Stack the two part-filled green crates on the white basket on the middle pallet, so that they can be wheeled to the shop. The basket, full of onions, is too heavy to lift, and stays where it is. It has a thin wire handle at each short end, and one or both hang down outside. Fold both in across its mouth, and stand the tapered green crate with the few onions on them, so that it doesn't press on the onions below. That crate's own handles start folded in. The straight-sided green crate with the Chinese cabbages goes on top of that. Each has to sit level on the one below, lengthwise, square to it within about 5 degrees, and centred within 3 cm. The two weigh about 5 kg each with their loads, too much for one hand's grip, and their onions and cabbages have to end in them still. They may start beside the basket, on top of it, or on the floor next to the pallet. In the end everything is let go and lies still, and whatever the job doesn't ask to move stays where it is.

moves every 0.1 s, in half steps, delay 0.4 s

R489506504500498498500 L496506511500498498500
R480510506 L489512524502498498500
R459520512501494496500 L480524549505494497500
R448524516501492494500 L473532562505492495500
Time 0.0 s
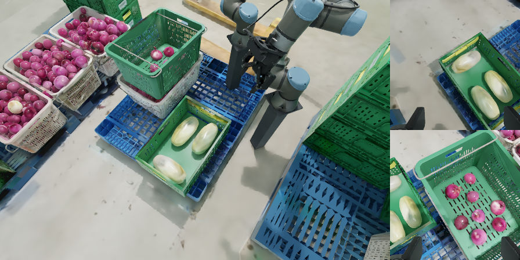C564 R485665528457589483461499592087 L545664375456588481463502593088

R428538524504488493494 L464544587507490493494
R419542526504488491494 L458550598507490493494
R409548528504488491492 L453554609509490494491
R404548530502488490500 L451554610508488491500
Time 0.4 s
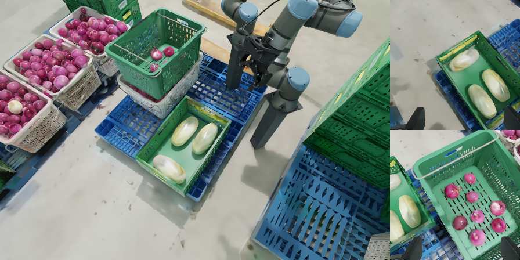C564 R480667529459590482459500591087 L543667380458589481461501592088

R402550529502488490494 L451554612510488492494
R402552531502486490500 L450554614510488492500
R400554529502486490494 L450552614510488492494
R398558530502486490500 L450552614510486490500
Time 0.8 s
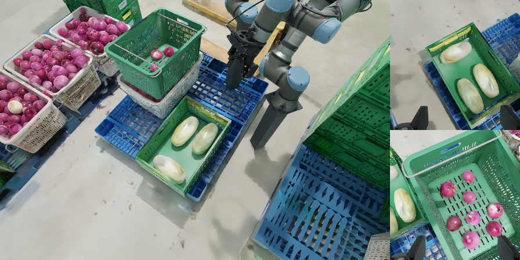C564 R466675534466592481452500588080 L535676398462591483455498589080

R394560530504486489494 L448548614510486490494
R392564531504484489500 L446546614510486492500
R392568529505482487492 L446546614510486492493
R394570528505482487500 L446546614510486492500
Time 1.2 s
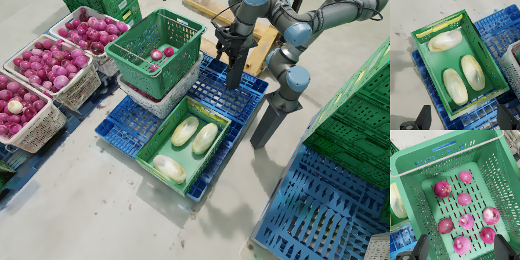C564 R448685540474594480445502583074 L526685419469594486448496586074

R401568525505484487493 L446546614510486490493
R409568524504484489500 L444548615510486492500
R420564523504486489500 L446550614510486492495
R426562522504486491500 L446552614511486494500
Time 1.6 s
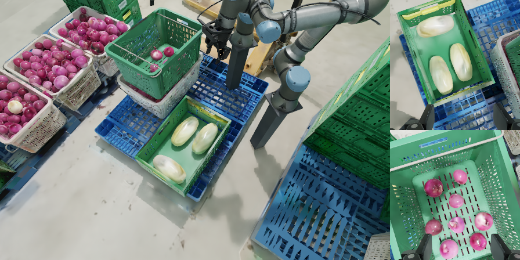C564 R428697545483597481437504577067 L517694439476596490441494580067

R434558521504488491500 L446552614510488492500
R439558520504486491500 L446554614509488494500
R445554517504488491500 L448554614509488494500
R447554518504488491500 L449556612509488494500
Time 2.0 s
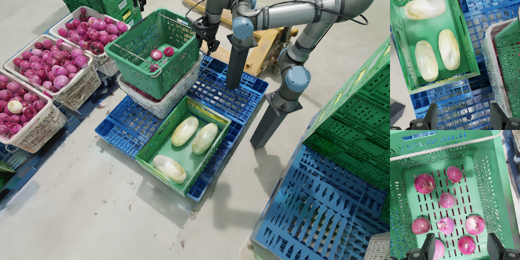C564 R412709549492598482430507571062 L507703460482598494433492574061

R452554517504490493500 L449558612509490494500
R452556517504488493500 L449560612507490493500
R456556516504490493500 L449562610509490494500
R456556516504490491500 L449564610509490494500
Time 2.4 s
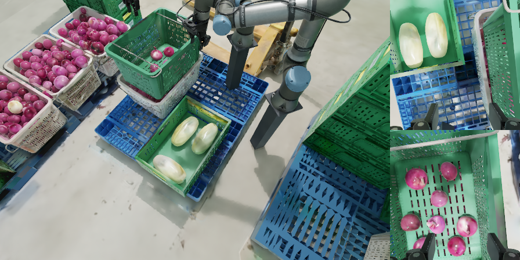C564 R402719553499599484425510565062 L498713480486599499427491568060

R460560514504490493500 L452568605509490494500
R462562515504490493500 L455570603507490495500
R471566512503492495500 L461572584505492495500
R476564509503494495500 L470572567505494497500
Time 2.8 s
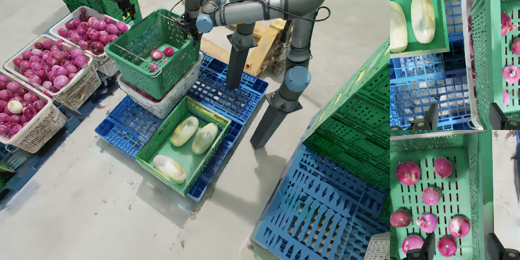C564 R393729555505599486421512560062 L489724500491599503423491563060

R489560506 L483562535
R493550505 L493552517
R500532502 L498530502
R500516502 L502516500
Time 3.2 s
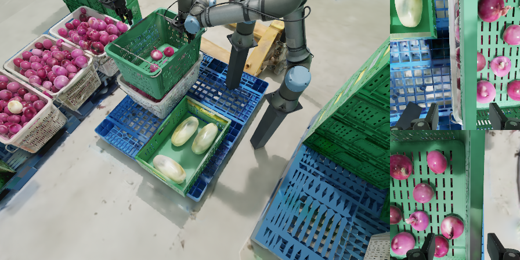C564 R387740557510599489418515556062 L481737517493600507419491558060

R502504500
hold
hold
hold
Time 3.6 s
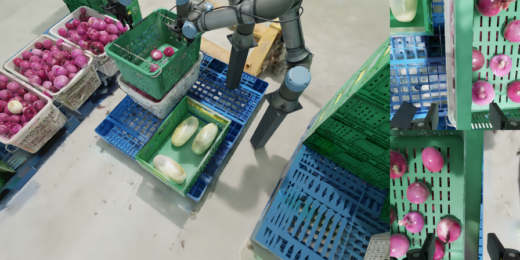C564 R386747558511599490418515555062 L480744520494599508418490557060

hold
R496510507 L502506511
R495518513 L506512522498500498500
R495538515498502502500 L507534528496500497500
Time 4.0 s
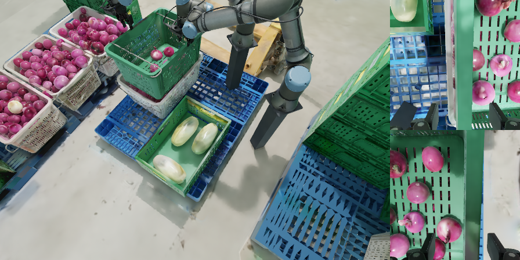C564 R386747558511599490418515555062 L480745520494599508418490557060

R493550513 L505548526495500497500
R499560506498502502493 L503562513496500499495
R500560502500500502493 L501562506498500500495
R502548500500500500490 L500552498500500500492
R500538500 L500540500
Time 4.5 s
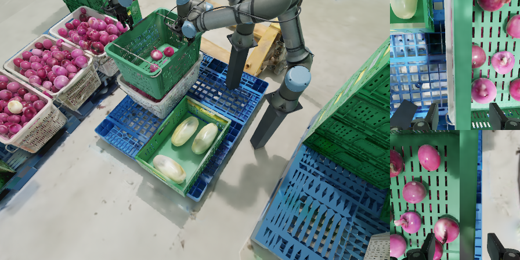C564 R385750560511599490418515555062 L481747523495600507418492557060

R500520500 L500518498
R500508500 L498508500
hold
hold
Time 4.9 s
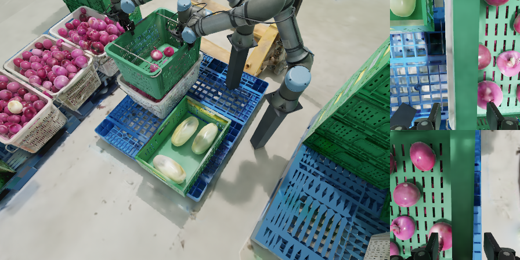C564 R385761560510599489418514556053 L481759525496600506418493557054

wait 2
R500502500500500500460 L500498500500500500460
R500500500500500500460 L500500498500500500460
R500500500500500500460 L500500498500500500460
R500500500500500500467 L500500500500500500465
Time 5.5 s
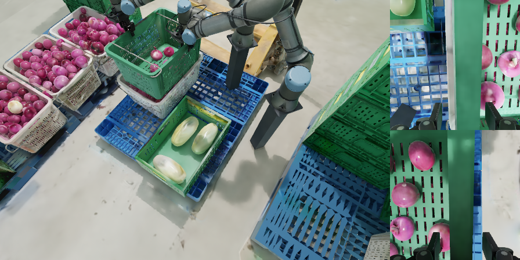C564 R385762560510599489418515556052 L481761525496600506418493557052

R500500500500500500475 L502500498500500500475
R500500500500500500475 L500500498500500500475
R500500500500500500475 L500500498500500500475
hold
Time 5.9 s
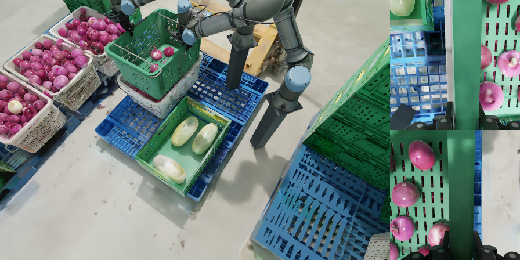C564 R385763560510599489418515556025 L481761525496600506418493557025

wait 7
R500492500 L502494498
R500484500 L502486498
R500486500 L500488498
R496486499 L500488502
R494486501 L497490504
R494486501 L497490504
R494486501 L495490503
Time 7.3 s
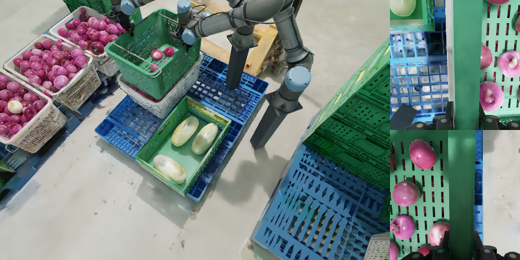C564 R386763560511599489418516556026 L482760525496600505418494557025

R494486501 L495490503
R494462501 L497464504
R494436501 L497438504
R494442499 L497444504
R494470499 L497472504
R496492499 L500494502
R496494499 L500494502
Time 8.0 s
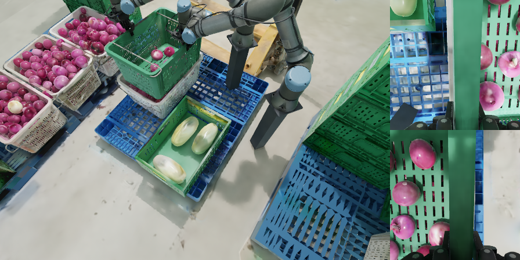C564 R386760561511599489418516556026 L482758525496600505418494557025

R496494499 L500494502
R496494499 L500494502
R496494499 L500494502
R496494499 L500494502
R496496499 L500494502
R496496499 L500494502
R496496499 L500494502
R496496499 L500494502
R496496499 L500494502
R496496499 L500494502
R496496499 L500494502
R496486499 L500486502
R496478499 L500478502
R497466495 L498466498
R495456493502500502490 L497460495504500501490
R494454489504500503490 L498458491
R495454487506500501490 L498460491506500501490
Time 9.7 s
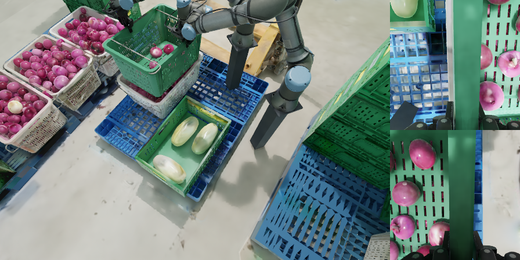C564 R386755560511599489418515556026 L481753525496600505418494557025

R497458483 L498464487506500501490
R498458481506500501490 L499464485506500501490
R503464476 L504470480506500499490
R504468470506500501490 L507472477
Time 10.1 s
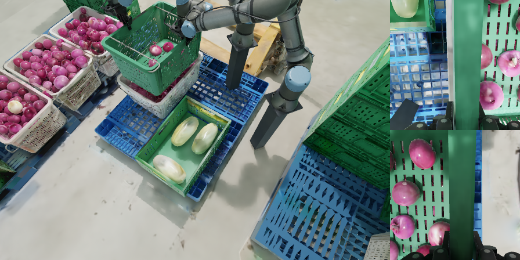C564 R385749559511599490418514556025 L481747523496600507418493557025

R509472467 L509478473506500501490
R511476466504500501490 L512478472
R513476466 L514478470506500501490
R513476464502498500490 L517476469
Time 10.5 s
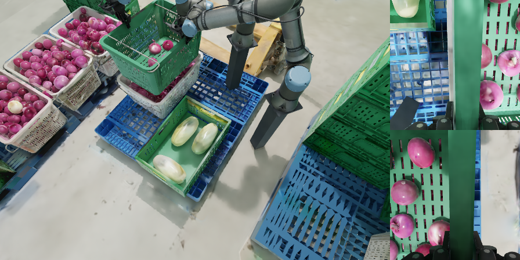C564 R386743556511599494418513556025 L481742520497599510418491557025

R519476459 L519476465
R521474455 L522476462
R526474450 L527474457
R528472444 L528472453
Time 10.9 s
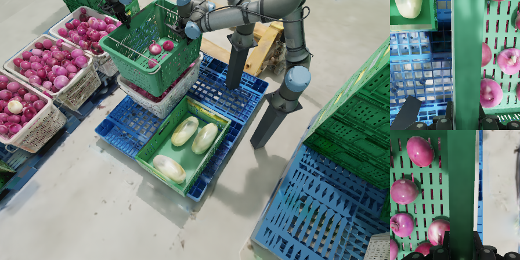C564 R388739550511599495418512557025 L484739515497599512418490556025

R528474440 L531472449
R529474439 L531474447500498500490
R531476437 L533476446
R533476437 L534478444
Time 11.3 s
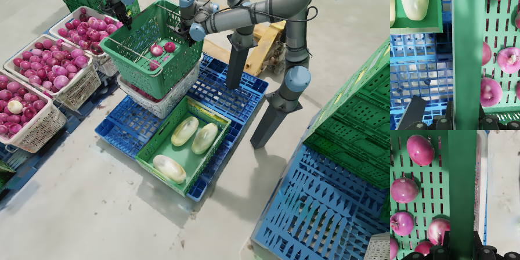C564 R392735542511599496418512556025 L488735507497599513418490556025

R533478437 L532480441
R531480437 L531480439
R531482437 L531482439
R531484437 L531484439
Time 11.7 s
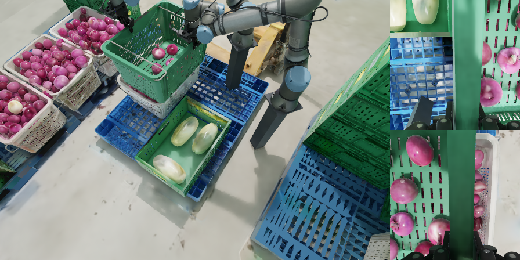C564 R397732532511599496418511556025 L494732497497599513417490556025

R533486439 L530486441
R533486439 L531486439502502502490
R533488439 L531488439
R531488437 L529488437
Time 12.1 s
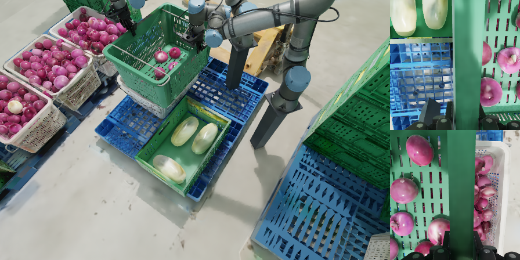C564 R403729521511599496418511556025 L500729486497599513417490556025

R529490439500502502490 L529490439
R531490439 L527490438
R530492441 L527492438500502500490
R530492441500502500490 L527492436
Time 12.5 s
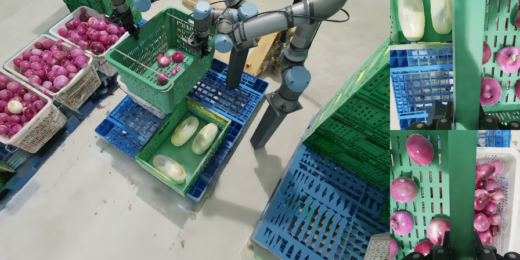C564 R408727512511599496418511556025 L505727476497599513418490556025

R531492439 L527492436
R531492439 L527492436500502502490
R530494441500502500490 L527494436
R530494441 L526496434500504502490
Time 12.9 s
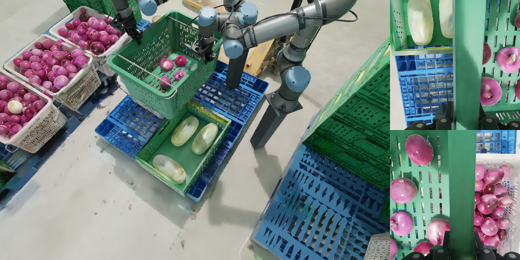C564 R415726500511599496418511557025 L511726463497599513418490557025

R530496441500504500490 L525496436
R528496440 L525496436
R529496439 L525496436500502500490
R529496439498502502490 L526496434
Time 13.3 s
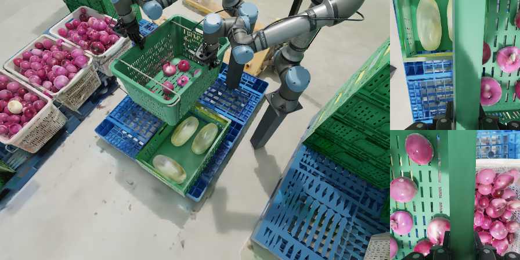C564 R420725489511599496419511558025 L516725451497599513419490558025

R528496440 L524498433500504500490
R528498440 L524498433
R528498440500502500490 L523500435
R529498439 L525498436
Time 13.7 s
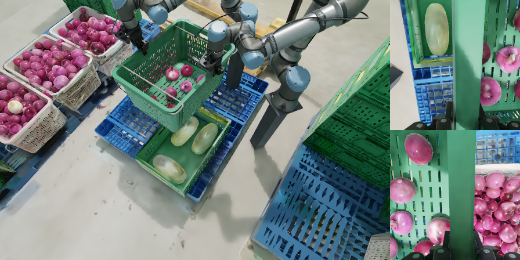C564 R425725478511599496420511559025 L520725440497599513420490559025

R529498439 L525500436500502502490
R529500437500502500490 L526500434
R529504437 L526500434
R528504434 L523500435500502500490
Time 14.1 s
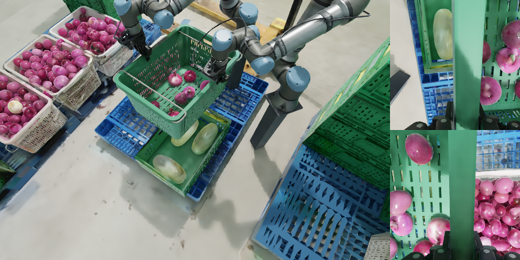C564 R430725468511599496421511560025 L525725428497599513421490560025

R528504434 L523500435
R528504434 L525502436
R530504435 L528502434
R530504435498502500490 L525502436
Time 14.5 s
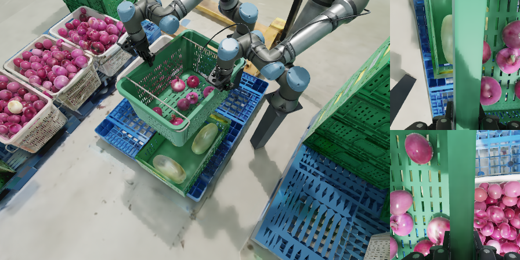C564 R436725457511599496422511561025 L530725416497599513421490561025

R528506432 L526502434
R528506432 L527504436
R528506430 L529504437
R528506432 L529504439
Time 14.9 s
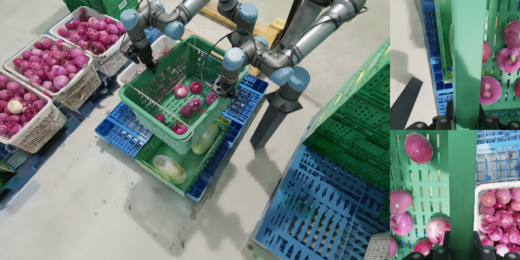C564 R441726446510599496422511561025 L535726404497599513422490561025

R528506432 L529504439
R530508433500498500490 L528506440
R530508433 L530508441
R530510433 L530508441500498500490
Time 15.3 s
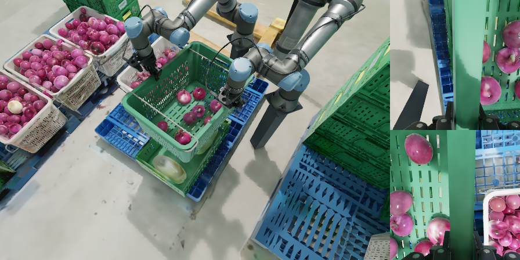C564 R446727434510599496422511562025 L540727392497599513422490561025

R530510435500498500490 L530508443
R530510435 L530508445
R526508440 L526508450500498500490
R525508446500498500490 L525508456
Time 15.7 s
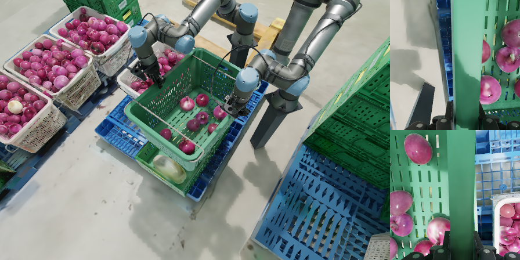C564 R451728422510599496422511561025 L545728382497599513422490561025

R520506461 L519506467
R517504469 L514504472
R507502483 L505502487
R504502491 L502500492
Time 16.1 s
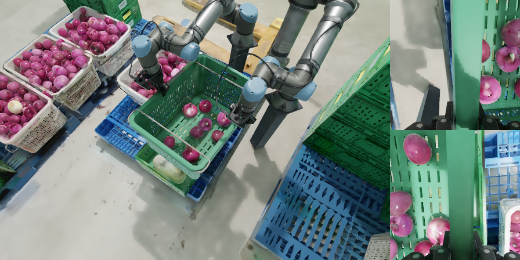C564 R456729411510599496421511561025 L551729372497599514421490560025

hold
hold
hold
hold
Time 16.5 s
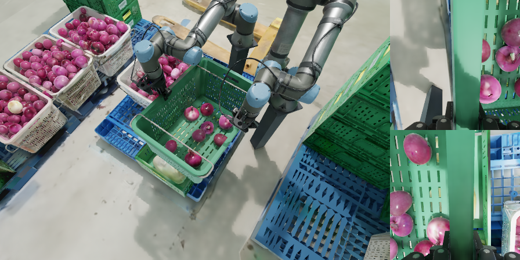C564 R458730407510599496421510560025 L553730368497599514420490560025

hold
R506502491 L502500492
R509504484500498500490 L507502487500498502490
R517506469 L515504475
R521506459500496500490 L521506468
R527508448 L529508459500498500490
R532510443500496498490 L533510456500496500490
R535510438 L536512452
R535510438500496500490 L536512452500496500490
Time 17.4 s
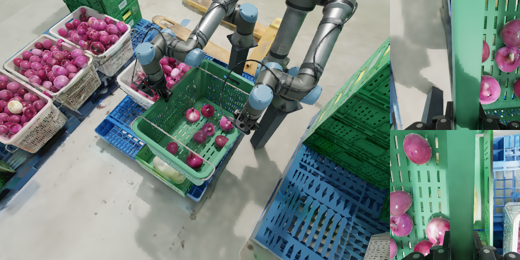C564 R460731403510599496420510559025 L555731365497599513420489559025

R537512438500496500490 L538514453
R537512440 L540514453500496500490
R539514440500496500490 L540514453500496500490
R539514440500496500490 L542514455
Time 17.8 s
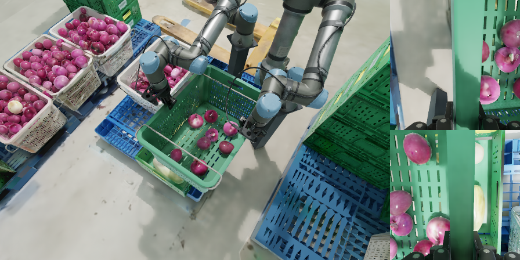C564 R465732393511599496419511558025 L561732357496599513419489558025

R540516443500494500490 L541516457500496500490
R540514443 L544516456500496500490
R542516445500496500490 L543518458
R544516444 L545518458500496500490
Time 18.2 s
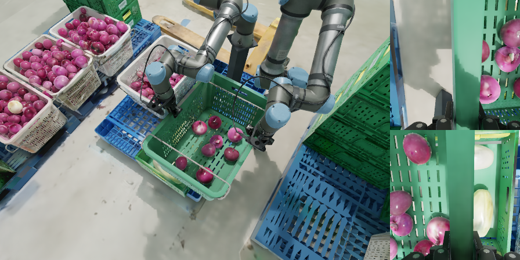C564 R471735382510599496418511556025 L568735348496599513418489556025

R544518446500496500490 L545520460
R545520448 L547520461500496500490
R547522450500496500490 L546524462
R547522450 L548524463502496500490
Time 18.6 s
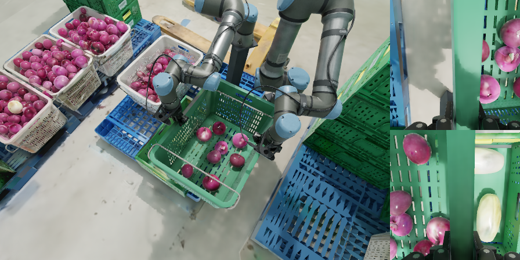C564 R478738372510599497416511554025 L576738341496599513416489554025

R547524450500496500490 L547526461
R548524453 L548526463
R548528457 L548530463500498500490
R550530457500498500490 L548530463
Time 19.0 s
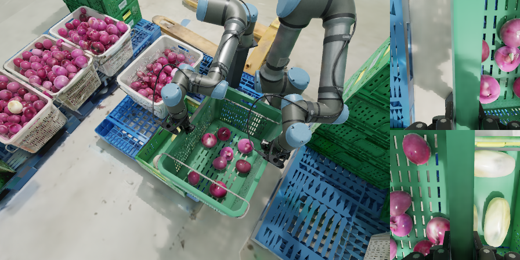C564 R486742363510599497415510552025 L585741333496599513415489552025

R548532457 L546534464
R547534459 L546536464
R545538460 L544540466
R544540462 L544542464
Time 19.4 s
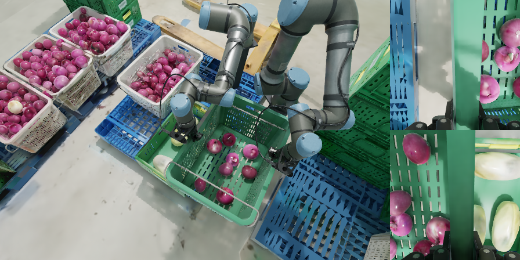C564 R495746355510599497415510551025 L594746327495599513415489551026

R542544466 L539546467
R541546468 L538548465
R537550471 L533552468
R536552475500502500490 L531554468
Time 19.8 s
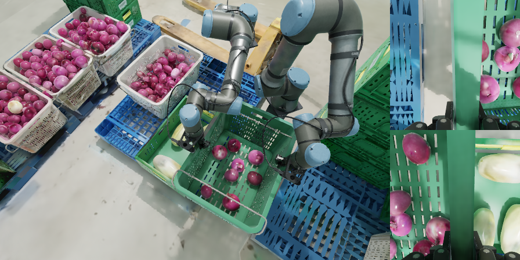C564 R503753348510599497414510551025 L602753320495599513414489550026

R531556476 L526558471500502500490
R529558479498504500490 L524560470
R524562480 L520564473500504500490
R522562482 L517564475
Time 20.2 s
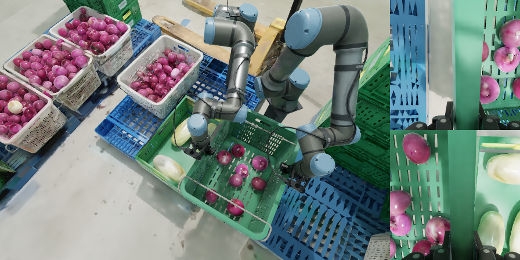C564 R510762342510599497414510551025 L609762314495599513414489551026

R518564483500502498490 L515566478
R515564485 L512566480500502500490
R513566486 L509568484
R511566486 L509568486
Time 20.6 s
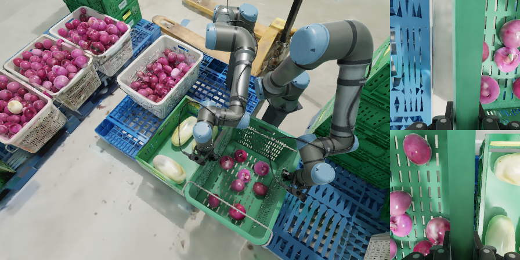C564 R515773339510599496416511552025 L613773308495599513415489552026

R509566486 L507568487
R507566487500502500490 L507570487502502500490
R504568489 L504570491
R504568489 L504570493
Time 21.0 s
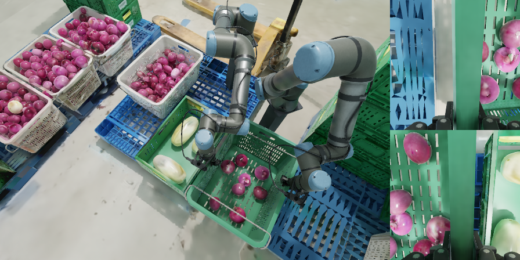C564 R517783337511599497416511553025 L615783305495599513416489553026

R502568490 L503570495
R504568491 L503572495
R504568493 L505572497
R504568493 L504572499
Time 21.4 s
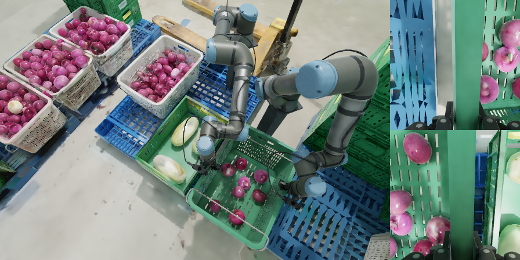C564 R519797334511599497417511554025 L616797302495599513416489554026

R505568495 L506570501
R505568495 L506570501
R509568498 L509570504
R510568500500498502490 L511570506
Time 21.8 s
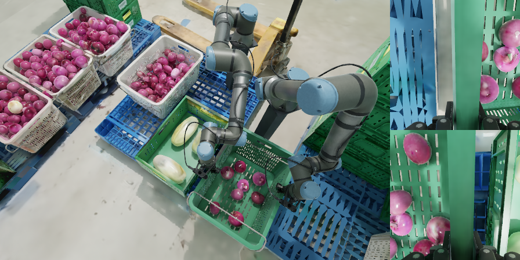C564 R519810333511599497417511554025 L616810301495599513416489554026

R515566505 L516570509
R517566507 L518568512
R522564513 L523568515
R525566515 L525566517
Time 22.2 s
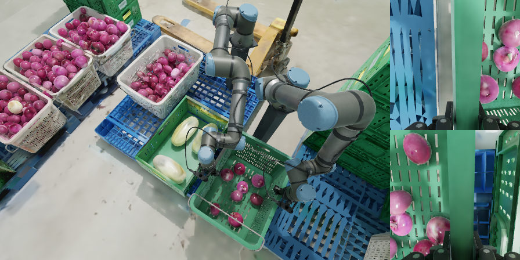C564 R520822333511599497417511554025 L618822301495599513416489554026

R529564518 L529564518
R529562518 L529562518
R525560517 L527560518
R521560517 L521560517
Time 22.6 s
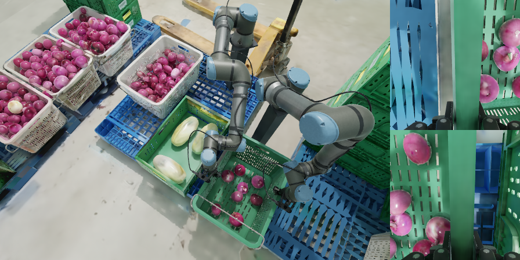C564 R524834334510599496416511553025 L621834302495599513416489554026

R512552511 L514552511
R507546507 L509544508
R502534502 L503532505
R500524500 L502524502
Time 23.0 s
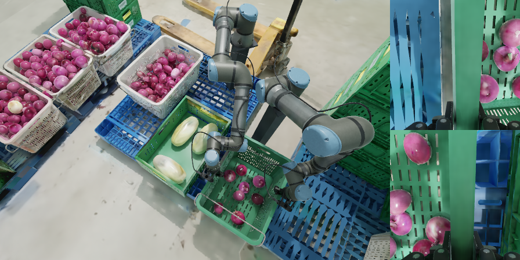C564 R529845337510599496416511553025 L626845305495599513416489554026

R500520502 L501520504
R498518502 L501516504
R498516502 L501514504
R498514502 L499514504
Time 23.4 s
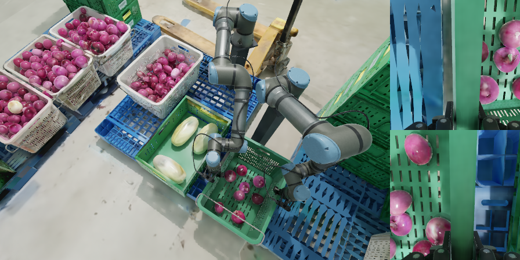C564 R530853338510599496416511553025 L627853306495599513416489554026

R498510502 L499510504
R498506502 L499504504
L499500504
L499500504
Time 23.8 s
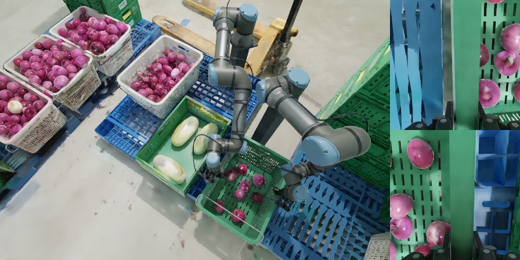C564 R531855338510599496416511553025 L628855306495599513416489554025

L499500504
L499500504
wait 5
R500500500500502500527 L500500500500500500527
R500500500500502500527 L500500500500500500527
R500500500500502500527 L500500500500500500527
R500500500500500500518 L500500500500500500519
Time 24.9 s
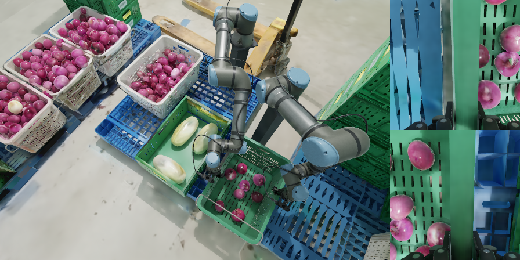C564 R530856338510599497416511553025 L627856306495599514416489554025

R502498500500500500505 L500500500500500500506
hold
hold
hold
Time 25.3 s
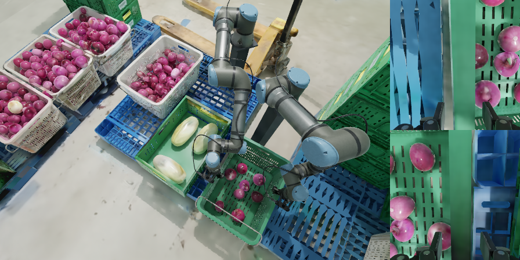C564 R530856338510599496416511554049 L627856306495599514416489554049

hold
hold
hold
hold
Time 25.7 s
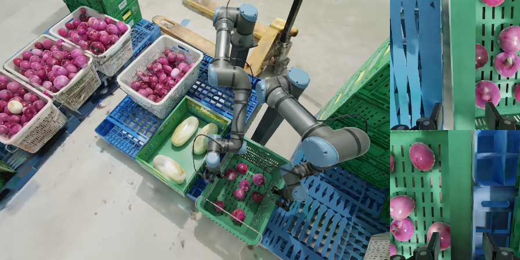C564 R530856338510599496417511554052 L627856306495599514416489554052

R498486500 L502486500
R496470501 L502470498
R495444505 L505442497
R493428507 L507426495
R484412517500498498500 L509416496
R478408526 L509418498
R466412558497492493500 L504436501500496500500
R455418581494490491500 L499452504500494502500
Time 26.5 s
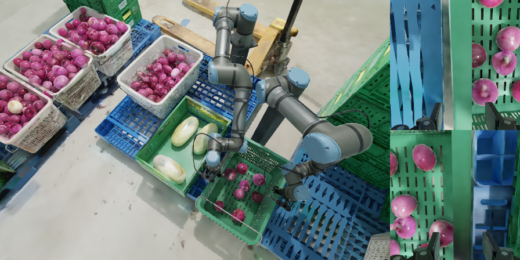C564 R530850338510599496416511554052 L628850306495599514416489554052

R445426601490486488500 L494472507501492504500
R444430603490486488500 L493476507501494504500
R446434607490486488500 L493482507501494504500
R446436607490486488500 L493482507501494504500
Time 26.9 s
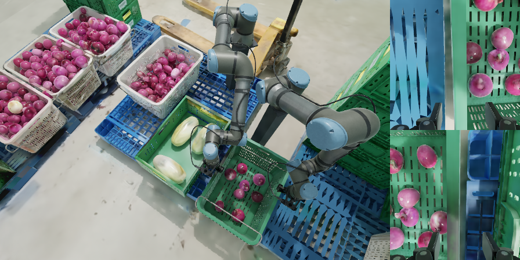C564 R526834345513599496415513551052 L629836306495599513416489553052

R445438609488486487500 L490486508503494505500
R445440609488486487500 L490486510503492505500
R445440611488486487500 L490488510501492504500
R445440609488488487500 L488488510501494504500
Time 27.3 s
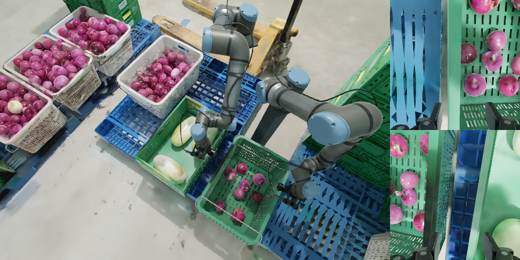C564 R516820363521597491412522543052 L628832307492599514414486550052

R445440611486488487500 L488488510501494504500
R447440612484488487500 L485488511503494505500
R447442612484486487500 L483488513503494505500
R449442612484486487500 L483488513503494505500
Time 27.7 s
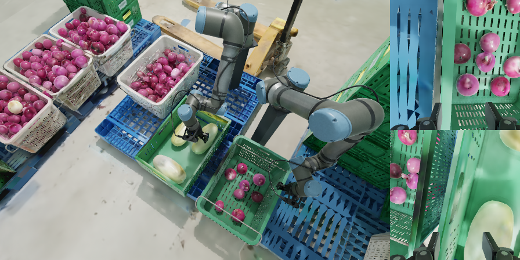C564 R507811380528595486411531534052 L626830308489598515413483546052

R452446615484486487500 L472486519503494505500
R455448620482486488500 L462484525503492505500
R458466624483486493500 L436480542505490505500
R462478629485484495500 L419480557505488503500
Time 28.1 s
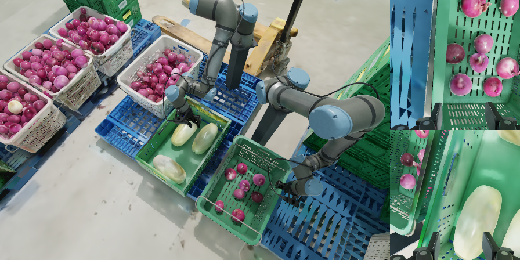C564 R496798402538590480412542522052 L623827310485598515412480542052

R465496634486484499500 L398480571508486502500
R465504634487486502500 L393484574508484500500
R465512634489488504500 L391484576510482500500
R461514631489488504500 L391486576510482500500
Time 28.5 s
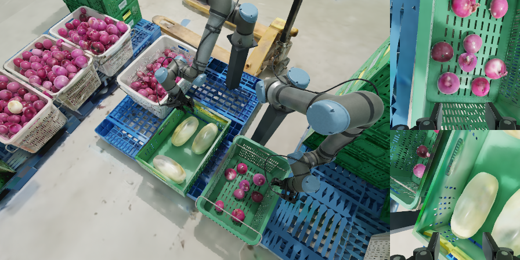C564 R488790424545585474413549509052 L615824316482597517410476537052

R461514633491486506500 L393486576512480500500
R461514633491486506500 L393488576512480500500
R461514633491486506500 L395488575510480500500
R459514632491488504500 L395490573510482500500
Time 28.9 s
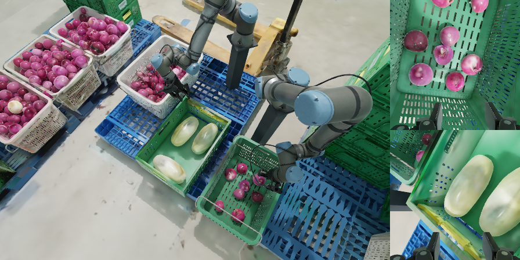C564 R481790447547584471412548497052 L596821329480596520407475526052

R457514632491488504500 L397490573510482500500
R457512630493488505500 L400490571510482500500
R459512630493486505500 L399490573510482500500
R457514630493486505500 L400490571510480500500
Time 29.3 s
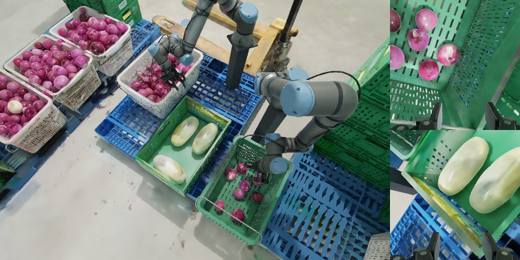C564 R474792471546584470411544486052 L576819343477594524405473513052

R457514632491488504500 L400490571511480498500
R457516632491488504500 L402490572511480498500
R459514630491488504500 L402492572512482500500
R457516630493486505500 L402492570510482500500
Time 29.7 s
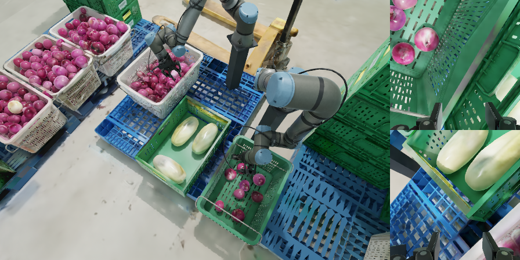C564 R466794494546584470411540477052 L558817356474592528404473500052

R459516630493488505500 L402494570510482500500
R457516630493488505500 L402494572511480498500
R459514630493488505500 L402494570512480500500
R457516630493486505500 L402494572512480500500
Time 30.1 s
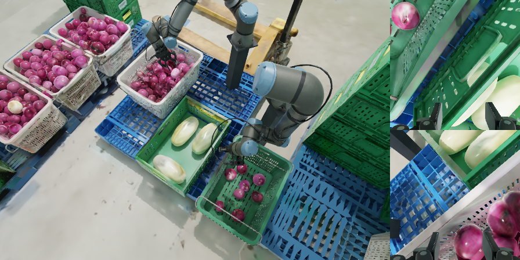C564 R457796518545583468412535467052 L540815369471591530405473487052

R459516630493486505500 L402494570510482500500
R459516630491486502500 L402496572510482500500
R460516629491488502500 L402496570511482498500
R460518629493488505500 L404496572511480498500
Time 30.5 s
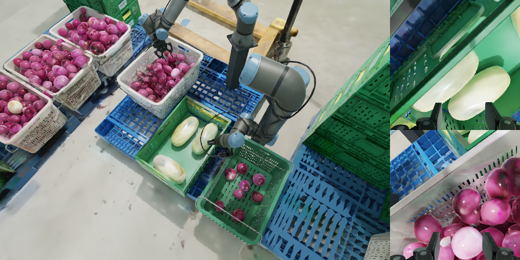C564 R449798541545584468414530459052 L522813382467589533407475473052

R460518629493488505500 L402496570511480498500
R459518630493486505500 L404496572510480500500
R459518630493486503500 L402496572510480500500
R460520629493486505500 L401498574510480500500
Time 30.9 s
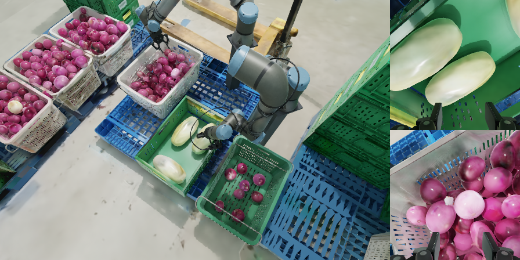C564 R441800564545583468417526450052 L504812394463587534411477461052

R460520629493486505500 L400498571510482500500
R460520629491486504500 L402500572510482500500
R462520629493486503500 L402500572511480498500
R462522629493486503500 L401502574511480498500
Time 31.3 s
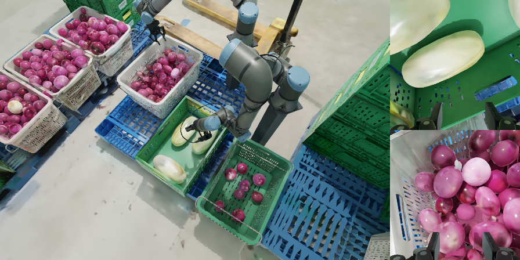C564 R433802588545584468421520442052 L486811407459585534416480449052

R464526627493486503500 L397504573511480498500
R464528627493486505500 L397506575510482500500
R474532607493490503500 L407514567508482500500
R484536589495490503500 L421520559508486500500
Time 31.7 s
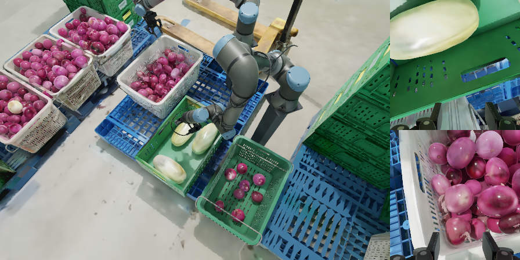C564 R424805611545584469426515435052 L468810420455582534423484438052

R504542542496494499500 L447530540504492499500
R516544511 L464536527
R518532491 L485528511
R509518494 L495514505
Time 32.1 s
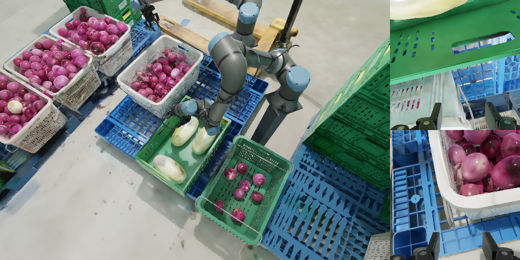C564 R418809632545584469431510429052 L450811433451580534431488429052

R500502498 L502504500
L502504500
hold
hold
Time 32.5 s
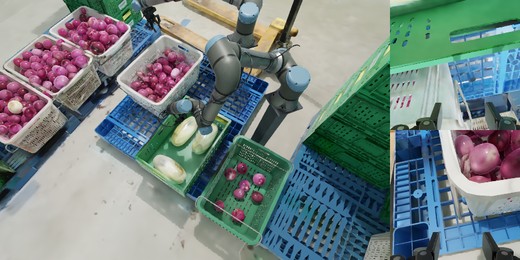C564 R419815636546583469432510427052 L444815437451580534432489427052

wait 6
R507512495 L493510505500500498500
R512524492 L486522509499500496500
R524544484 L474542519497500495500
R525550478 L466556526495498495500
R532560474 L461564529
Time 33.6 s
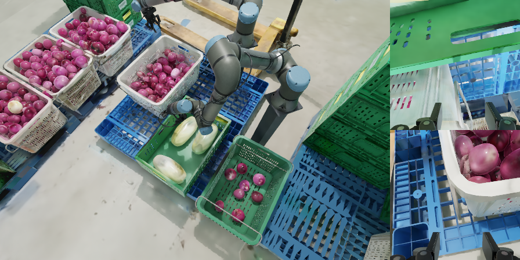C564 R419815635546583469432510427052 L444816437451580534432489427052

R529558475 L464564527499500496500
R527550479 L471556523
R522542482 L476548520
R523530488504506499500 L477536512497506504500
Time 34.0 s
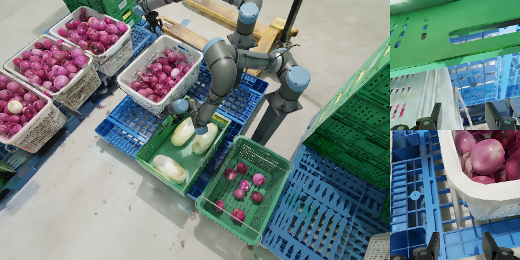C564 R424824632546583469432510427052 L439823441453582532433490427052

R524522495507514495500 L474528507493512507500
R533508500515532485500 L467510500485530515500
R535494509523546478500 L464498497477544522500
R535490507528556473500 L466494497472556527500
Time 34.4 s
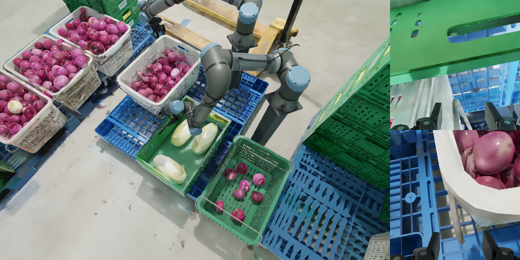C564 R429834629546583469432510427052 L434833444454583532432490427052

R530490504530556473500 L470498498470556529500
R522492500530554471500 L476498499470556529500
R522490502530554471500 L480494500470554529500
R515484507530554471500 L485488495470554529500
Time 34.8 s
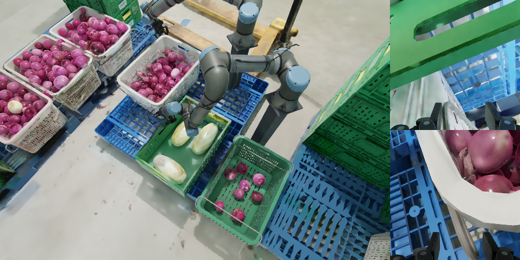C564 R435836628547582467420524444052 L428835445452581533421476444052

R514482509530556471500 L487484493470552529500
R508472512533554470500 L492476488469552531500
R507470516533554470500 L493468486467552530500
R507462518532550472500 L493454482467552530500
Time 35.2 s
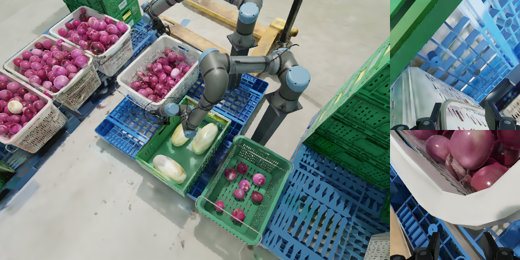C564 R439834629550579466414546480052 L423834445449579535414453480052

R506456520530548473500 L492448480468548528500
R505448517524538480500 L493442482475538522500
R503442517519530486500 L493442484480528516500
R500440510516522491500 L498440491483522511500
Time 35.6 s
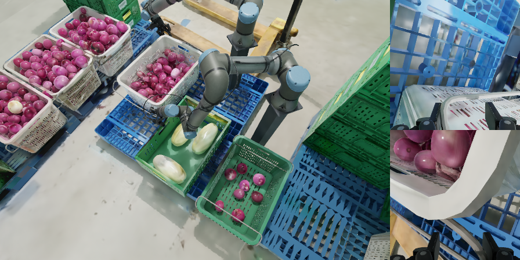C564 R441830631553577464424562520052 L422830443447576537424438519052

R497440505517522489500 L501440496483522511500
R489444494521528488500 L509442508479530514500
R483448484527536485500 L514446519472536517500
R477456475534546482500 L519456526465546520500
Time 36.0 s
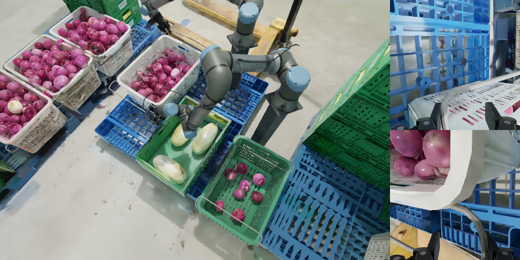C564 R441821633554576463439565545052 L421822440446575538439434544052

R477464471538550481500 L518462530462550519500
R479474473540554482500 L516472530462554519500
R481478474540554484500 L516476530460554518500
R480482478538554483500 L517482526462554519500
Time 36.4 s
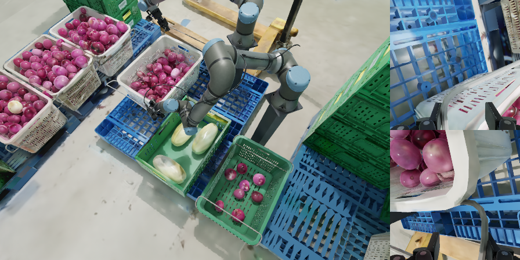C564 R440813632553577463455562565052 L423813441446576537456438564052

R478484475538554485500 L520484524460556518500
R474490476537556487500 L522488525462556515500
R472492476539556488500 L525490526461556512500
R468496475539556490500 L527496528461556510500
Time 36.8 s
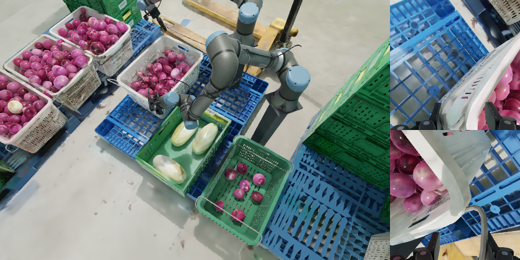C564 R436809627550579466488546588052 L427809446449579535487453587052

R467498473538556491500 L529498528462556509500
R482500466537552499500 L515500536463552503500
R496500460534548503500 L502502539465548499500
R517504458525530509500 L481506543475532495500
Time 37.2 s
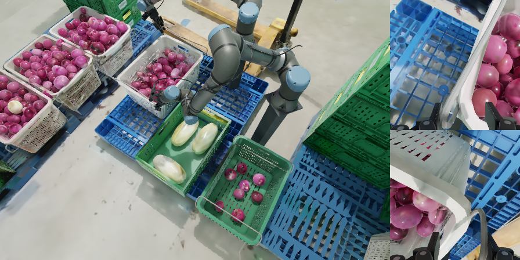C564 R432808623546583468524523594052 L431807450454583532523476594052

R524508462516516509500 L473508542484518491500
R520518461510504510500 L479522541490504490500
R508524459508502510500 L492530541494502491500
R496520460505500507500 L504528540497500495500
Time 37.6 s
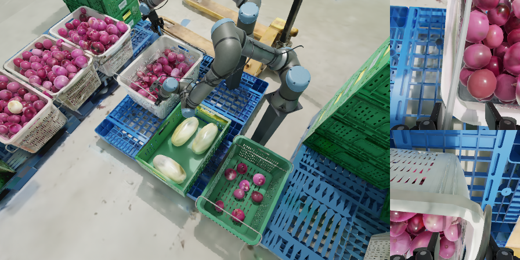C564 R430809617538589474553502585052 L433808456462589526552497585052

R491512462 L508516540
R491500476 L509506526
R497500487 L506504511
L504502501
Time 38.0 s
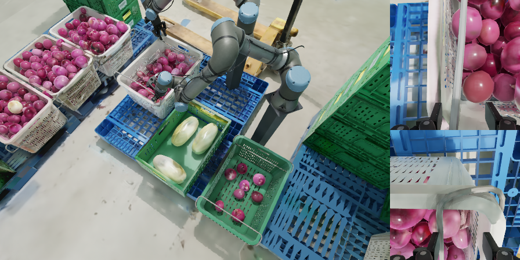C564 R433813609531593479557500582052 L430812464468592522556500583052

hold
hold
hold
hold
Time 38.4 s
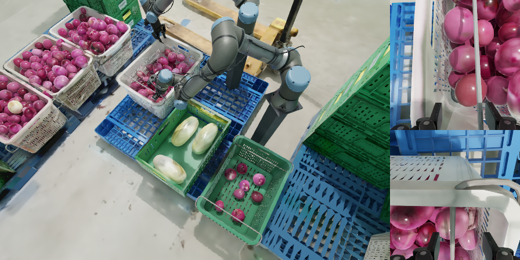C564 R431814605530593479557500582052 L431813468469592521556500583052

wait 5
R495486503 L503486496
R491472506 L507472493
R488454500 L524454482500498498500
R490446490500496500500 L534444472
R509456445498490502500 L559456451503490496500
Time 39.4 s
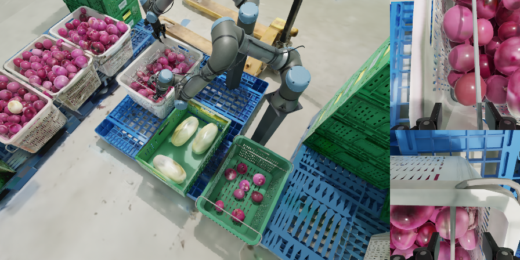C564 R431813605530593479557500582052 L431813468469593521556500583052

R529472406497484504500 L574474435505486497500
R545490377497480504500 L588490426505480495500
R546494375497480504500 L587494426506482493500
R546498373497480504500 L586498428506482493500
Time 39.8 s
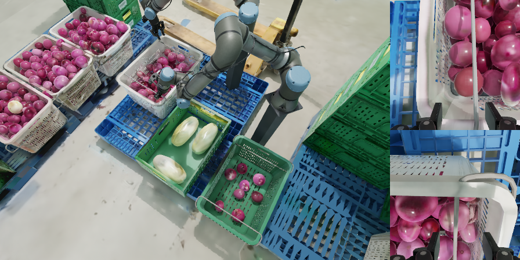C564 R430806604530593479556500583052 L436806464470593521555499583052

R546498375497482505500 L584500427507482493500
R546500375497482505500 L584500429505482495500
R548502375497482504500 L582500427505482495500
R548504375497480504500 L582502429505482495500
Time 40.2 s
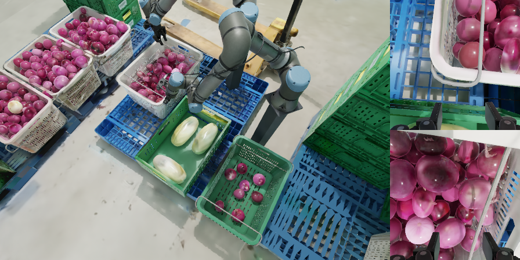C564 R437803583531593481545503589052 L451804451471593521546495589052

R548504375497480504500 L582504429506482493500
R548504375497480504500 L582504429506482493500
R548504375497482504500 L582504429506482493500
R548504375497482504500 L582506429505482495500
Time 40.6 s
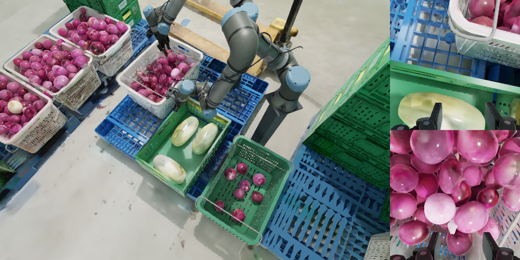C564 R446803560530594483534506594052 L467804438472594521535490593052

R548504375497482504500 L579506430505482495500
R548504375497480504500 L579506430506484493500
R548506375497480504500 L579506430506484493500
R550506375497480504500 L581508431506484493500
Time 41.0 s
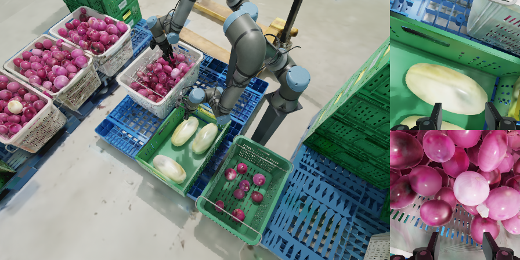C564 R455804537530594485522508597052 L482806426474594521524485596052

R550506375497482504500 L581508431506482493500
R550506375497482504500 L579506430506482493500
R548506375498482502500 L579506430506484493500
R550508375498480502500 L581508431506484493500
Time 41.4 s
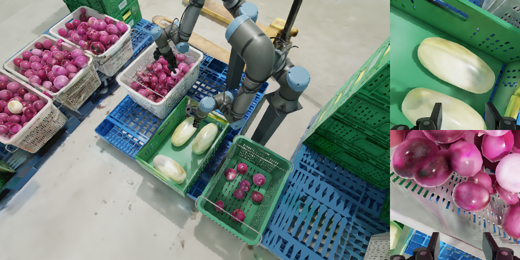C564 R463805514529595487510510599052 L497807413476595521513481597052

R550508375498482502500 L581508431506484493500
R548508375497482504500 L581508433506484493500
R548508375497482504500 L579508430506484493500
R550508375497480504505 L579508432506486493505
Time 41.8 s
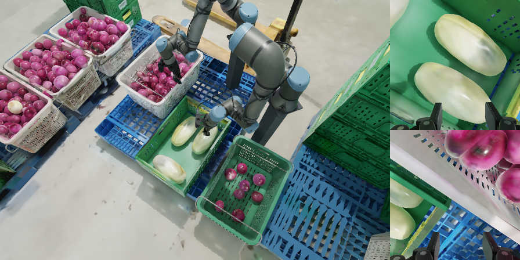C564 R472805492529595489498512599052 L512808400478595522501478597052

R550506375498482502505 L579508432506486493505
R550506375500482502505 L579506434503488495506
R550506375500482502500 L579506434503488495500
R550510375497480504500 L583508431503488495500
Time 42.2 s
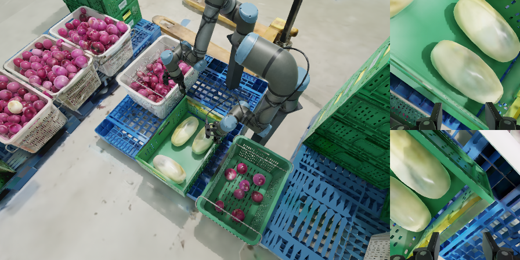C564 R481806469528596491486514598052 L526810388480595523491475596052

R547512377495478503500 L588510428501486494500
R547520377493478503500 L597514424500480492500
R547526377493476503500 L601520423498476491500
R547530377491476502500 L602522421498474489500
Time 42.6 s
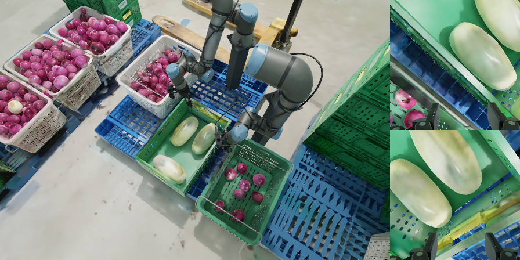C564 R490807446527596493475515596057 L541811376481595524482473595058

R545530377491476502500 L600522420498474491500
R545530377493478503500 L600520420498474489500
R547532377493478505500 L600522418498474491500
R547532377493476505500 L600522418498474489500
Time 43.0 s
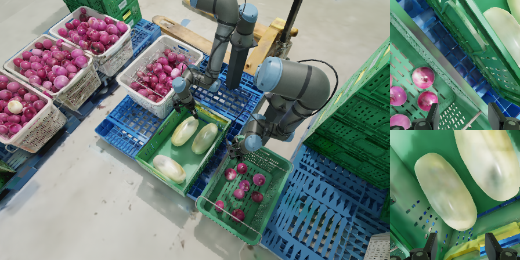C564 R498810423526596492461518590057 L558814362483596521469474592058

R547532379493476505500 L600524418500472492500
R545532379493476505500 L598524418500472492500
R545534380493478505500 L598524420500472492500
R545536380493478505500 L598526420500474490500
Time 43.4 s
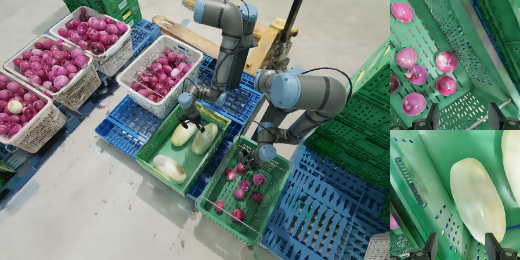C564 R506814403526596491450521584057 L574817349486597518455478586058

R545536379493478503500 L600526420500472490500
R547538379493476505500 L598528420500472492500
R545540380493476505500 L597530422499472494500
R546544385493478505500 L595534423499474494500
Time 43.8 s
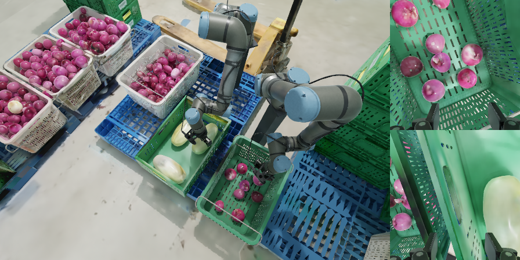C564 R515819378524596489436524573057 L594821333489598514438482576058

R543546386495480505500 L595536425500474492500
R538552404495482503500 L580542437500478492500
R531554419497484504500 L568546446501480494500
R515556458498490502500 L536550473500490498500
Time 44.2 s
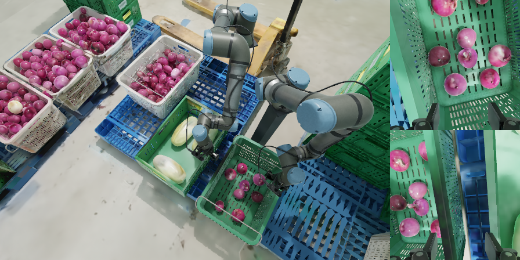C564 R524825355523597488425526561057 L612826318491599512425486564058

R507554483 L517548487
R499538504 L500532502
R498518502 L500514498
R498506502
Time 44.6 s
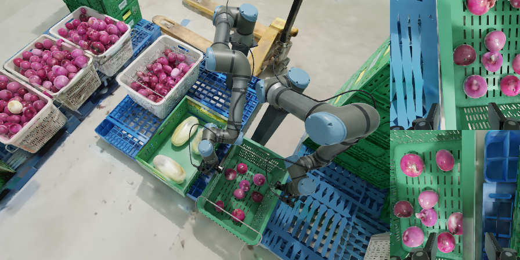C564 R530833338523597487419526552057 L626834307494599511416489554058

R499506504
R499506504
R499506504
R498504502
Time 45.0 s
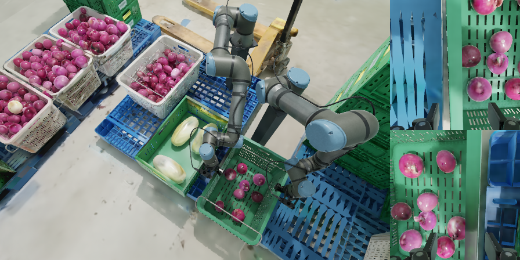C564 R531838337522597487418526551057 L627838306494599511416489553058

R498504502
hold
hold
hold
R500514500502502502500 L500514500
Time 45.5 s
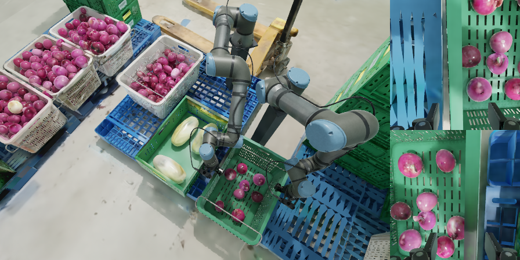C564 R531839337522597487418526551057 L627839306494599511416489553058

R500528502505500507500 L500528498
R500552502508500512500 L503552496
R502566502509500514500 L503566496
R500576500509500514500 L502574498
R500574500509500514500 L500574498
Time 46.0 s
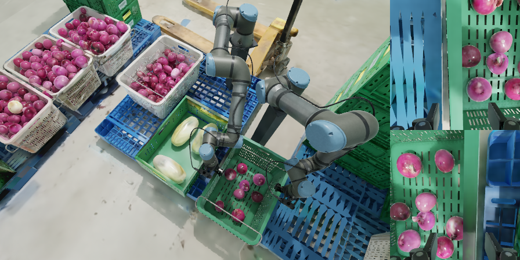C564 R530840337521597488418525552057 L627840306494599511416489553058

R502558498506500509495 L500558498500500500494
R504544501503500505495 L500544500500500500494
R504522501500500500495 L500520500500500500494
R502510500 L500508500
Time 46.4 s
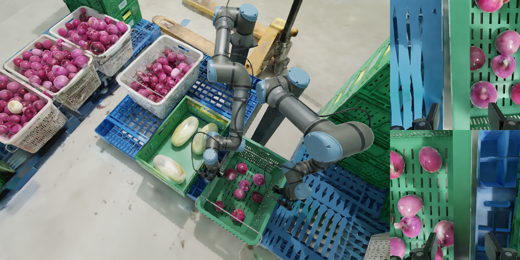C564 R530852338513599493416515553057 L627852306494599511416489553058

hold
hold
hold
hold
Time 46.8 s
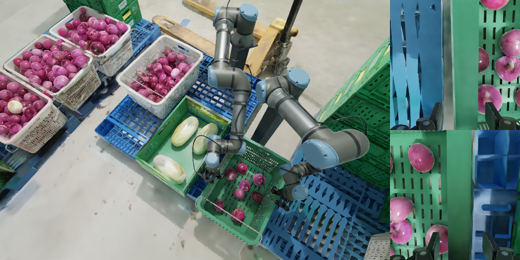C564 R530859338510599495416511553052 L627859306494599511416489553052

hold
R500498498500500500460 L500500500500500500460
R500498498500500500460 L500500500500500500460
R500498498500500500460 L500500500500500500460
R502502502500500500466 L500500500500500500465
R500502502500500500475 L500500498500500500475
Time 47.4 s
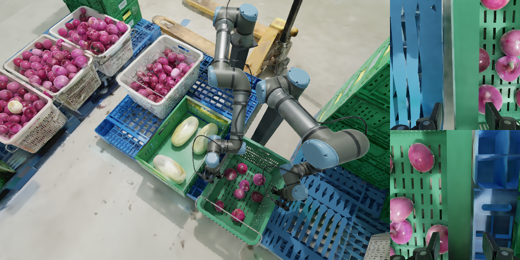C564 R530859338510599495416511553051 L627859306494599511416489553052

R500502502500500500475 L500500498500500500475
R500502502502500500475 L500500500500500500475
hold
hold
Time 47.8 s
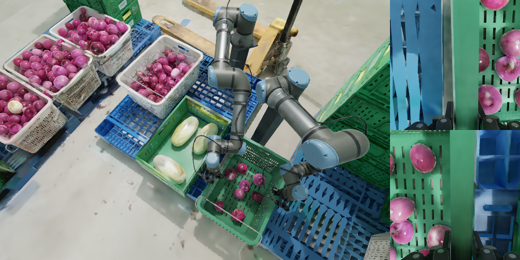C564 R530859337510599495416511553025 L627859306494599511416489553025

hold
hold
hold
hold
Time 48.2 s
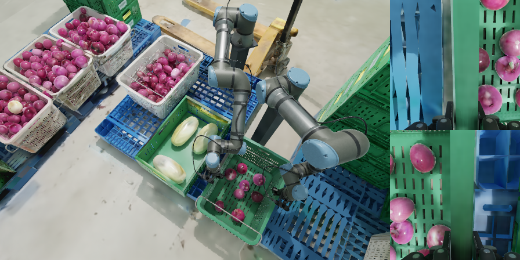C564 R530859337510599495416511553025 L627859306494599511416489553025

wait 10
R500494502 L500496500
R500484502 L500494498
R500486502 L500494498
R499486496 L503494496
R498486489 L503494496
R498486489 L503496496
R498486489 L501496494
R498486489 L501496494
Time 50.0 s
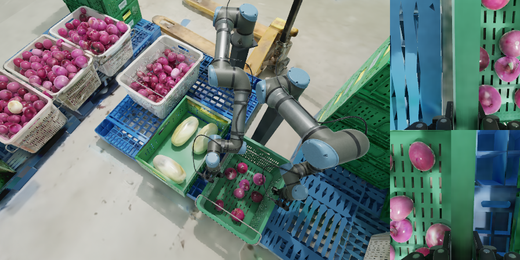C564 R530859339510599497416510553025 L627859306494599511416489553025

R498462489 L501466494
R498440491 L501436494
R499448494 L501444496
R498476498 L500474498
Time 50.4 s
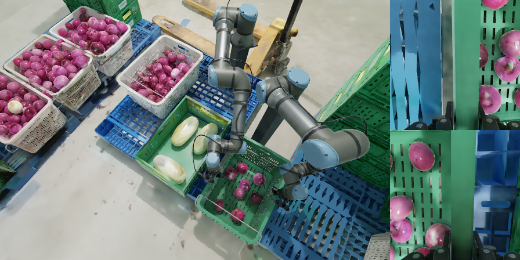C564 R530859339510599497416510553025 L627858306494599511416489553025

hold
hold
hold
hold
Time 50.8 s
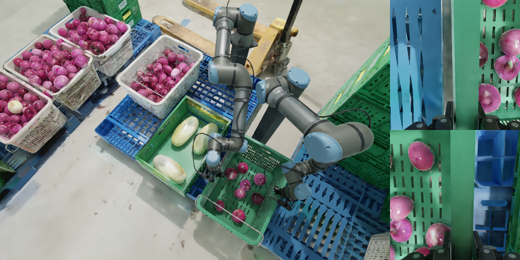C564 R530851338510599496416511553025 L627851306494599511416489553025

R496490497 L498490498
R495482497 L496482497
R489466494 L491468492
R486458491 L486460491
R478446487 L478446485
R475440485 L475440483
R473434482 L473436480
R473432482 L473436482
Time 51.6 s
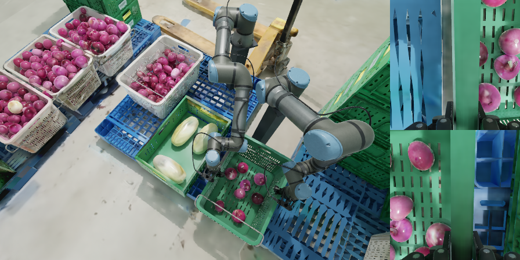C564 R529848337510599496416511553025 L626847305494599511416489553025

R473432482 L473436484
R473432484 L473434484
R477430485 L476434487
R478428487 L478432489
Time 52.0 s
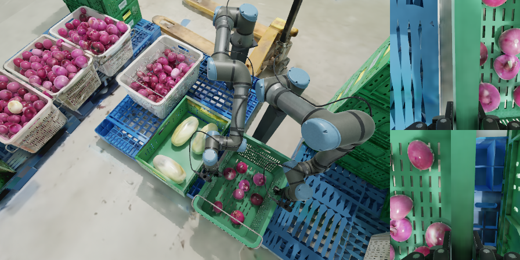C564 R525837335510599496416511553025 L622837302494599511416489553025

R482428490 L481432492
R481428492 L481430494
R485426495 L486430499
R488426498 L487430503
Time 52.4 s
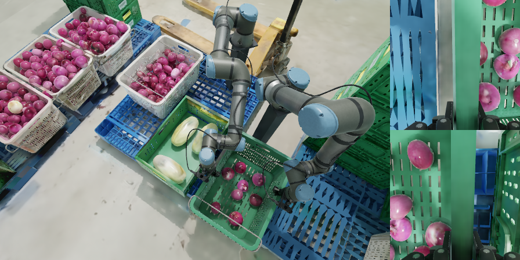C564 R520826333510599496416511553025 L617825300494599511416489553025

R493426503 L493430507
R494428507 L494430509500498500490
R498428510500498500490 L497430514
R498430510 L499432516
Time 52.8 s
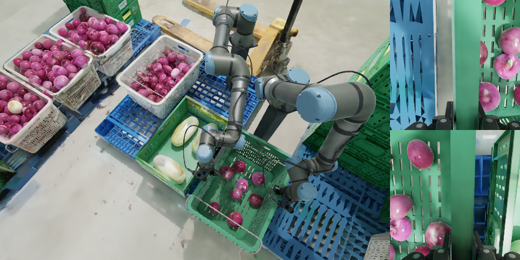C564 R517813331510599496416511553025 L614812299494599511416489553025

R502430513 L502432519
R503430513500498500490 L504432521500498500490
R505430517 L503432523
R505432517 L503434525
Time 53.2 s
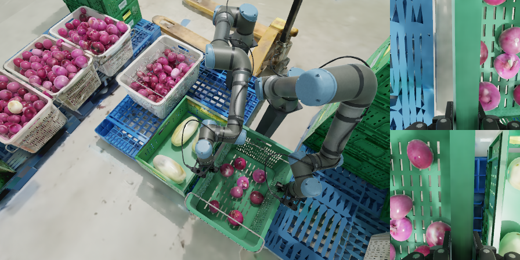C564 R516800333510599496416511553025 L614800301494599511415489552025

R506432522498498500490 L503434525
R506432522 L505436527500498502490
R503432525 L502436531
R503434525 L500436531
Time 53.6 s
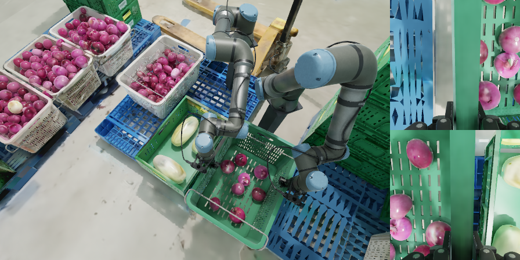C564 R516788336510599496415510552025 L614787305494599511415489552025

R498436530 L495438534
R497438534 L495440536
R492442539 L488444538
R488444540 L484444540
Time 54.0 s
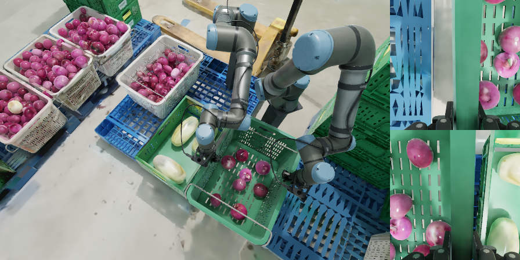C564 R517776340510599496415511551025 L615776310494599511415489551026

R479450543 L474452540
R472454545 L469456543
R466464548 L461466543500502500490
R462468547500502500490 L457470542
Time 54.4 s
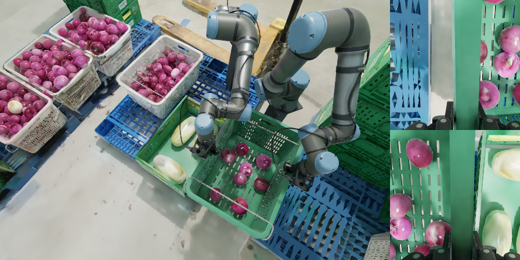C564 R515766347510599496415511551025 L614765317494599511415489551026

R458476549 L451478539
R456480548500504500490 L449482539500502500490
R454484548 L445486538500504500490
R452486547500504500490 L444486536
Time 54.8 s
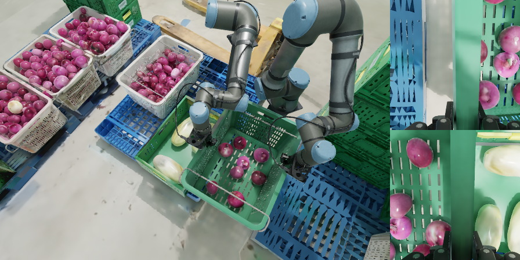C564 R511759354510599496415511551025 L609758324494599511415489551026

R452486547 L444488536500504500490
R452488547500504500490 L442490535
R450488547 L442490535500504502490
R450490545500504500490 L442490535
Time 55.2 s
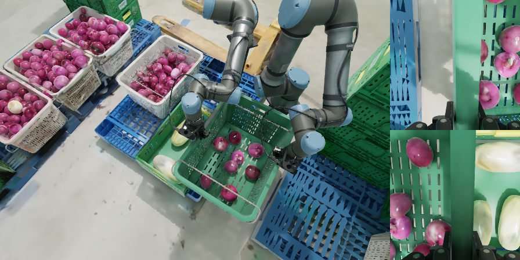C564 R503755363510599496416511553025 L600754331494599511416489552025

R450490545 L442490535500504502490
R452490547500504500490 L442492535500504500490
R451490549498504500490 L443492537
R454490548 L443492537500504500490
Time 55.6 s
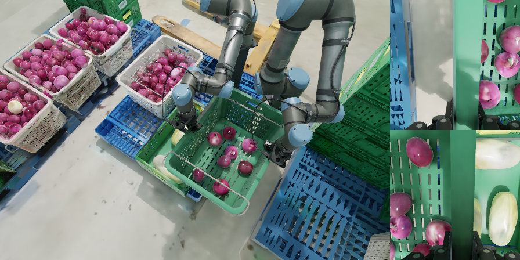C564 R492753373509599496417510555025 L589752338495599511417490555025

R454490548498504500490 L445490540
R453490550 L445490540500504500490
R455488550 L448490543
R457490552500502498490 L448492545
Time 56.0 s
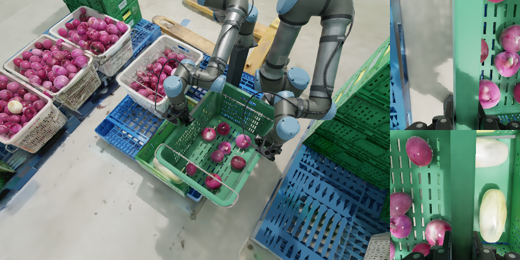C564 R483751382509599495418510557025 L579751345495599511418490557025

R457488552 L450490547502502502490
R458490555 L451490549
R461490553500502500490 L453490550
R462490556 L453490550500502500490
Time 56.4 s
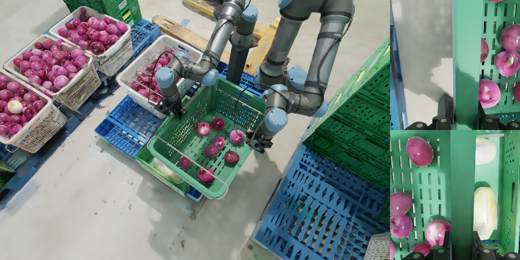C564 R474749391509599495419511558025 L570749352495599511419490558025

R462490556 L455490552
R462488556 L457488552
R467490551 L462488547
R472492547 L467490544
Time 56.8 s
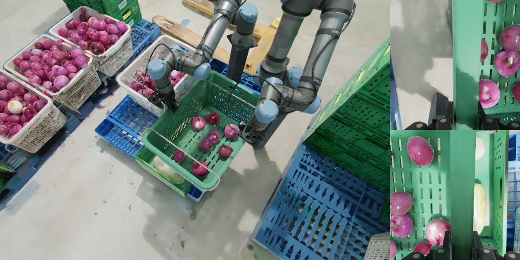C564 R467748401510599495420511559025 L561747361495599511420489559025

R481494535500502500490 L475494534
R485496525 L481496525
R494498511 L489498512
R497498504 L493498505
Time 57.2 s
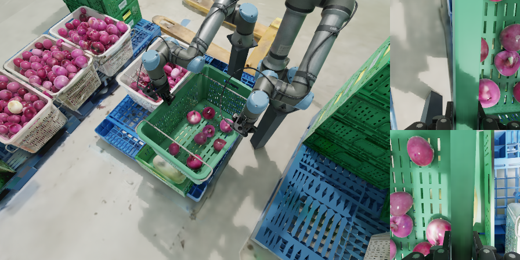C564 R460746410509599495420511560025 L554745370495599511420489560025

hold
hold
hold
hold
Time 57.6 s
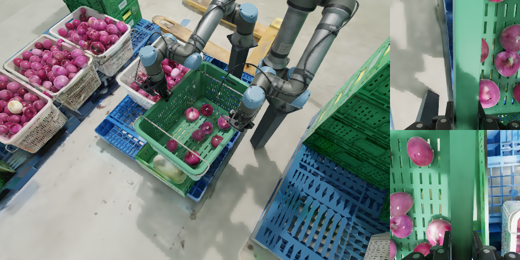C564 R457745415509599495421511560025 L552745374495599511420489560025

R496500507 L492498509
R493498515 L489496516
R484496527 L480494529
R481494535 L476492536
R472492547 L469492551
R470490555 L466490556
R468490559 L465490562
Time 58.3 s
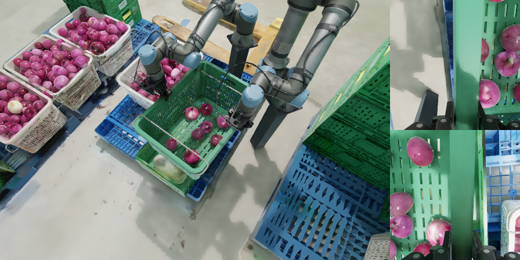C564 R456745417509599495421511560025 L550745376495599511420489560025

R470492559 L467490563
R470492557 L467488563
R470492559 L467488563
R470492559500498500490 L469488563
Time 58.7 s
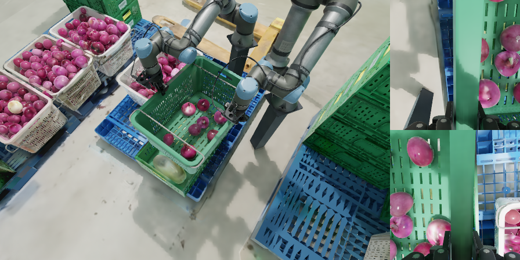C564 R451743425509599494421511560025 L545743385495599511420489559025

R472492560 L469490563
R472492560 L471490563
R472492560500498498490 L469490563500498502490
R472492558 L469490563
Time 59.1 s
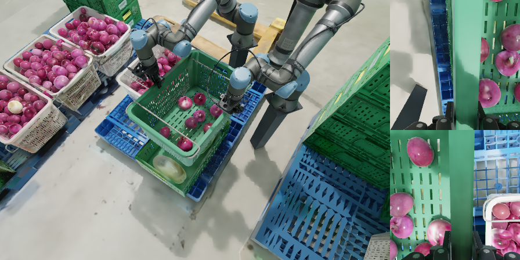C564 R445742436509599494421511560025 L540742396495599511420489559025

R472494558 L468490565
R470492557500498500490 L469490563500498500490
R472494560 L468492565
R472494560 L469494563
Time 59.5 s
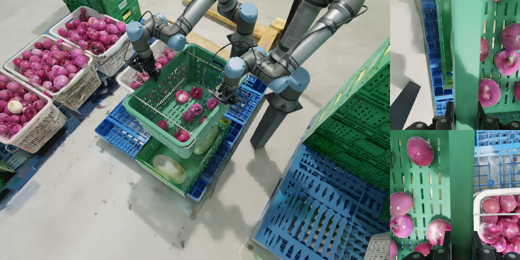C564 R440740447510599495420511559025 L535740408495599511420489559025

R472494558500498500490 L469494563
R472496558 L469494563500498502490
R470496559 L468492565
R472496560500498500490 L468492565
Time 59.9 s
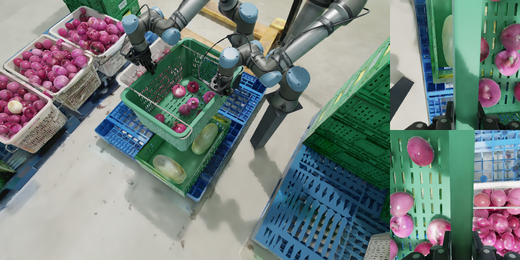C564 R434739457510599495420511558025 L530739419495599511419490558025

R470496559 L468492565500498500490
R470494559 L467494563
R470494559500498500490 L467494563
R470496557 L467494563
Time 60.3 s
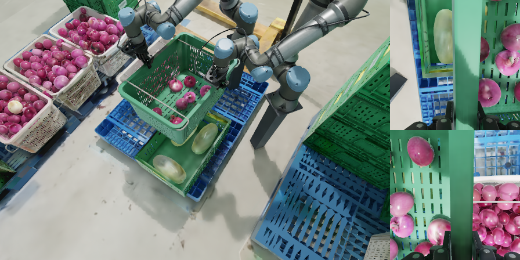C564 R429738468510599495419511558025 L525738431495599511419490557025

R468496557 L466494565500498502490
R468498559500498500490 L467494563
R470502559 L467496563
R470502559 L467494563
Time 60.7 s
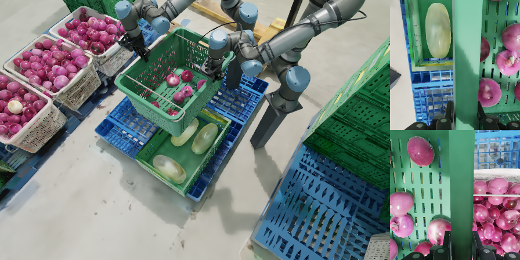C564 R424737479510599495418511557025 L520737443496599511418490556025

R468502559 L465496562
R468502559500498498490 L465494562500498502490
R467502561 L465496562
R467502561 L465496562
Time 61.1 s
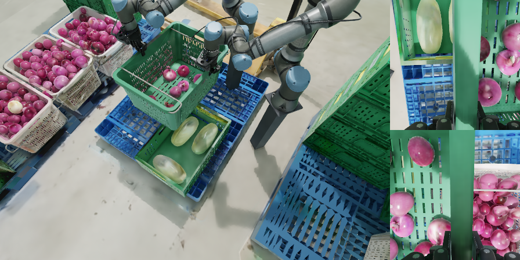C564 R418735490509599494418511556025 L515736454495599511418490556025

R467502561 L465496562
R467502561 L463496562
R467502561 L465496562
R467502561 L463496562
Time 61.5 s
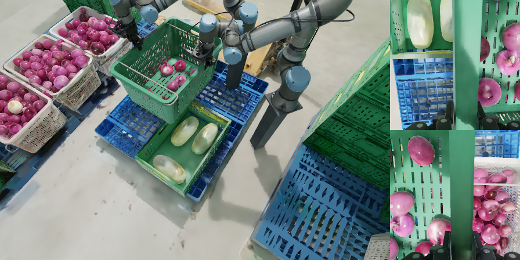C564 R412735500510599494417511555025 L509735466495599511417490555025

R467504561 L465496562
R467504563 L463496562
R467504561 L463496562
R467502561 L463496560
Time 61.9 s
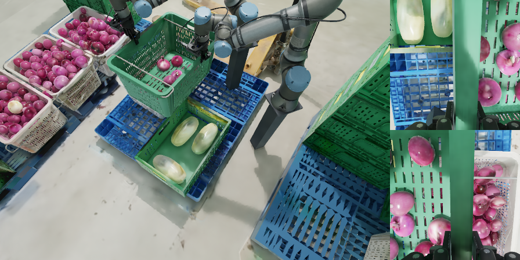C564 R406734511510599495417511555025 L503735477495599511417490555025

R467502561 L463496560
R467504563 L463496560
R467504563 L461496560
R467504563 L463498560
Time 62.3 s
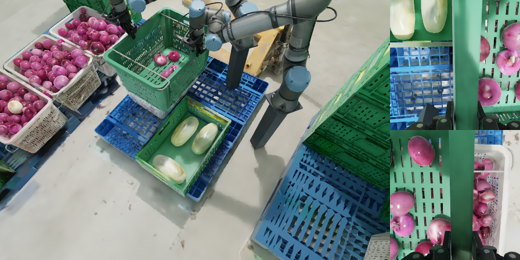C564 R400734522510599495417511555025 L497734488495599511417490555025

R467504563 L462498558
R467506563 L462498558
R469508563 L462500556
R469510561502502500490 L463502554500502500490
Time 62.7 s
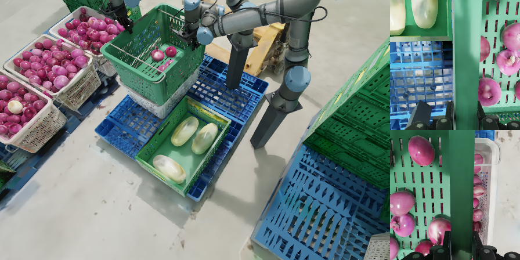C564 R395733532510599494417511555025 L492734498495599511417490555025

R470514559 L463506552
R474520550 L468512545
R479526541 L474518538
R489534526 L483526523
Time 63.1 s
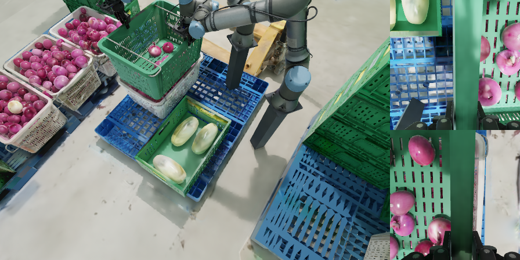C564 R388733545509599494417511555025 L485734510495599511417490555025

R490538518 L485530515
R496536509 L491528506
R499532506 L493524503
R501526504 L496516499
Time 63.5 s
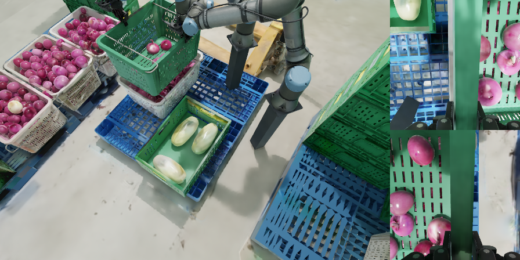C564 R384736553509599495418510556025 L480737517496599511418490556025

R502524502 L496514499
R502522502 L498514500
R502522500 L498516500
R502518500 L498512500
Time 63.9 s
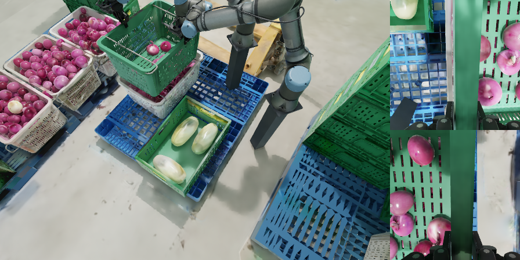C564 R383741555509599495418510556025 L479742519495599511418490556025

R502512500 L498506500
R504510501 L498504498
R504508501
R502508500
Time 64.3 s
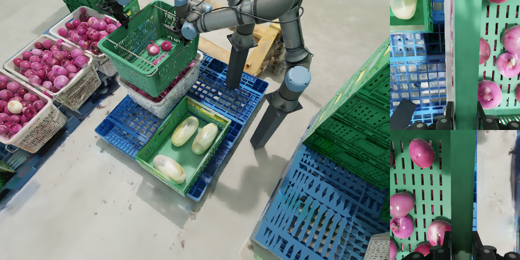C564 R383743555509600495418510556025 L479744519495599511418490556025

R502506500
R502506500
R502506500
R502506500
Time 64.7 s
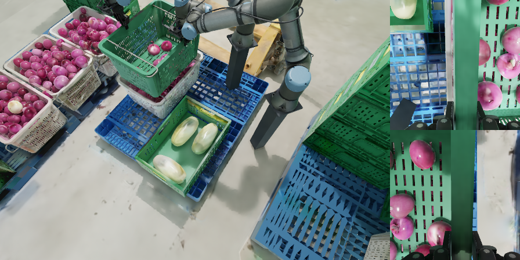C564 R383744555509599495418510556025 L479744519495599511418490556025

R502506500
R502506500
R502506500
R502506500
R502506500
R502506500
R502510500 L498504500
R502512500 L498508500
R502516500 L498510500
R504516501 L498512500
R504514501 L500510500
R504512501 L500506500
R500500500500500500490 L500500500
R500500500 L500500500
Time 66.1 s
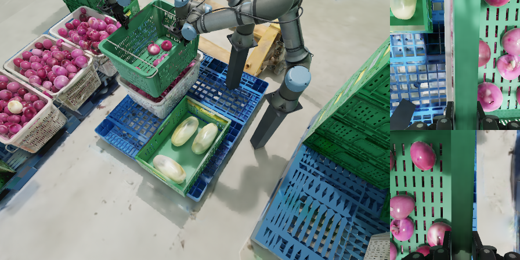C564 R382744555508600495418510556025 L479745519495599511418490556025

hold
hold
hold
hold
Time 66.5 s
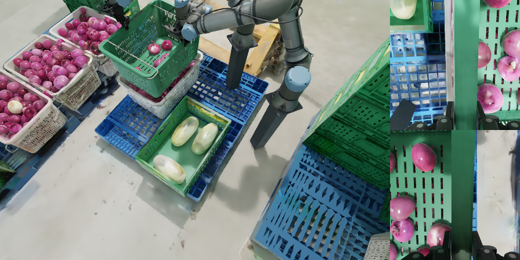C564 R383745555509600495418510556025 L479745519495599511418490556025

R500500500500500498527 L500500500500500500528
R500500500500500498527 L500500500500500500528
R500500500500500500527 L500500500500500500528
R502510500500500500518 L502502498498500498519
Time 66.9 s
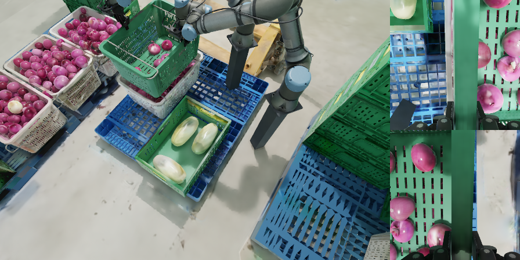C564 R383745555508600495418510556025 L479745519495599511418490556025

R502510500500500500505 L502502498498500498506
R502506500
R502504500 L502504500
R500504500
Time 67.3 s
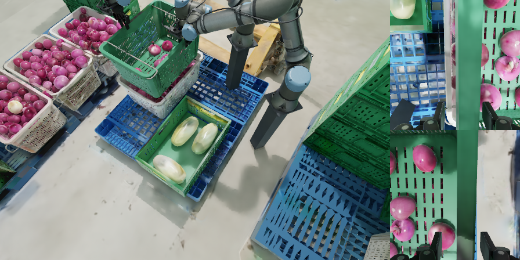C564 R383744555508600495418510556049 L479745519495599511418489556049

hold
hold
hold
hold
R500486500 L502486498
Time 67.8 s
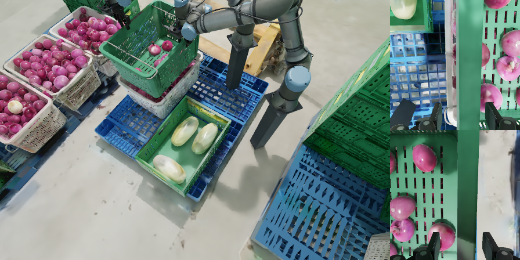C564 R383744555508600495418510556052 L479745519495599510418490556052

R498472502 L503472496
R495444503 L503442496
R493422505 L501420496
R495408495 L505410485
R497408483 L509414473
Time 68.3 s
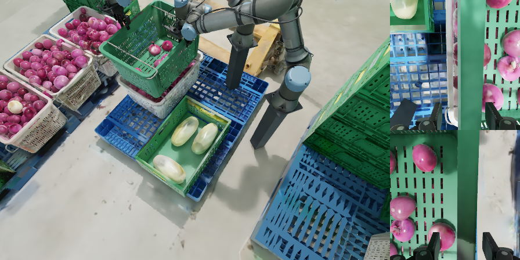C564 R383744555509600495418510556052 L479745519496599510418491556052

R504428438504502501500 L518446432
R512452398 L524478403
R520474371505502503500 L531510378504500503500
R524482372505502503500 L531516380
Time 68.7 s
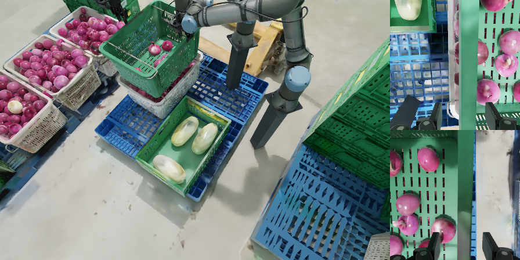C564 R382732555509599495418510556052 L481733517496599510418491556052

R524488370505502503500 L531524378
R522492370505502503500 L529526377
R522498370505502503500 L529530377
R524498370505502503500 L529530379
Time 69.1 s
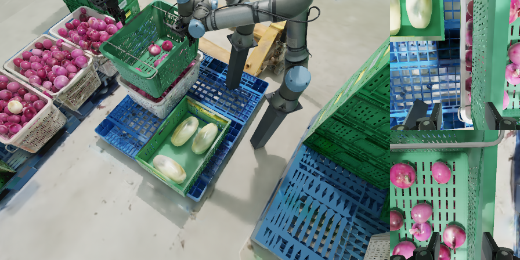C564 R384724537508600497418508557052 L485730500496599511418490556052

R526502371505502503500 L531532380502500500500
R526504371505502503500 L529534379
R526508373505504503500 L529536379
R526512373505504503500 L528536381
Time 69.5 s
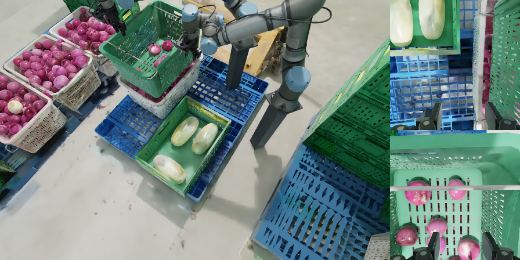C564 R388724513507600501419505559052 L491735478495599511418490556052

R528520373506502501500 L528538383
R528522373505502503500 L526540383
R529528375505502503500 L525542385
R531534378505502503500 L525544387500500500500
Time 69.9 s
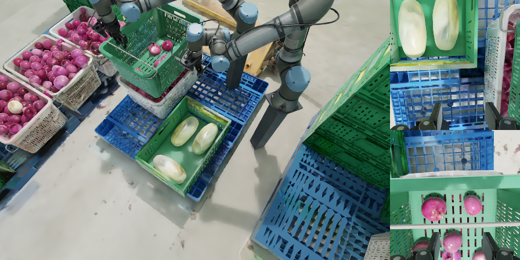C564 R393725490505600504420501560052 L497743456496599512418490556052

R534546382505500503500 L524546393
R539556388 L521552396
R543574400504500503500 L521558406
R547588411 L518562412498500498500
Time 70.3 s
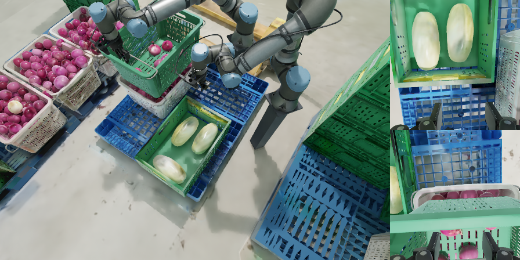C564 R398728470504600507421498561052 L501749438496599512418490556052

R551602431 L516564422
R552608443500498502500 L513566427496500497500
R554614456 L514572431496500499500
R555616460498496502500 L514574431494500499500
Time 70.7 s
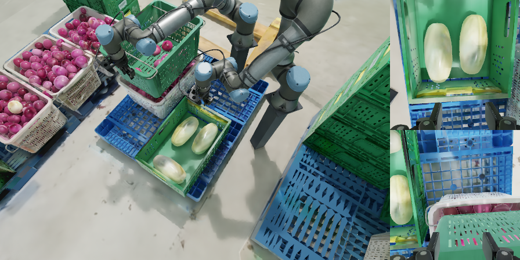C564 R404738449502600509421496561052 L506759419496599512418490556052

R556616464496496501500 L517578428494500499500
R558616465494496501500 L517578426492500498500
R558616467494496499500 L520582422494500499500
R556616466494496499500 L518584420494498499500
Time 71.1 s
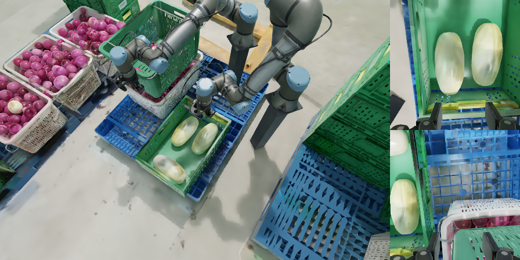C564 R415759437501600510420495560052 L509773404498599510417492556052

R556618466494496499500 L521588418494498499500
R556618466494496501500 L519588418492498498500
R555618470494496499500 L518590420492500498500
R553618472494496499500 L516592422494500499500
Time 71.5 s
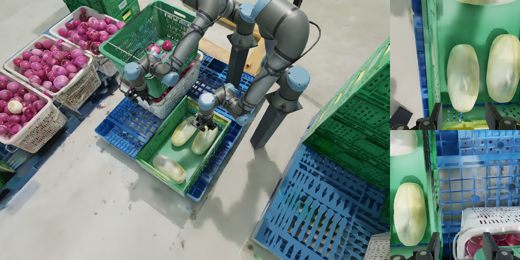C564 R425780431500600506419497558052 L512787391499600506417495556052

R541606478 L512588439
R532596482 L510580453496500499500
R516572493 L503562476
R507558497 L501552486
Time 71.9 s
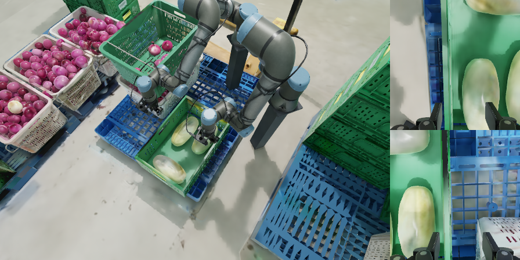C564 R434801425500600502417499556052 L516804377500600502417499555052

R500528498 L497526495
R500512498 L498512498
L496498497
L496498497
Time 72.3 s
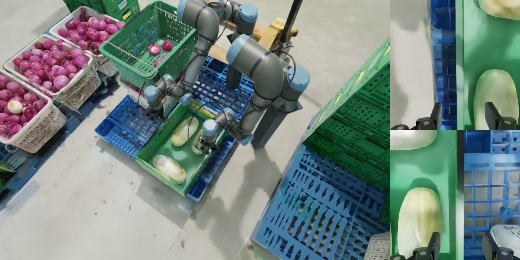C564 R440817423501600501417500556052 L518817370501600500417500556052

L498498498
L498498498
L498498498
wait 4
R498514500 L498514498
R498530500 L498530498
R498560500 L500560498
R500578500498500500500 L504578501
R500588500498500500495 L504588501500500500495
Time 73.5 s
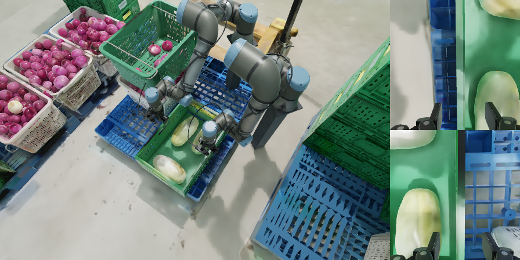C564 R440820422501600501417500556052 L517820369500600500417500556052

R500586502500500500495 L504586503500500500495
R497568504502500500490 L502570502500500500490
R497554504502500500495 L502554502502500498494
R500528502500500500495 L502528502502500498495
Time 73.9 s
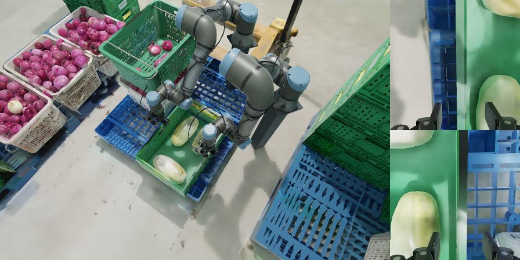C564 R439830422500600500417500556052 L517830368500600500417500556052

R502514502 L504514503
R501502504 L504504503
R501502504 L504504503
L504504503
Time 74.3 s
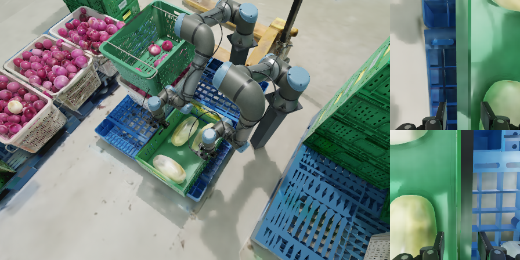C564 R439842422500600500417500556042 L517841368500600500417500556042

L504504503
L504502503
hold
hold
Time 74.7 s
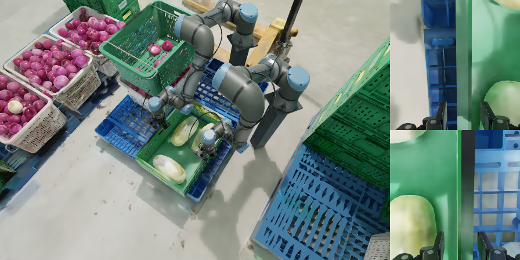C564 R439843422500600500417500556042 L517842368500600500417500556042

hold
R498506502 L500506500
R498510502 L500510500
R498510502 L500508500
R500508502
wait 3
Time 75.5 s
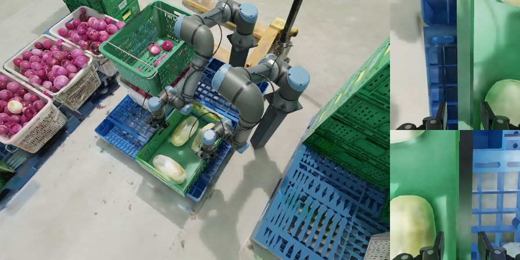C564 R439843422500600500417500556042 L518844369501600501417500556042

hold
hold
R500500500500500500460 L500500500500500500460
R500500500500500500460 L500500500500500500460
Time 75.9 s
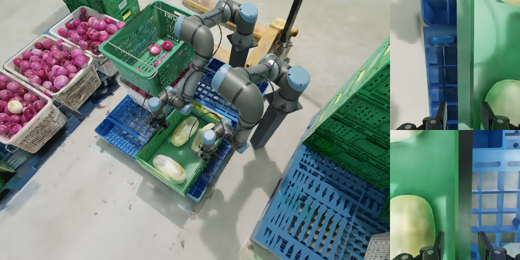C564 R439844422500600500417500556042 L518844369501600501417500556042

R500500500500500500460 L500500500500500500460
R500500500500500500477 L500500500500500500476
R500500500500500500484 L500500498498500500485
R500500500500500500484 L500500498498500500485
R500500500500500500484 L500500498498500500485
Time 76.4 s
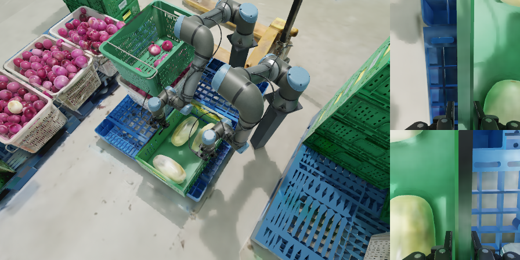C564 R439844422500600500417500556019 L518844369500600501417500556020

hold
hold
hold
hold
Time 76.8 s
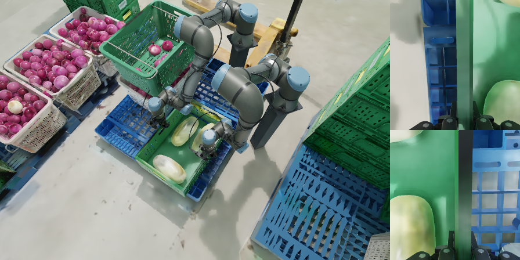C564 R439844422500600500417500556016 L517844369500600500417500556015

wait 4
R500492500 L500496500
R500486500 L500494500
R500486500 L500494498
R498488498 L498494498
R495488493 L497494495
R495488493 L497494495
R495488493 L497494495
R495488493 L497494495
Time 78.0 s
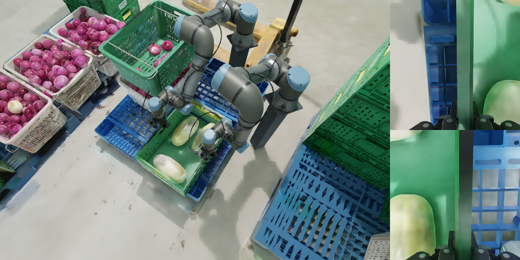C564 R440844423501600501417500556016 L518844369501600500417501556015

R495462495 L495464495
R495436495 L495436495
R495440495 L495442495
R493468494 L495472497
R497492495 L496496497
R496494497 L496496497
R497492495 L496496497
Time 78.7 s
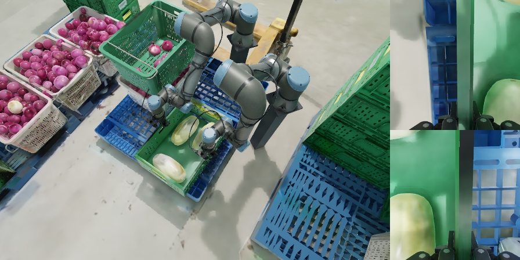C564 R440838423501600501417500556016 L518838369501600500417501556016

R497492495 L496496497
R497492495 L496496497
R497492495 L496496497
R497492495 L496496497
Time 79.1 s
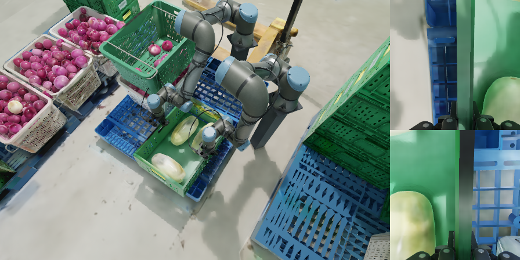C564 R439837423501600501417500556016 L518836369501600500417501556016

R497492495 L496496497
R497492495 L496496497
R497492495 L496496497
R497492495 L496496497
R497492495 L496496497
R497492495 L496496497
R496484497 L498488498
R496476497 L498478500
R500458498 L500462500
R500446500 L500450500
R504432503 L504438503
R505426505 L505432505
R507422506 L509428508
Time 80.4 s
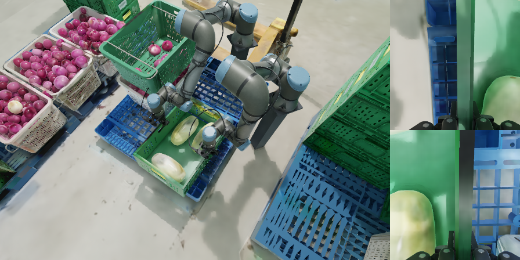C564 R440836423501600501417500556016 L518835369501600500417501556015

R509422508 L509426508
R509422508 L509426508
R509422508 L509426508
R509422508 L509426508
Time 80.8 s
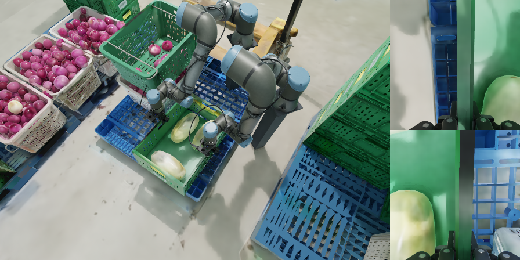C564 R441825424501600501417500556016 L520824371501600500417501556015

R509422508 L508426510
R511422508 L508428510
R509424508 L508428510
R511424508 L510428510
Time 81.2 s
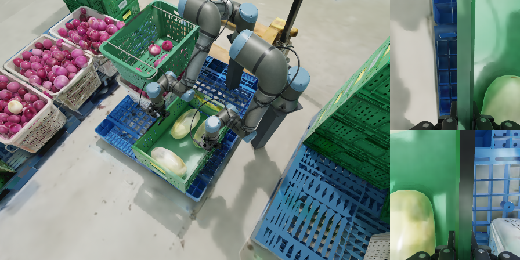C564 R443813426501600501417500556016 L522812373501600500417501556015

R509422508 L508426510
R510422510 L508426510
R510422510 L508426510
R510424510 L508428510
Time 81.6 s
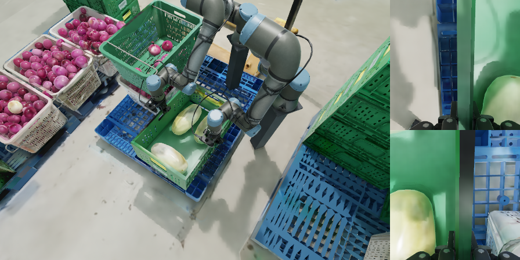C564 R445800429501600501417500556016 L524800375501600500417501556015

R510424510 L508428510
R510424510 L508428510
R510422510 L508426512
R510424510 L508428512
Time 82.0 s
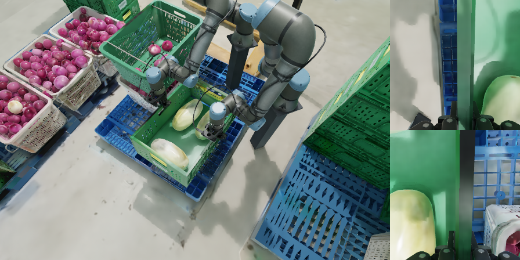C564 R447789431501600501417500556016 L526789377501600500417501556015

R508424510 L508428512
R510424510 L506428509500502502490
R508422510 L506426511
R510422512 L504424509
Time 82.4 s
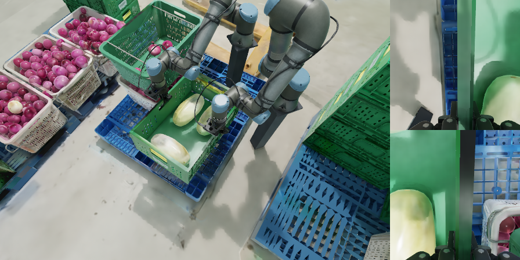C564 R450776433501600501417500556016 L528775379501600500417501556015

R508424512 L506424511
R510424512 L504426511
R510424512 L504426511
R507422514 L504426511
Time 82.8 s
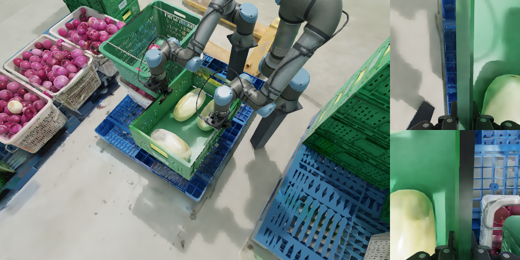C564 R452763436501600501417500556016 L531763382501600501417501556015

R507424514 L504424511
R507422514 L503424513
R507422514 L503424513
R507422514498502502490 L503426515
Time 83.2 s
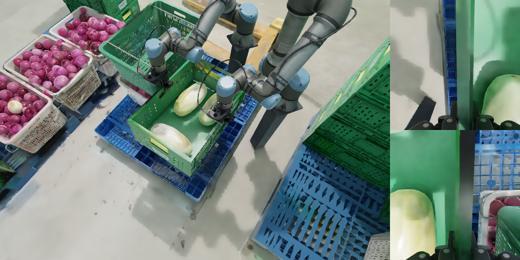C564 R454751439501600501417500556016 L532751384501600501417501556015

R505422513 L503426515
R507422516 L503426517
R507422516 L503424517
R507424518 L502426519
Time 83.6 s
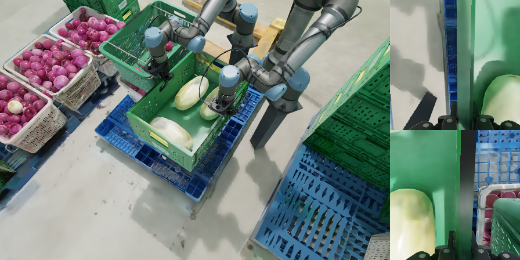C564 R456739442501600501417500556016 L534738387501600501417501556015

R507424518 L502426519
R506424520 L504426521
R508424520 L504426521
R508424522 L503426523
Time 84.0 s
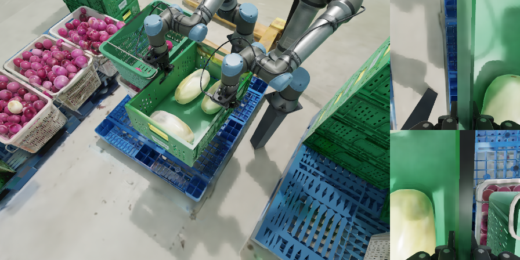C564 R457727445501600501418500557016 L536726390502600501417501556015

R507426524 L501428525
R505426526 L501428527
R505426526 L500428529499502504490
R507428528 L502430531
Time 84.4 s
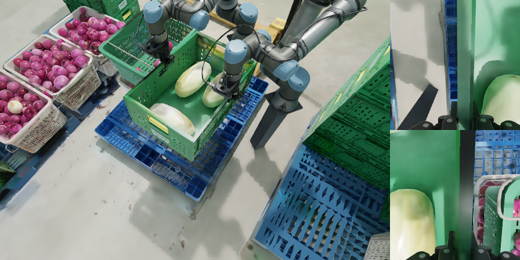C564 R459715449501600501418500557016 L537714394502600501417501556015

R506430532 L501432533
R504438529 L500440533
R503442527 L498444530
R502456521 L497458524
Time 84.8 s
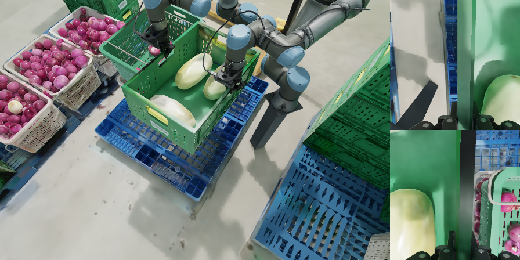C564 R460703454501600501418500557016 L538703399501600500418501557016

R501464516 L496466520
R501480506 L496480509
R500486502 L495486505
R500492498 L496492501
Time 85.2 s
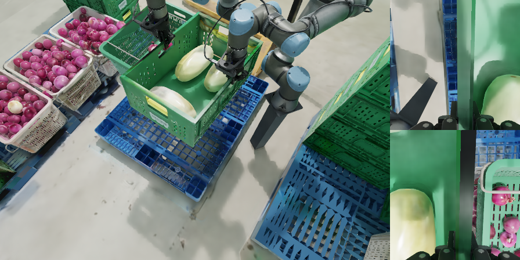C564 R460694460501600501418500557016 L539693404501600500418501557015

R500492498 L496492501
R500492498 L496492501
R500492498 L496492501
R500492498 L496492501
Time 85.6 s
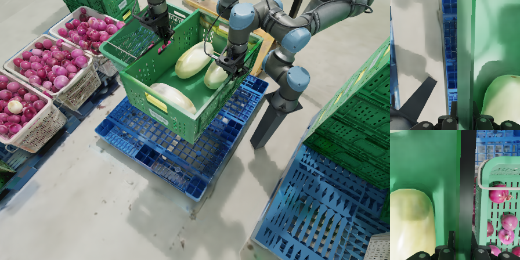C564 R460691461501600501418500557016 L539691406501600500418501557015

R500492498 L496492501
R500492498 L496492501
R500492498 L496492501
R500492498 L496492501
R500492498 L496492501
R500492498 L496492501
R500492498 L498492502
R500492498 L498492502
R502484502498502502490 L496486507
R500478508 L496480511
R500464518 L496466522
R500456522 L495458525
R497444534 L492446537
R496442540 L491442543
R492444547 L488444551
R492448551 L485452552
R487456556 L480460557
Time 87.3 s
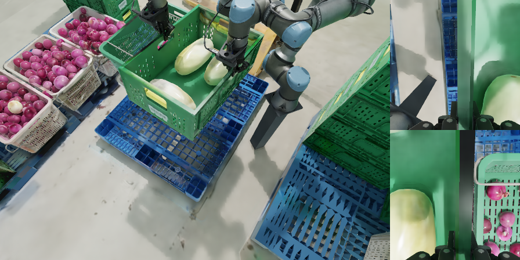C564 R460686465501600501418500557016 L538686409501600500418501557015

R484458558 L477462561
R480466559 L475468564500502502490
R477470561 L473472564
R475476562 L470478565
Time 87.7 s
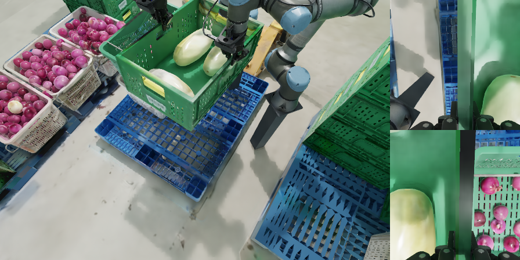C564 R459678474501600501418500557016 L537678418501600500418501557015

R474478560 L468480565
R471482561 L466484565
R470484559 L465486564
R468490559 L463490564
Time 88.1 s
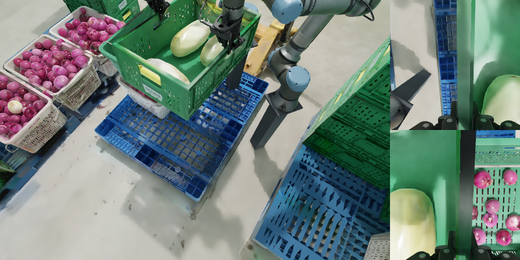C564 R455673485501600501418500557016 L533673429501600500418501558016

R466492558 L461490561
R464496558 L459494561
R462496558 L459494561
R460500557 L457498563
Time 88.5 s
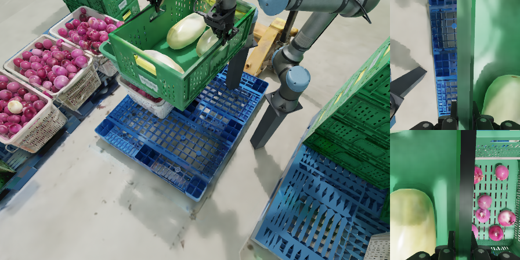C564 R450671497500600500418500557016 L527671440501600500418501558016

R460502555 L457498561
R460502555 L455500560
R459502553 L456500558
R456504554 L453500560
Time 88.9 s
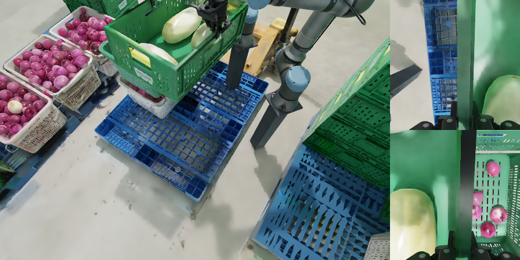C564 R443671507500600500418500557016 L521671451501600500418501558015

R457504552 L454502558
R455504552 L454500558
R455504550 L454502558
R453502550 L452500558
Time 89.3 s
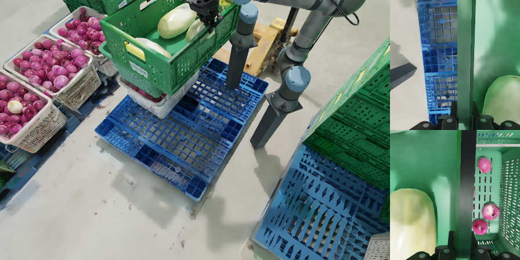C564 R436672518501600500418500557016 L513673461501600499418501558015

R453502550 L452500558
R453500550 L450498555
R453502550 L450498555
R451500549 L450496555
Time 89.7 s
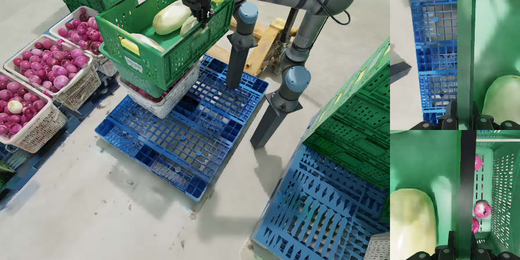C564 R428674527501600500418500557016 L505674471501600499418501558016

R451498549 L450494555
R450496547 L450494555
R450496547 L448494555
R448498545 L448494553
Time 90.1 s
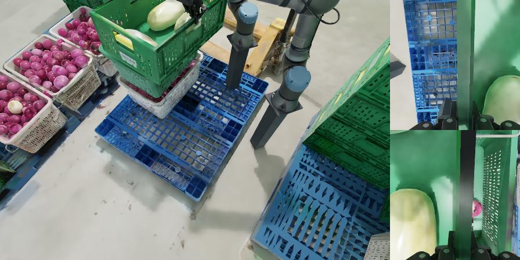C564 R419675537500600500418500557016 L497676481501600499418501558016

R448498545 L447494552
R448500543 L448496553502498502490
R448500545 L448498553
R450502545 L450498555
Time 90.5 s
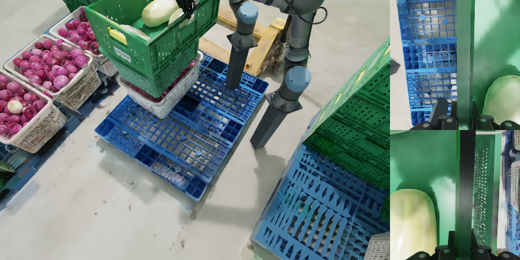C564 R410675546500600500418500557016 L488676490501600499418501558015

R452502547 L450498555
R460504547 L460500555
R468504545 L467500551
R482506537 L481504543
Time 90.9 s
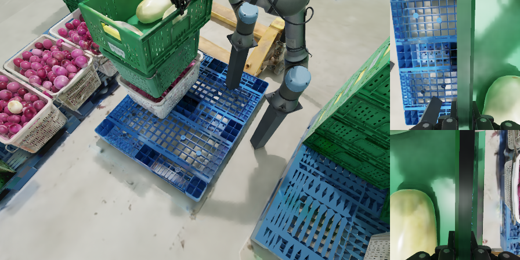C564 R401676554500600500418500557016 L479677498501600499418501557016

R491508533 L490506539
R502512521 L499508526
R503514515 L500508518
R505508507 L502506511
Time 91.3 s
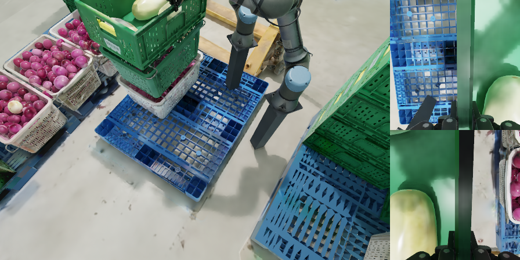C564 R394678562501600500418501557016 L472678506501600499418501557016

R503502505 L502504509
R504500501 L501500506
R502502498 L501500504
R501506496 L498504502
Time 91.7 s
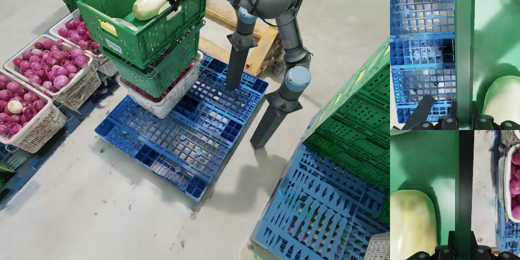C564 R393682567501600500418501557016 L471682511501600499418501557016

R497512493 L496510497
R497506493 L496504497
R499496494 L498494500
R500500500500500500490 L500500500500500500490
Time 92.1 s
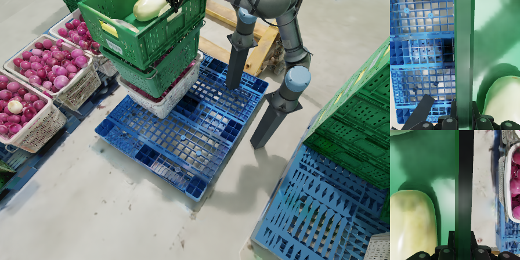C564 R393684567501600500418501557016 L472684512501600499418502557016

R500500500 L500500500
R498490500 L500488502
R496480499 L500492502
R500490500 L502490502
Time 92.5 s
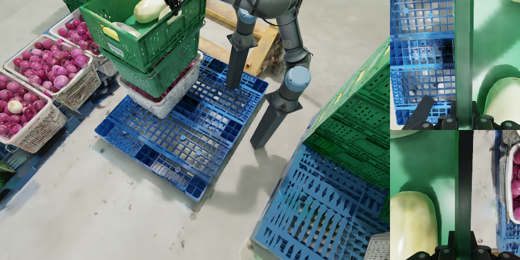C564 R393687567502600500418501557016 L471688511502600499418502557016

R500492500 L502490502
R500492500 L502488502
R500492500 L502488500
R500490500 L500490500
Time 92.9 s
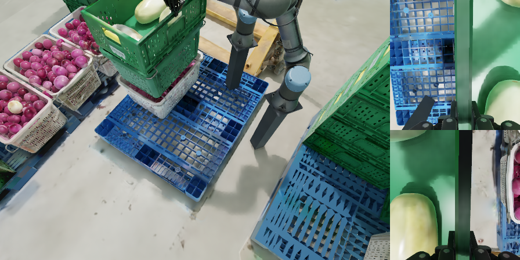C564 R393688567502600500418502557016 L471689511502600499418502557016

R500490500 L500490500
R500490500 L500492502
R500490500 L500492502
R500490500 L500492500
R500490500 L500494500
R500490500 L500494500
R500490500 L500494500
R500490500 L500496500
R500490500 L500496500
R498494498 L498498498
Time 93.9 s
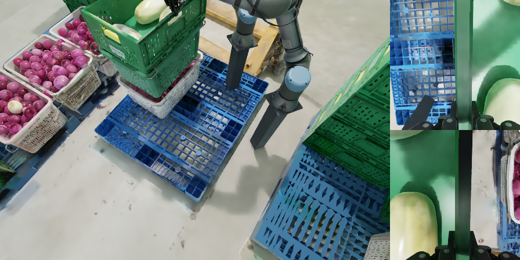C564 R393688567502600500418502557016 L471688511501600499418502557016

R497496495 L497502495
R493500493 L495506493
R494502491 L493508493
R492506488 L494510491
R492506488 L494510491
R495502493 L495508493
R497498495
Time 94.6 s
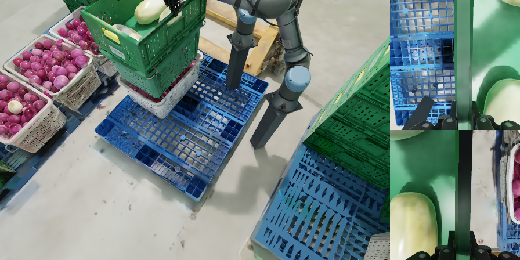C564 R393689566502600500418501557016 L471689511501600499418501557016

R498496498
R498494498
R498494498
R498494498
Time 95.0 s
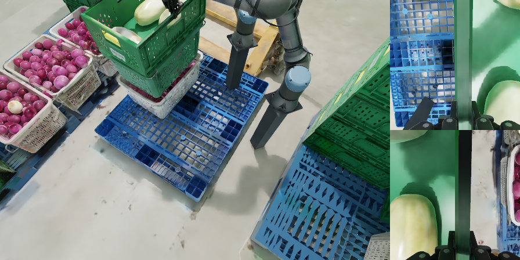C564 R392690565502600500418501557016 L470690509501600499418502557016

R498494498
R498494498
R498494500
R498494500
R498494500
R498494498
R498494498
R498494498
R498494500
R498494500500500502526 L500498500500500500527
R498494500500500502526 L500498500500500500527
R498494498500500502526 L500498500500500500527
R502498498500500500516 L502504500498500498517
L502508500
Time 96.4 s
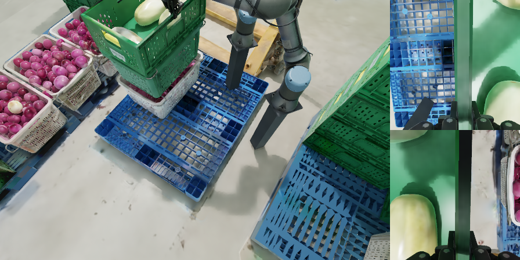C564 R392690565502600500418501557016 L470690509501600499418501557015

L500508500
L502508502
L500506502
L502504502
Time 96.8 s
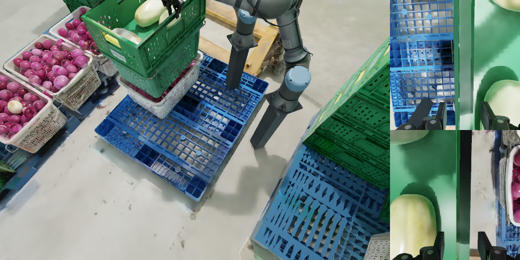C564 R392690565501600500418501557042 L470689509501600499418501557042

hold
hold
hold
R500488500 L500488500
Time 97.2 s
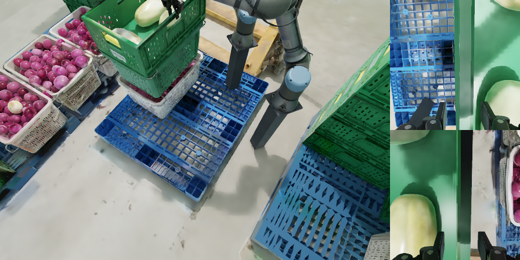C564 R392690565501600500418501557042 L470690509501600499418502557042

R500476500 L500476500
R498454502 L498454500
R498446502 L498442500
R504432501 L502428498
R510428500 L509422496
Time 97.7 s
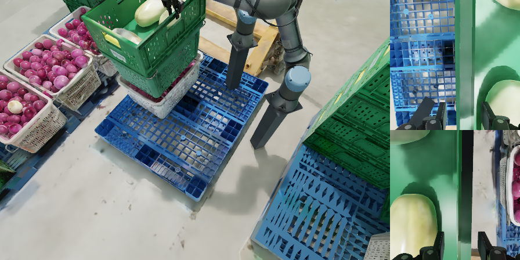C564 R392688565501600500418501557042 L470689509502600499418502557042

R535440499500500498513 L532434482500500500513
R556456495500500498513 L551450472500500500513
R571470494500500498522 L562466464500500500523
R568468495500500502510 L558464465502500502511
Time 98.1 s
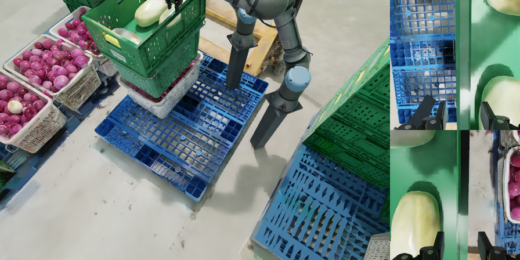C564 R393677565501600500418501557042 L470678509502600499418502557042

R554476497500500502514 L546472473502500502515
R542482496500500500505 L537476477502500502505
R519490498500500500505 L518486489
R508498500 L507492493
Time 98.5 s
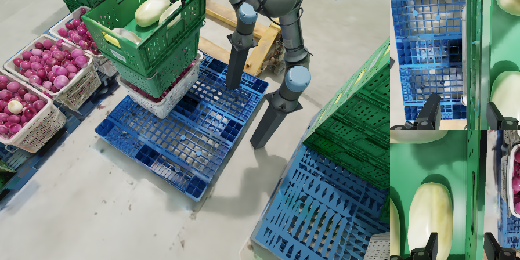C564 R402669564502600500418501557060 L479670505502600499418503557060

hold
hold
hold
hold
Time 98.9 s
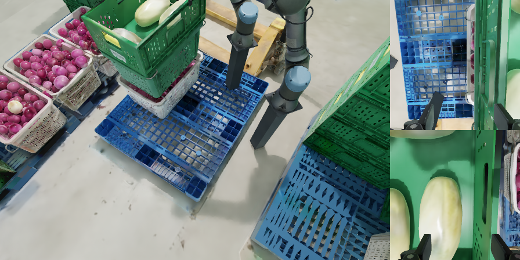C564 R409666563501600500418501557070 L485667501501600499418502557070

hold
hold
hold
hold
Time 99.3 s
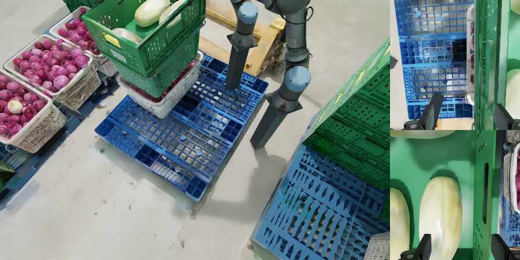C564 R409666563501600500418501557070 L485667501501600499418501557070

hold
hold
hold
hold
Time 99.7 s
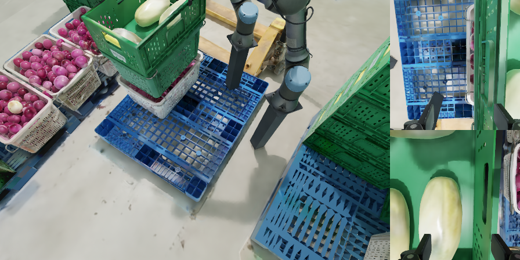C564 R409666563501600500418501557070 L485666501501600499418501557070

hold
hold
hold
hold
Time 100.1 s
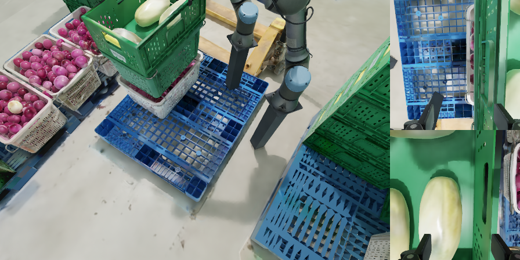C564 R409666563501600500418501557070 L485666501501600499418501557070

done
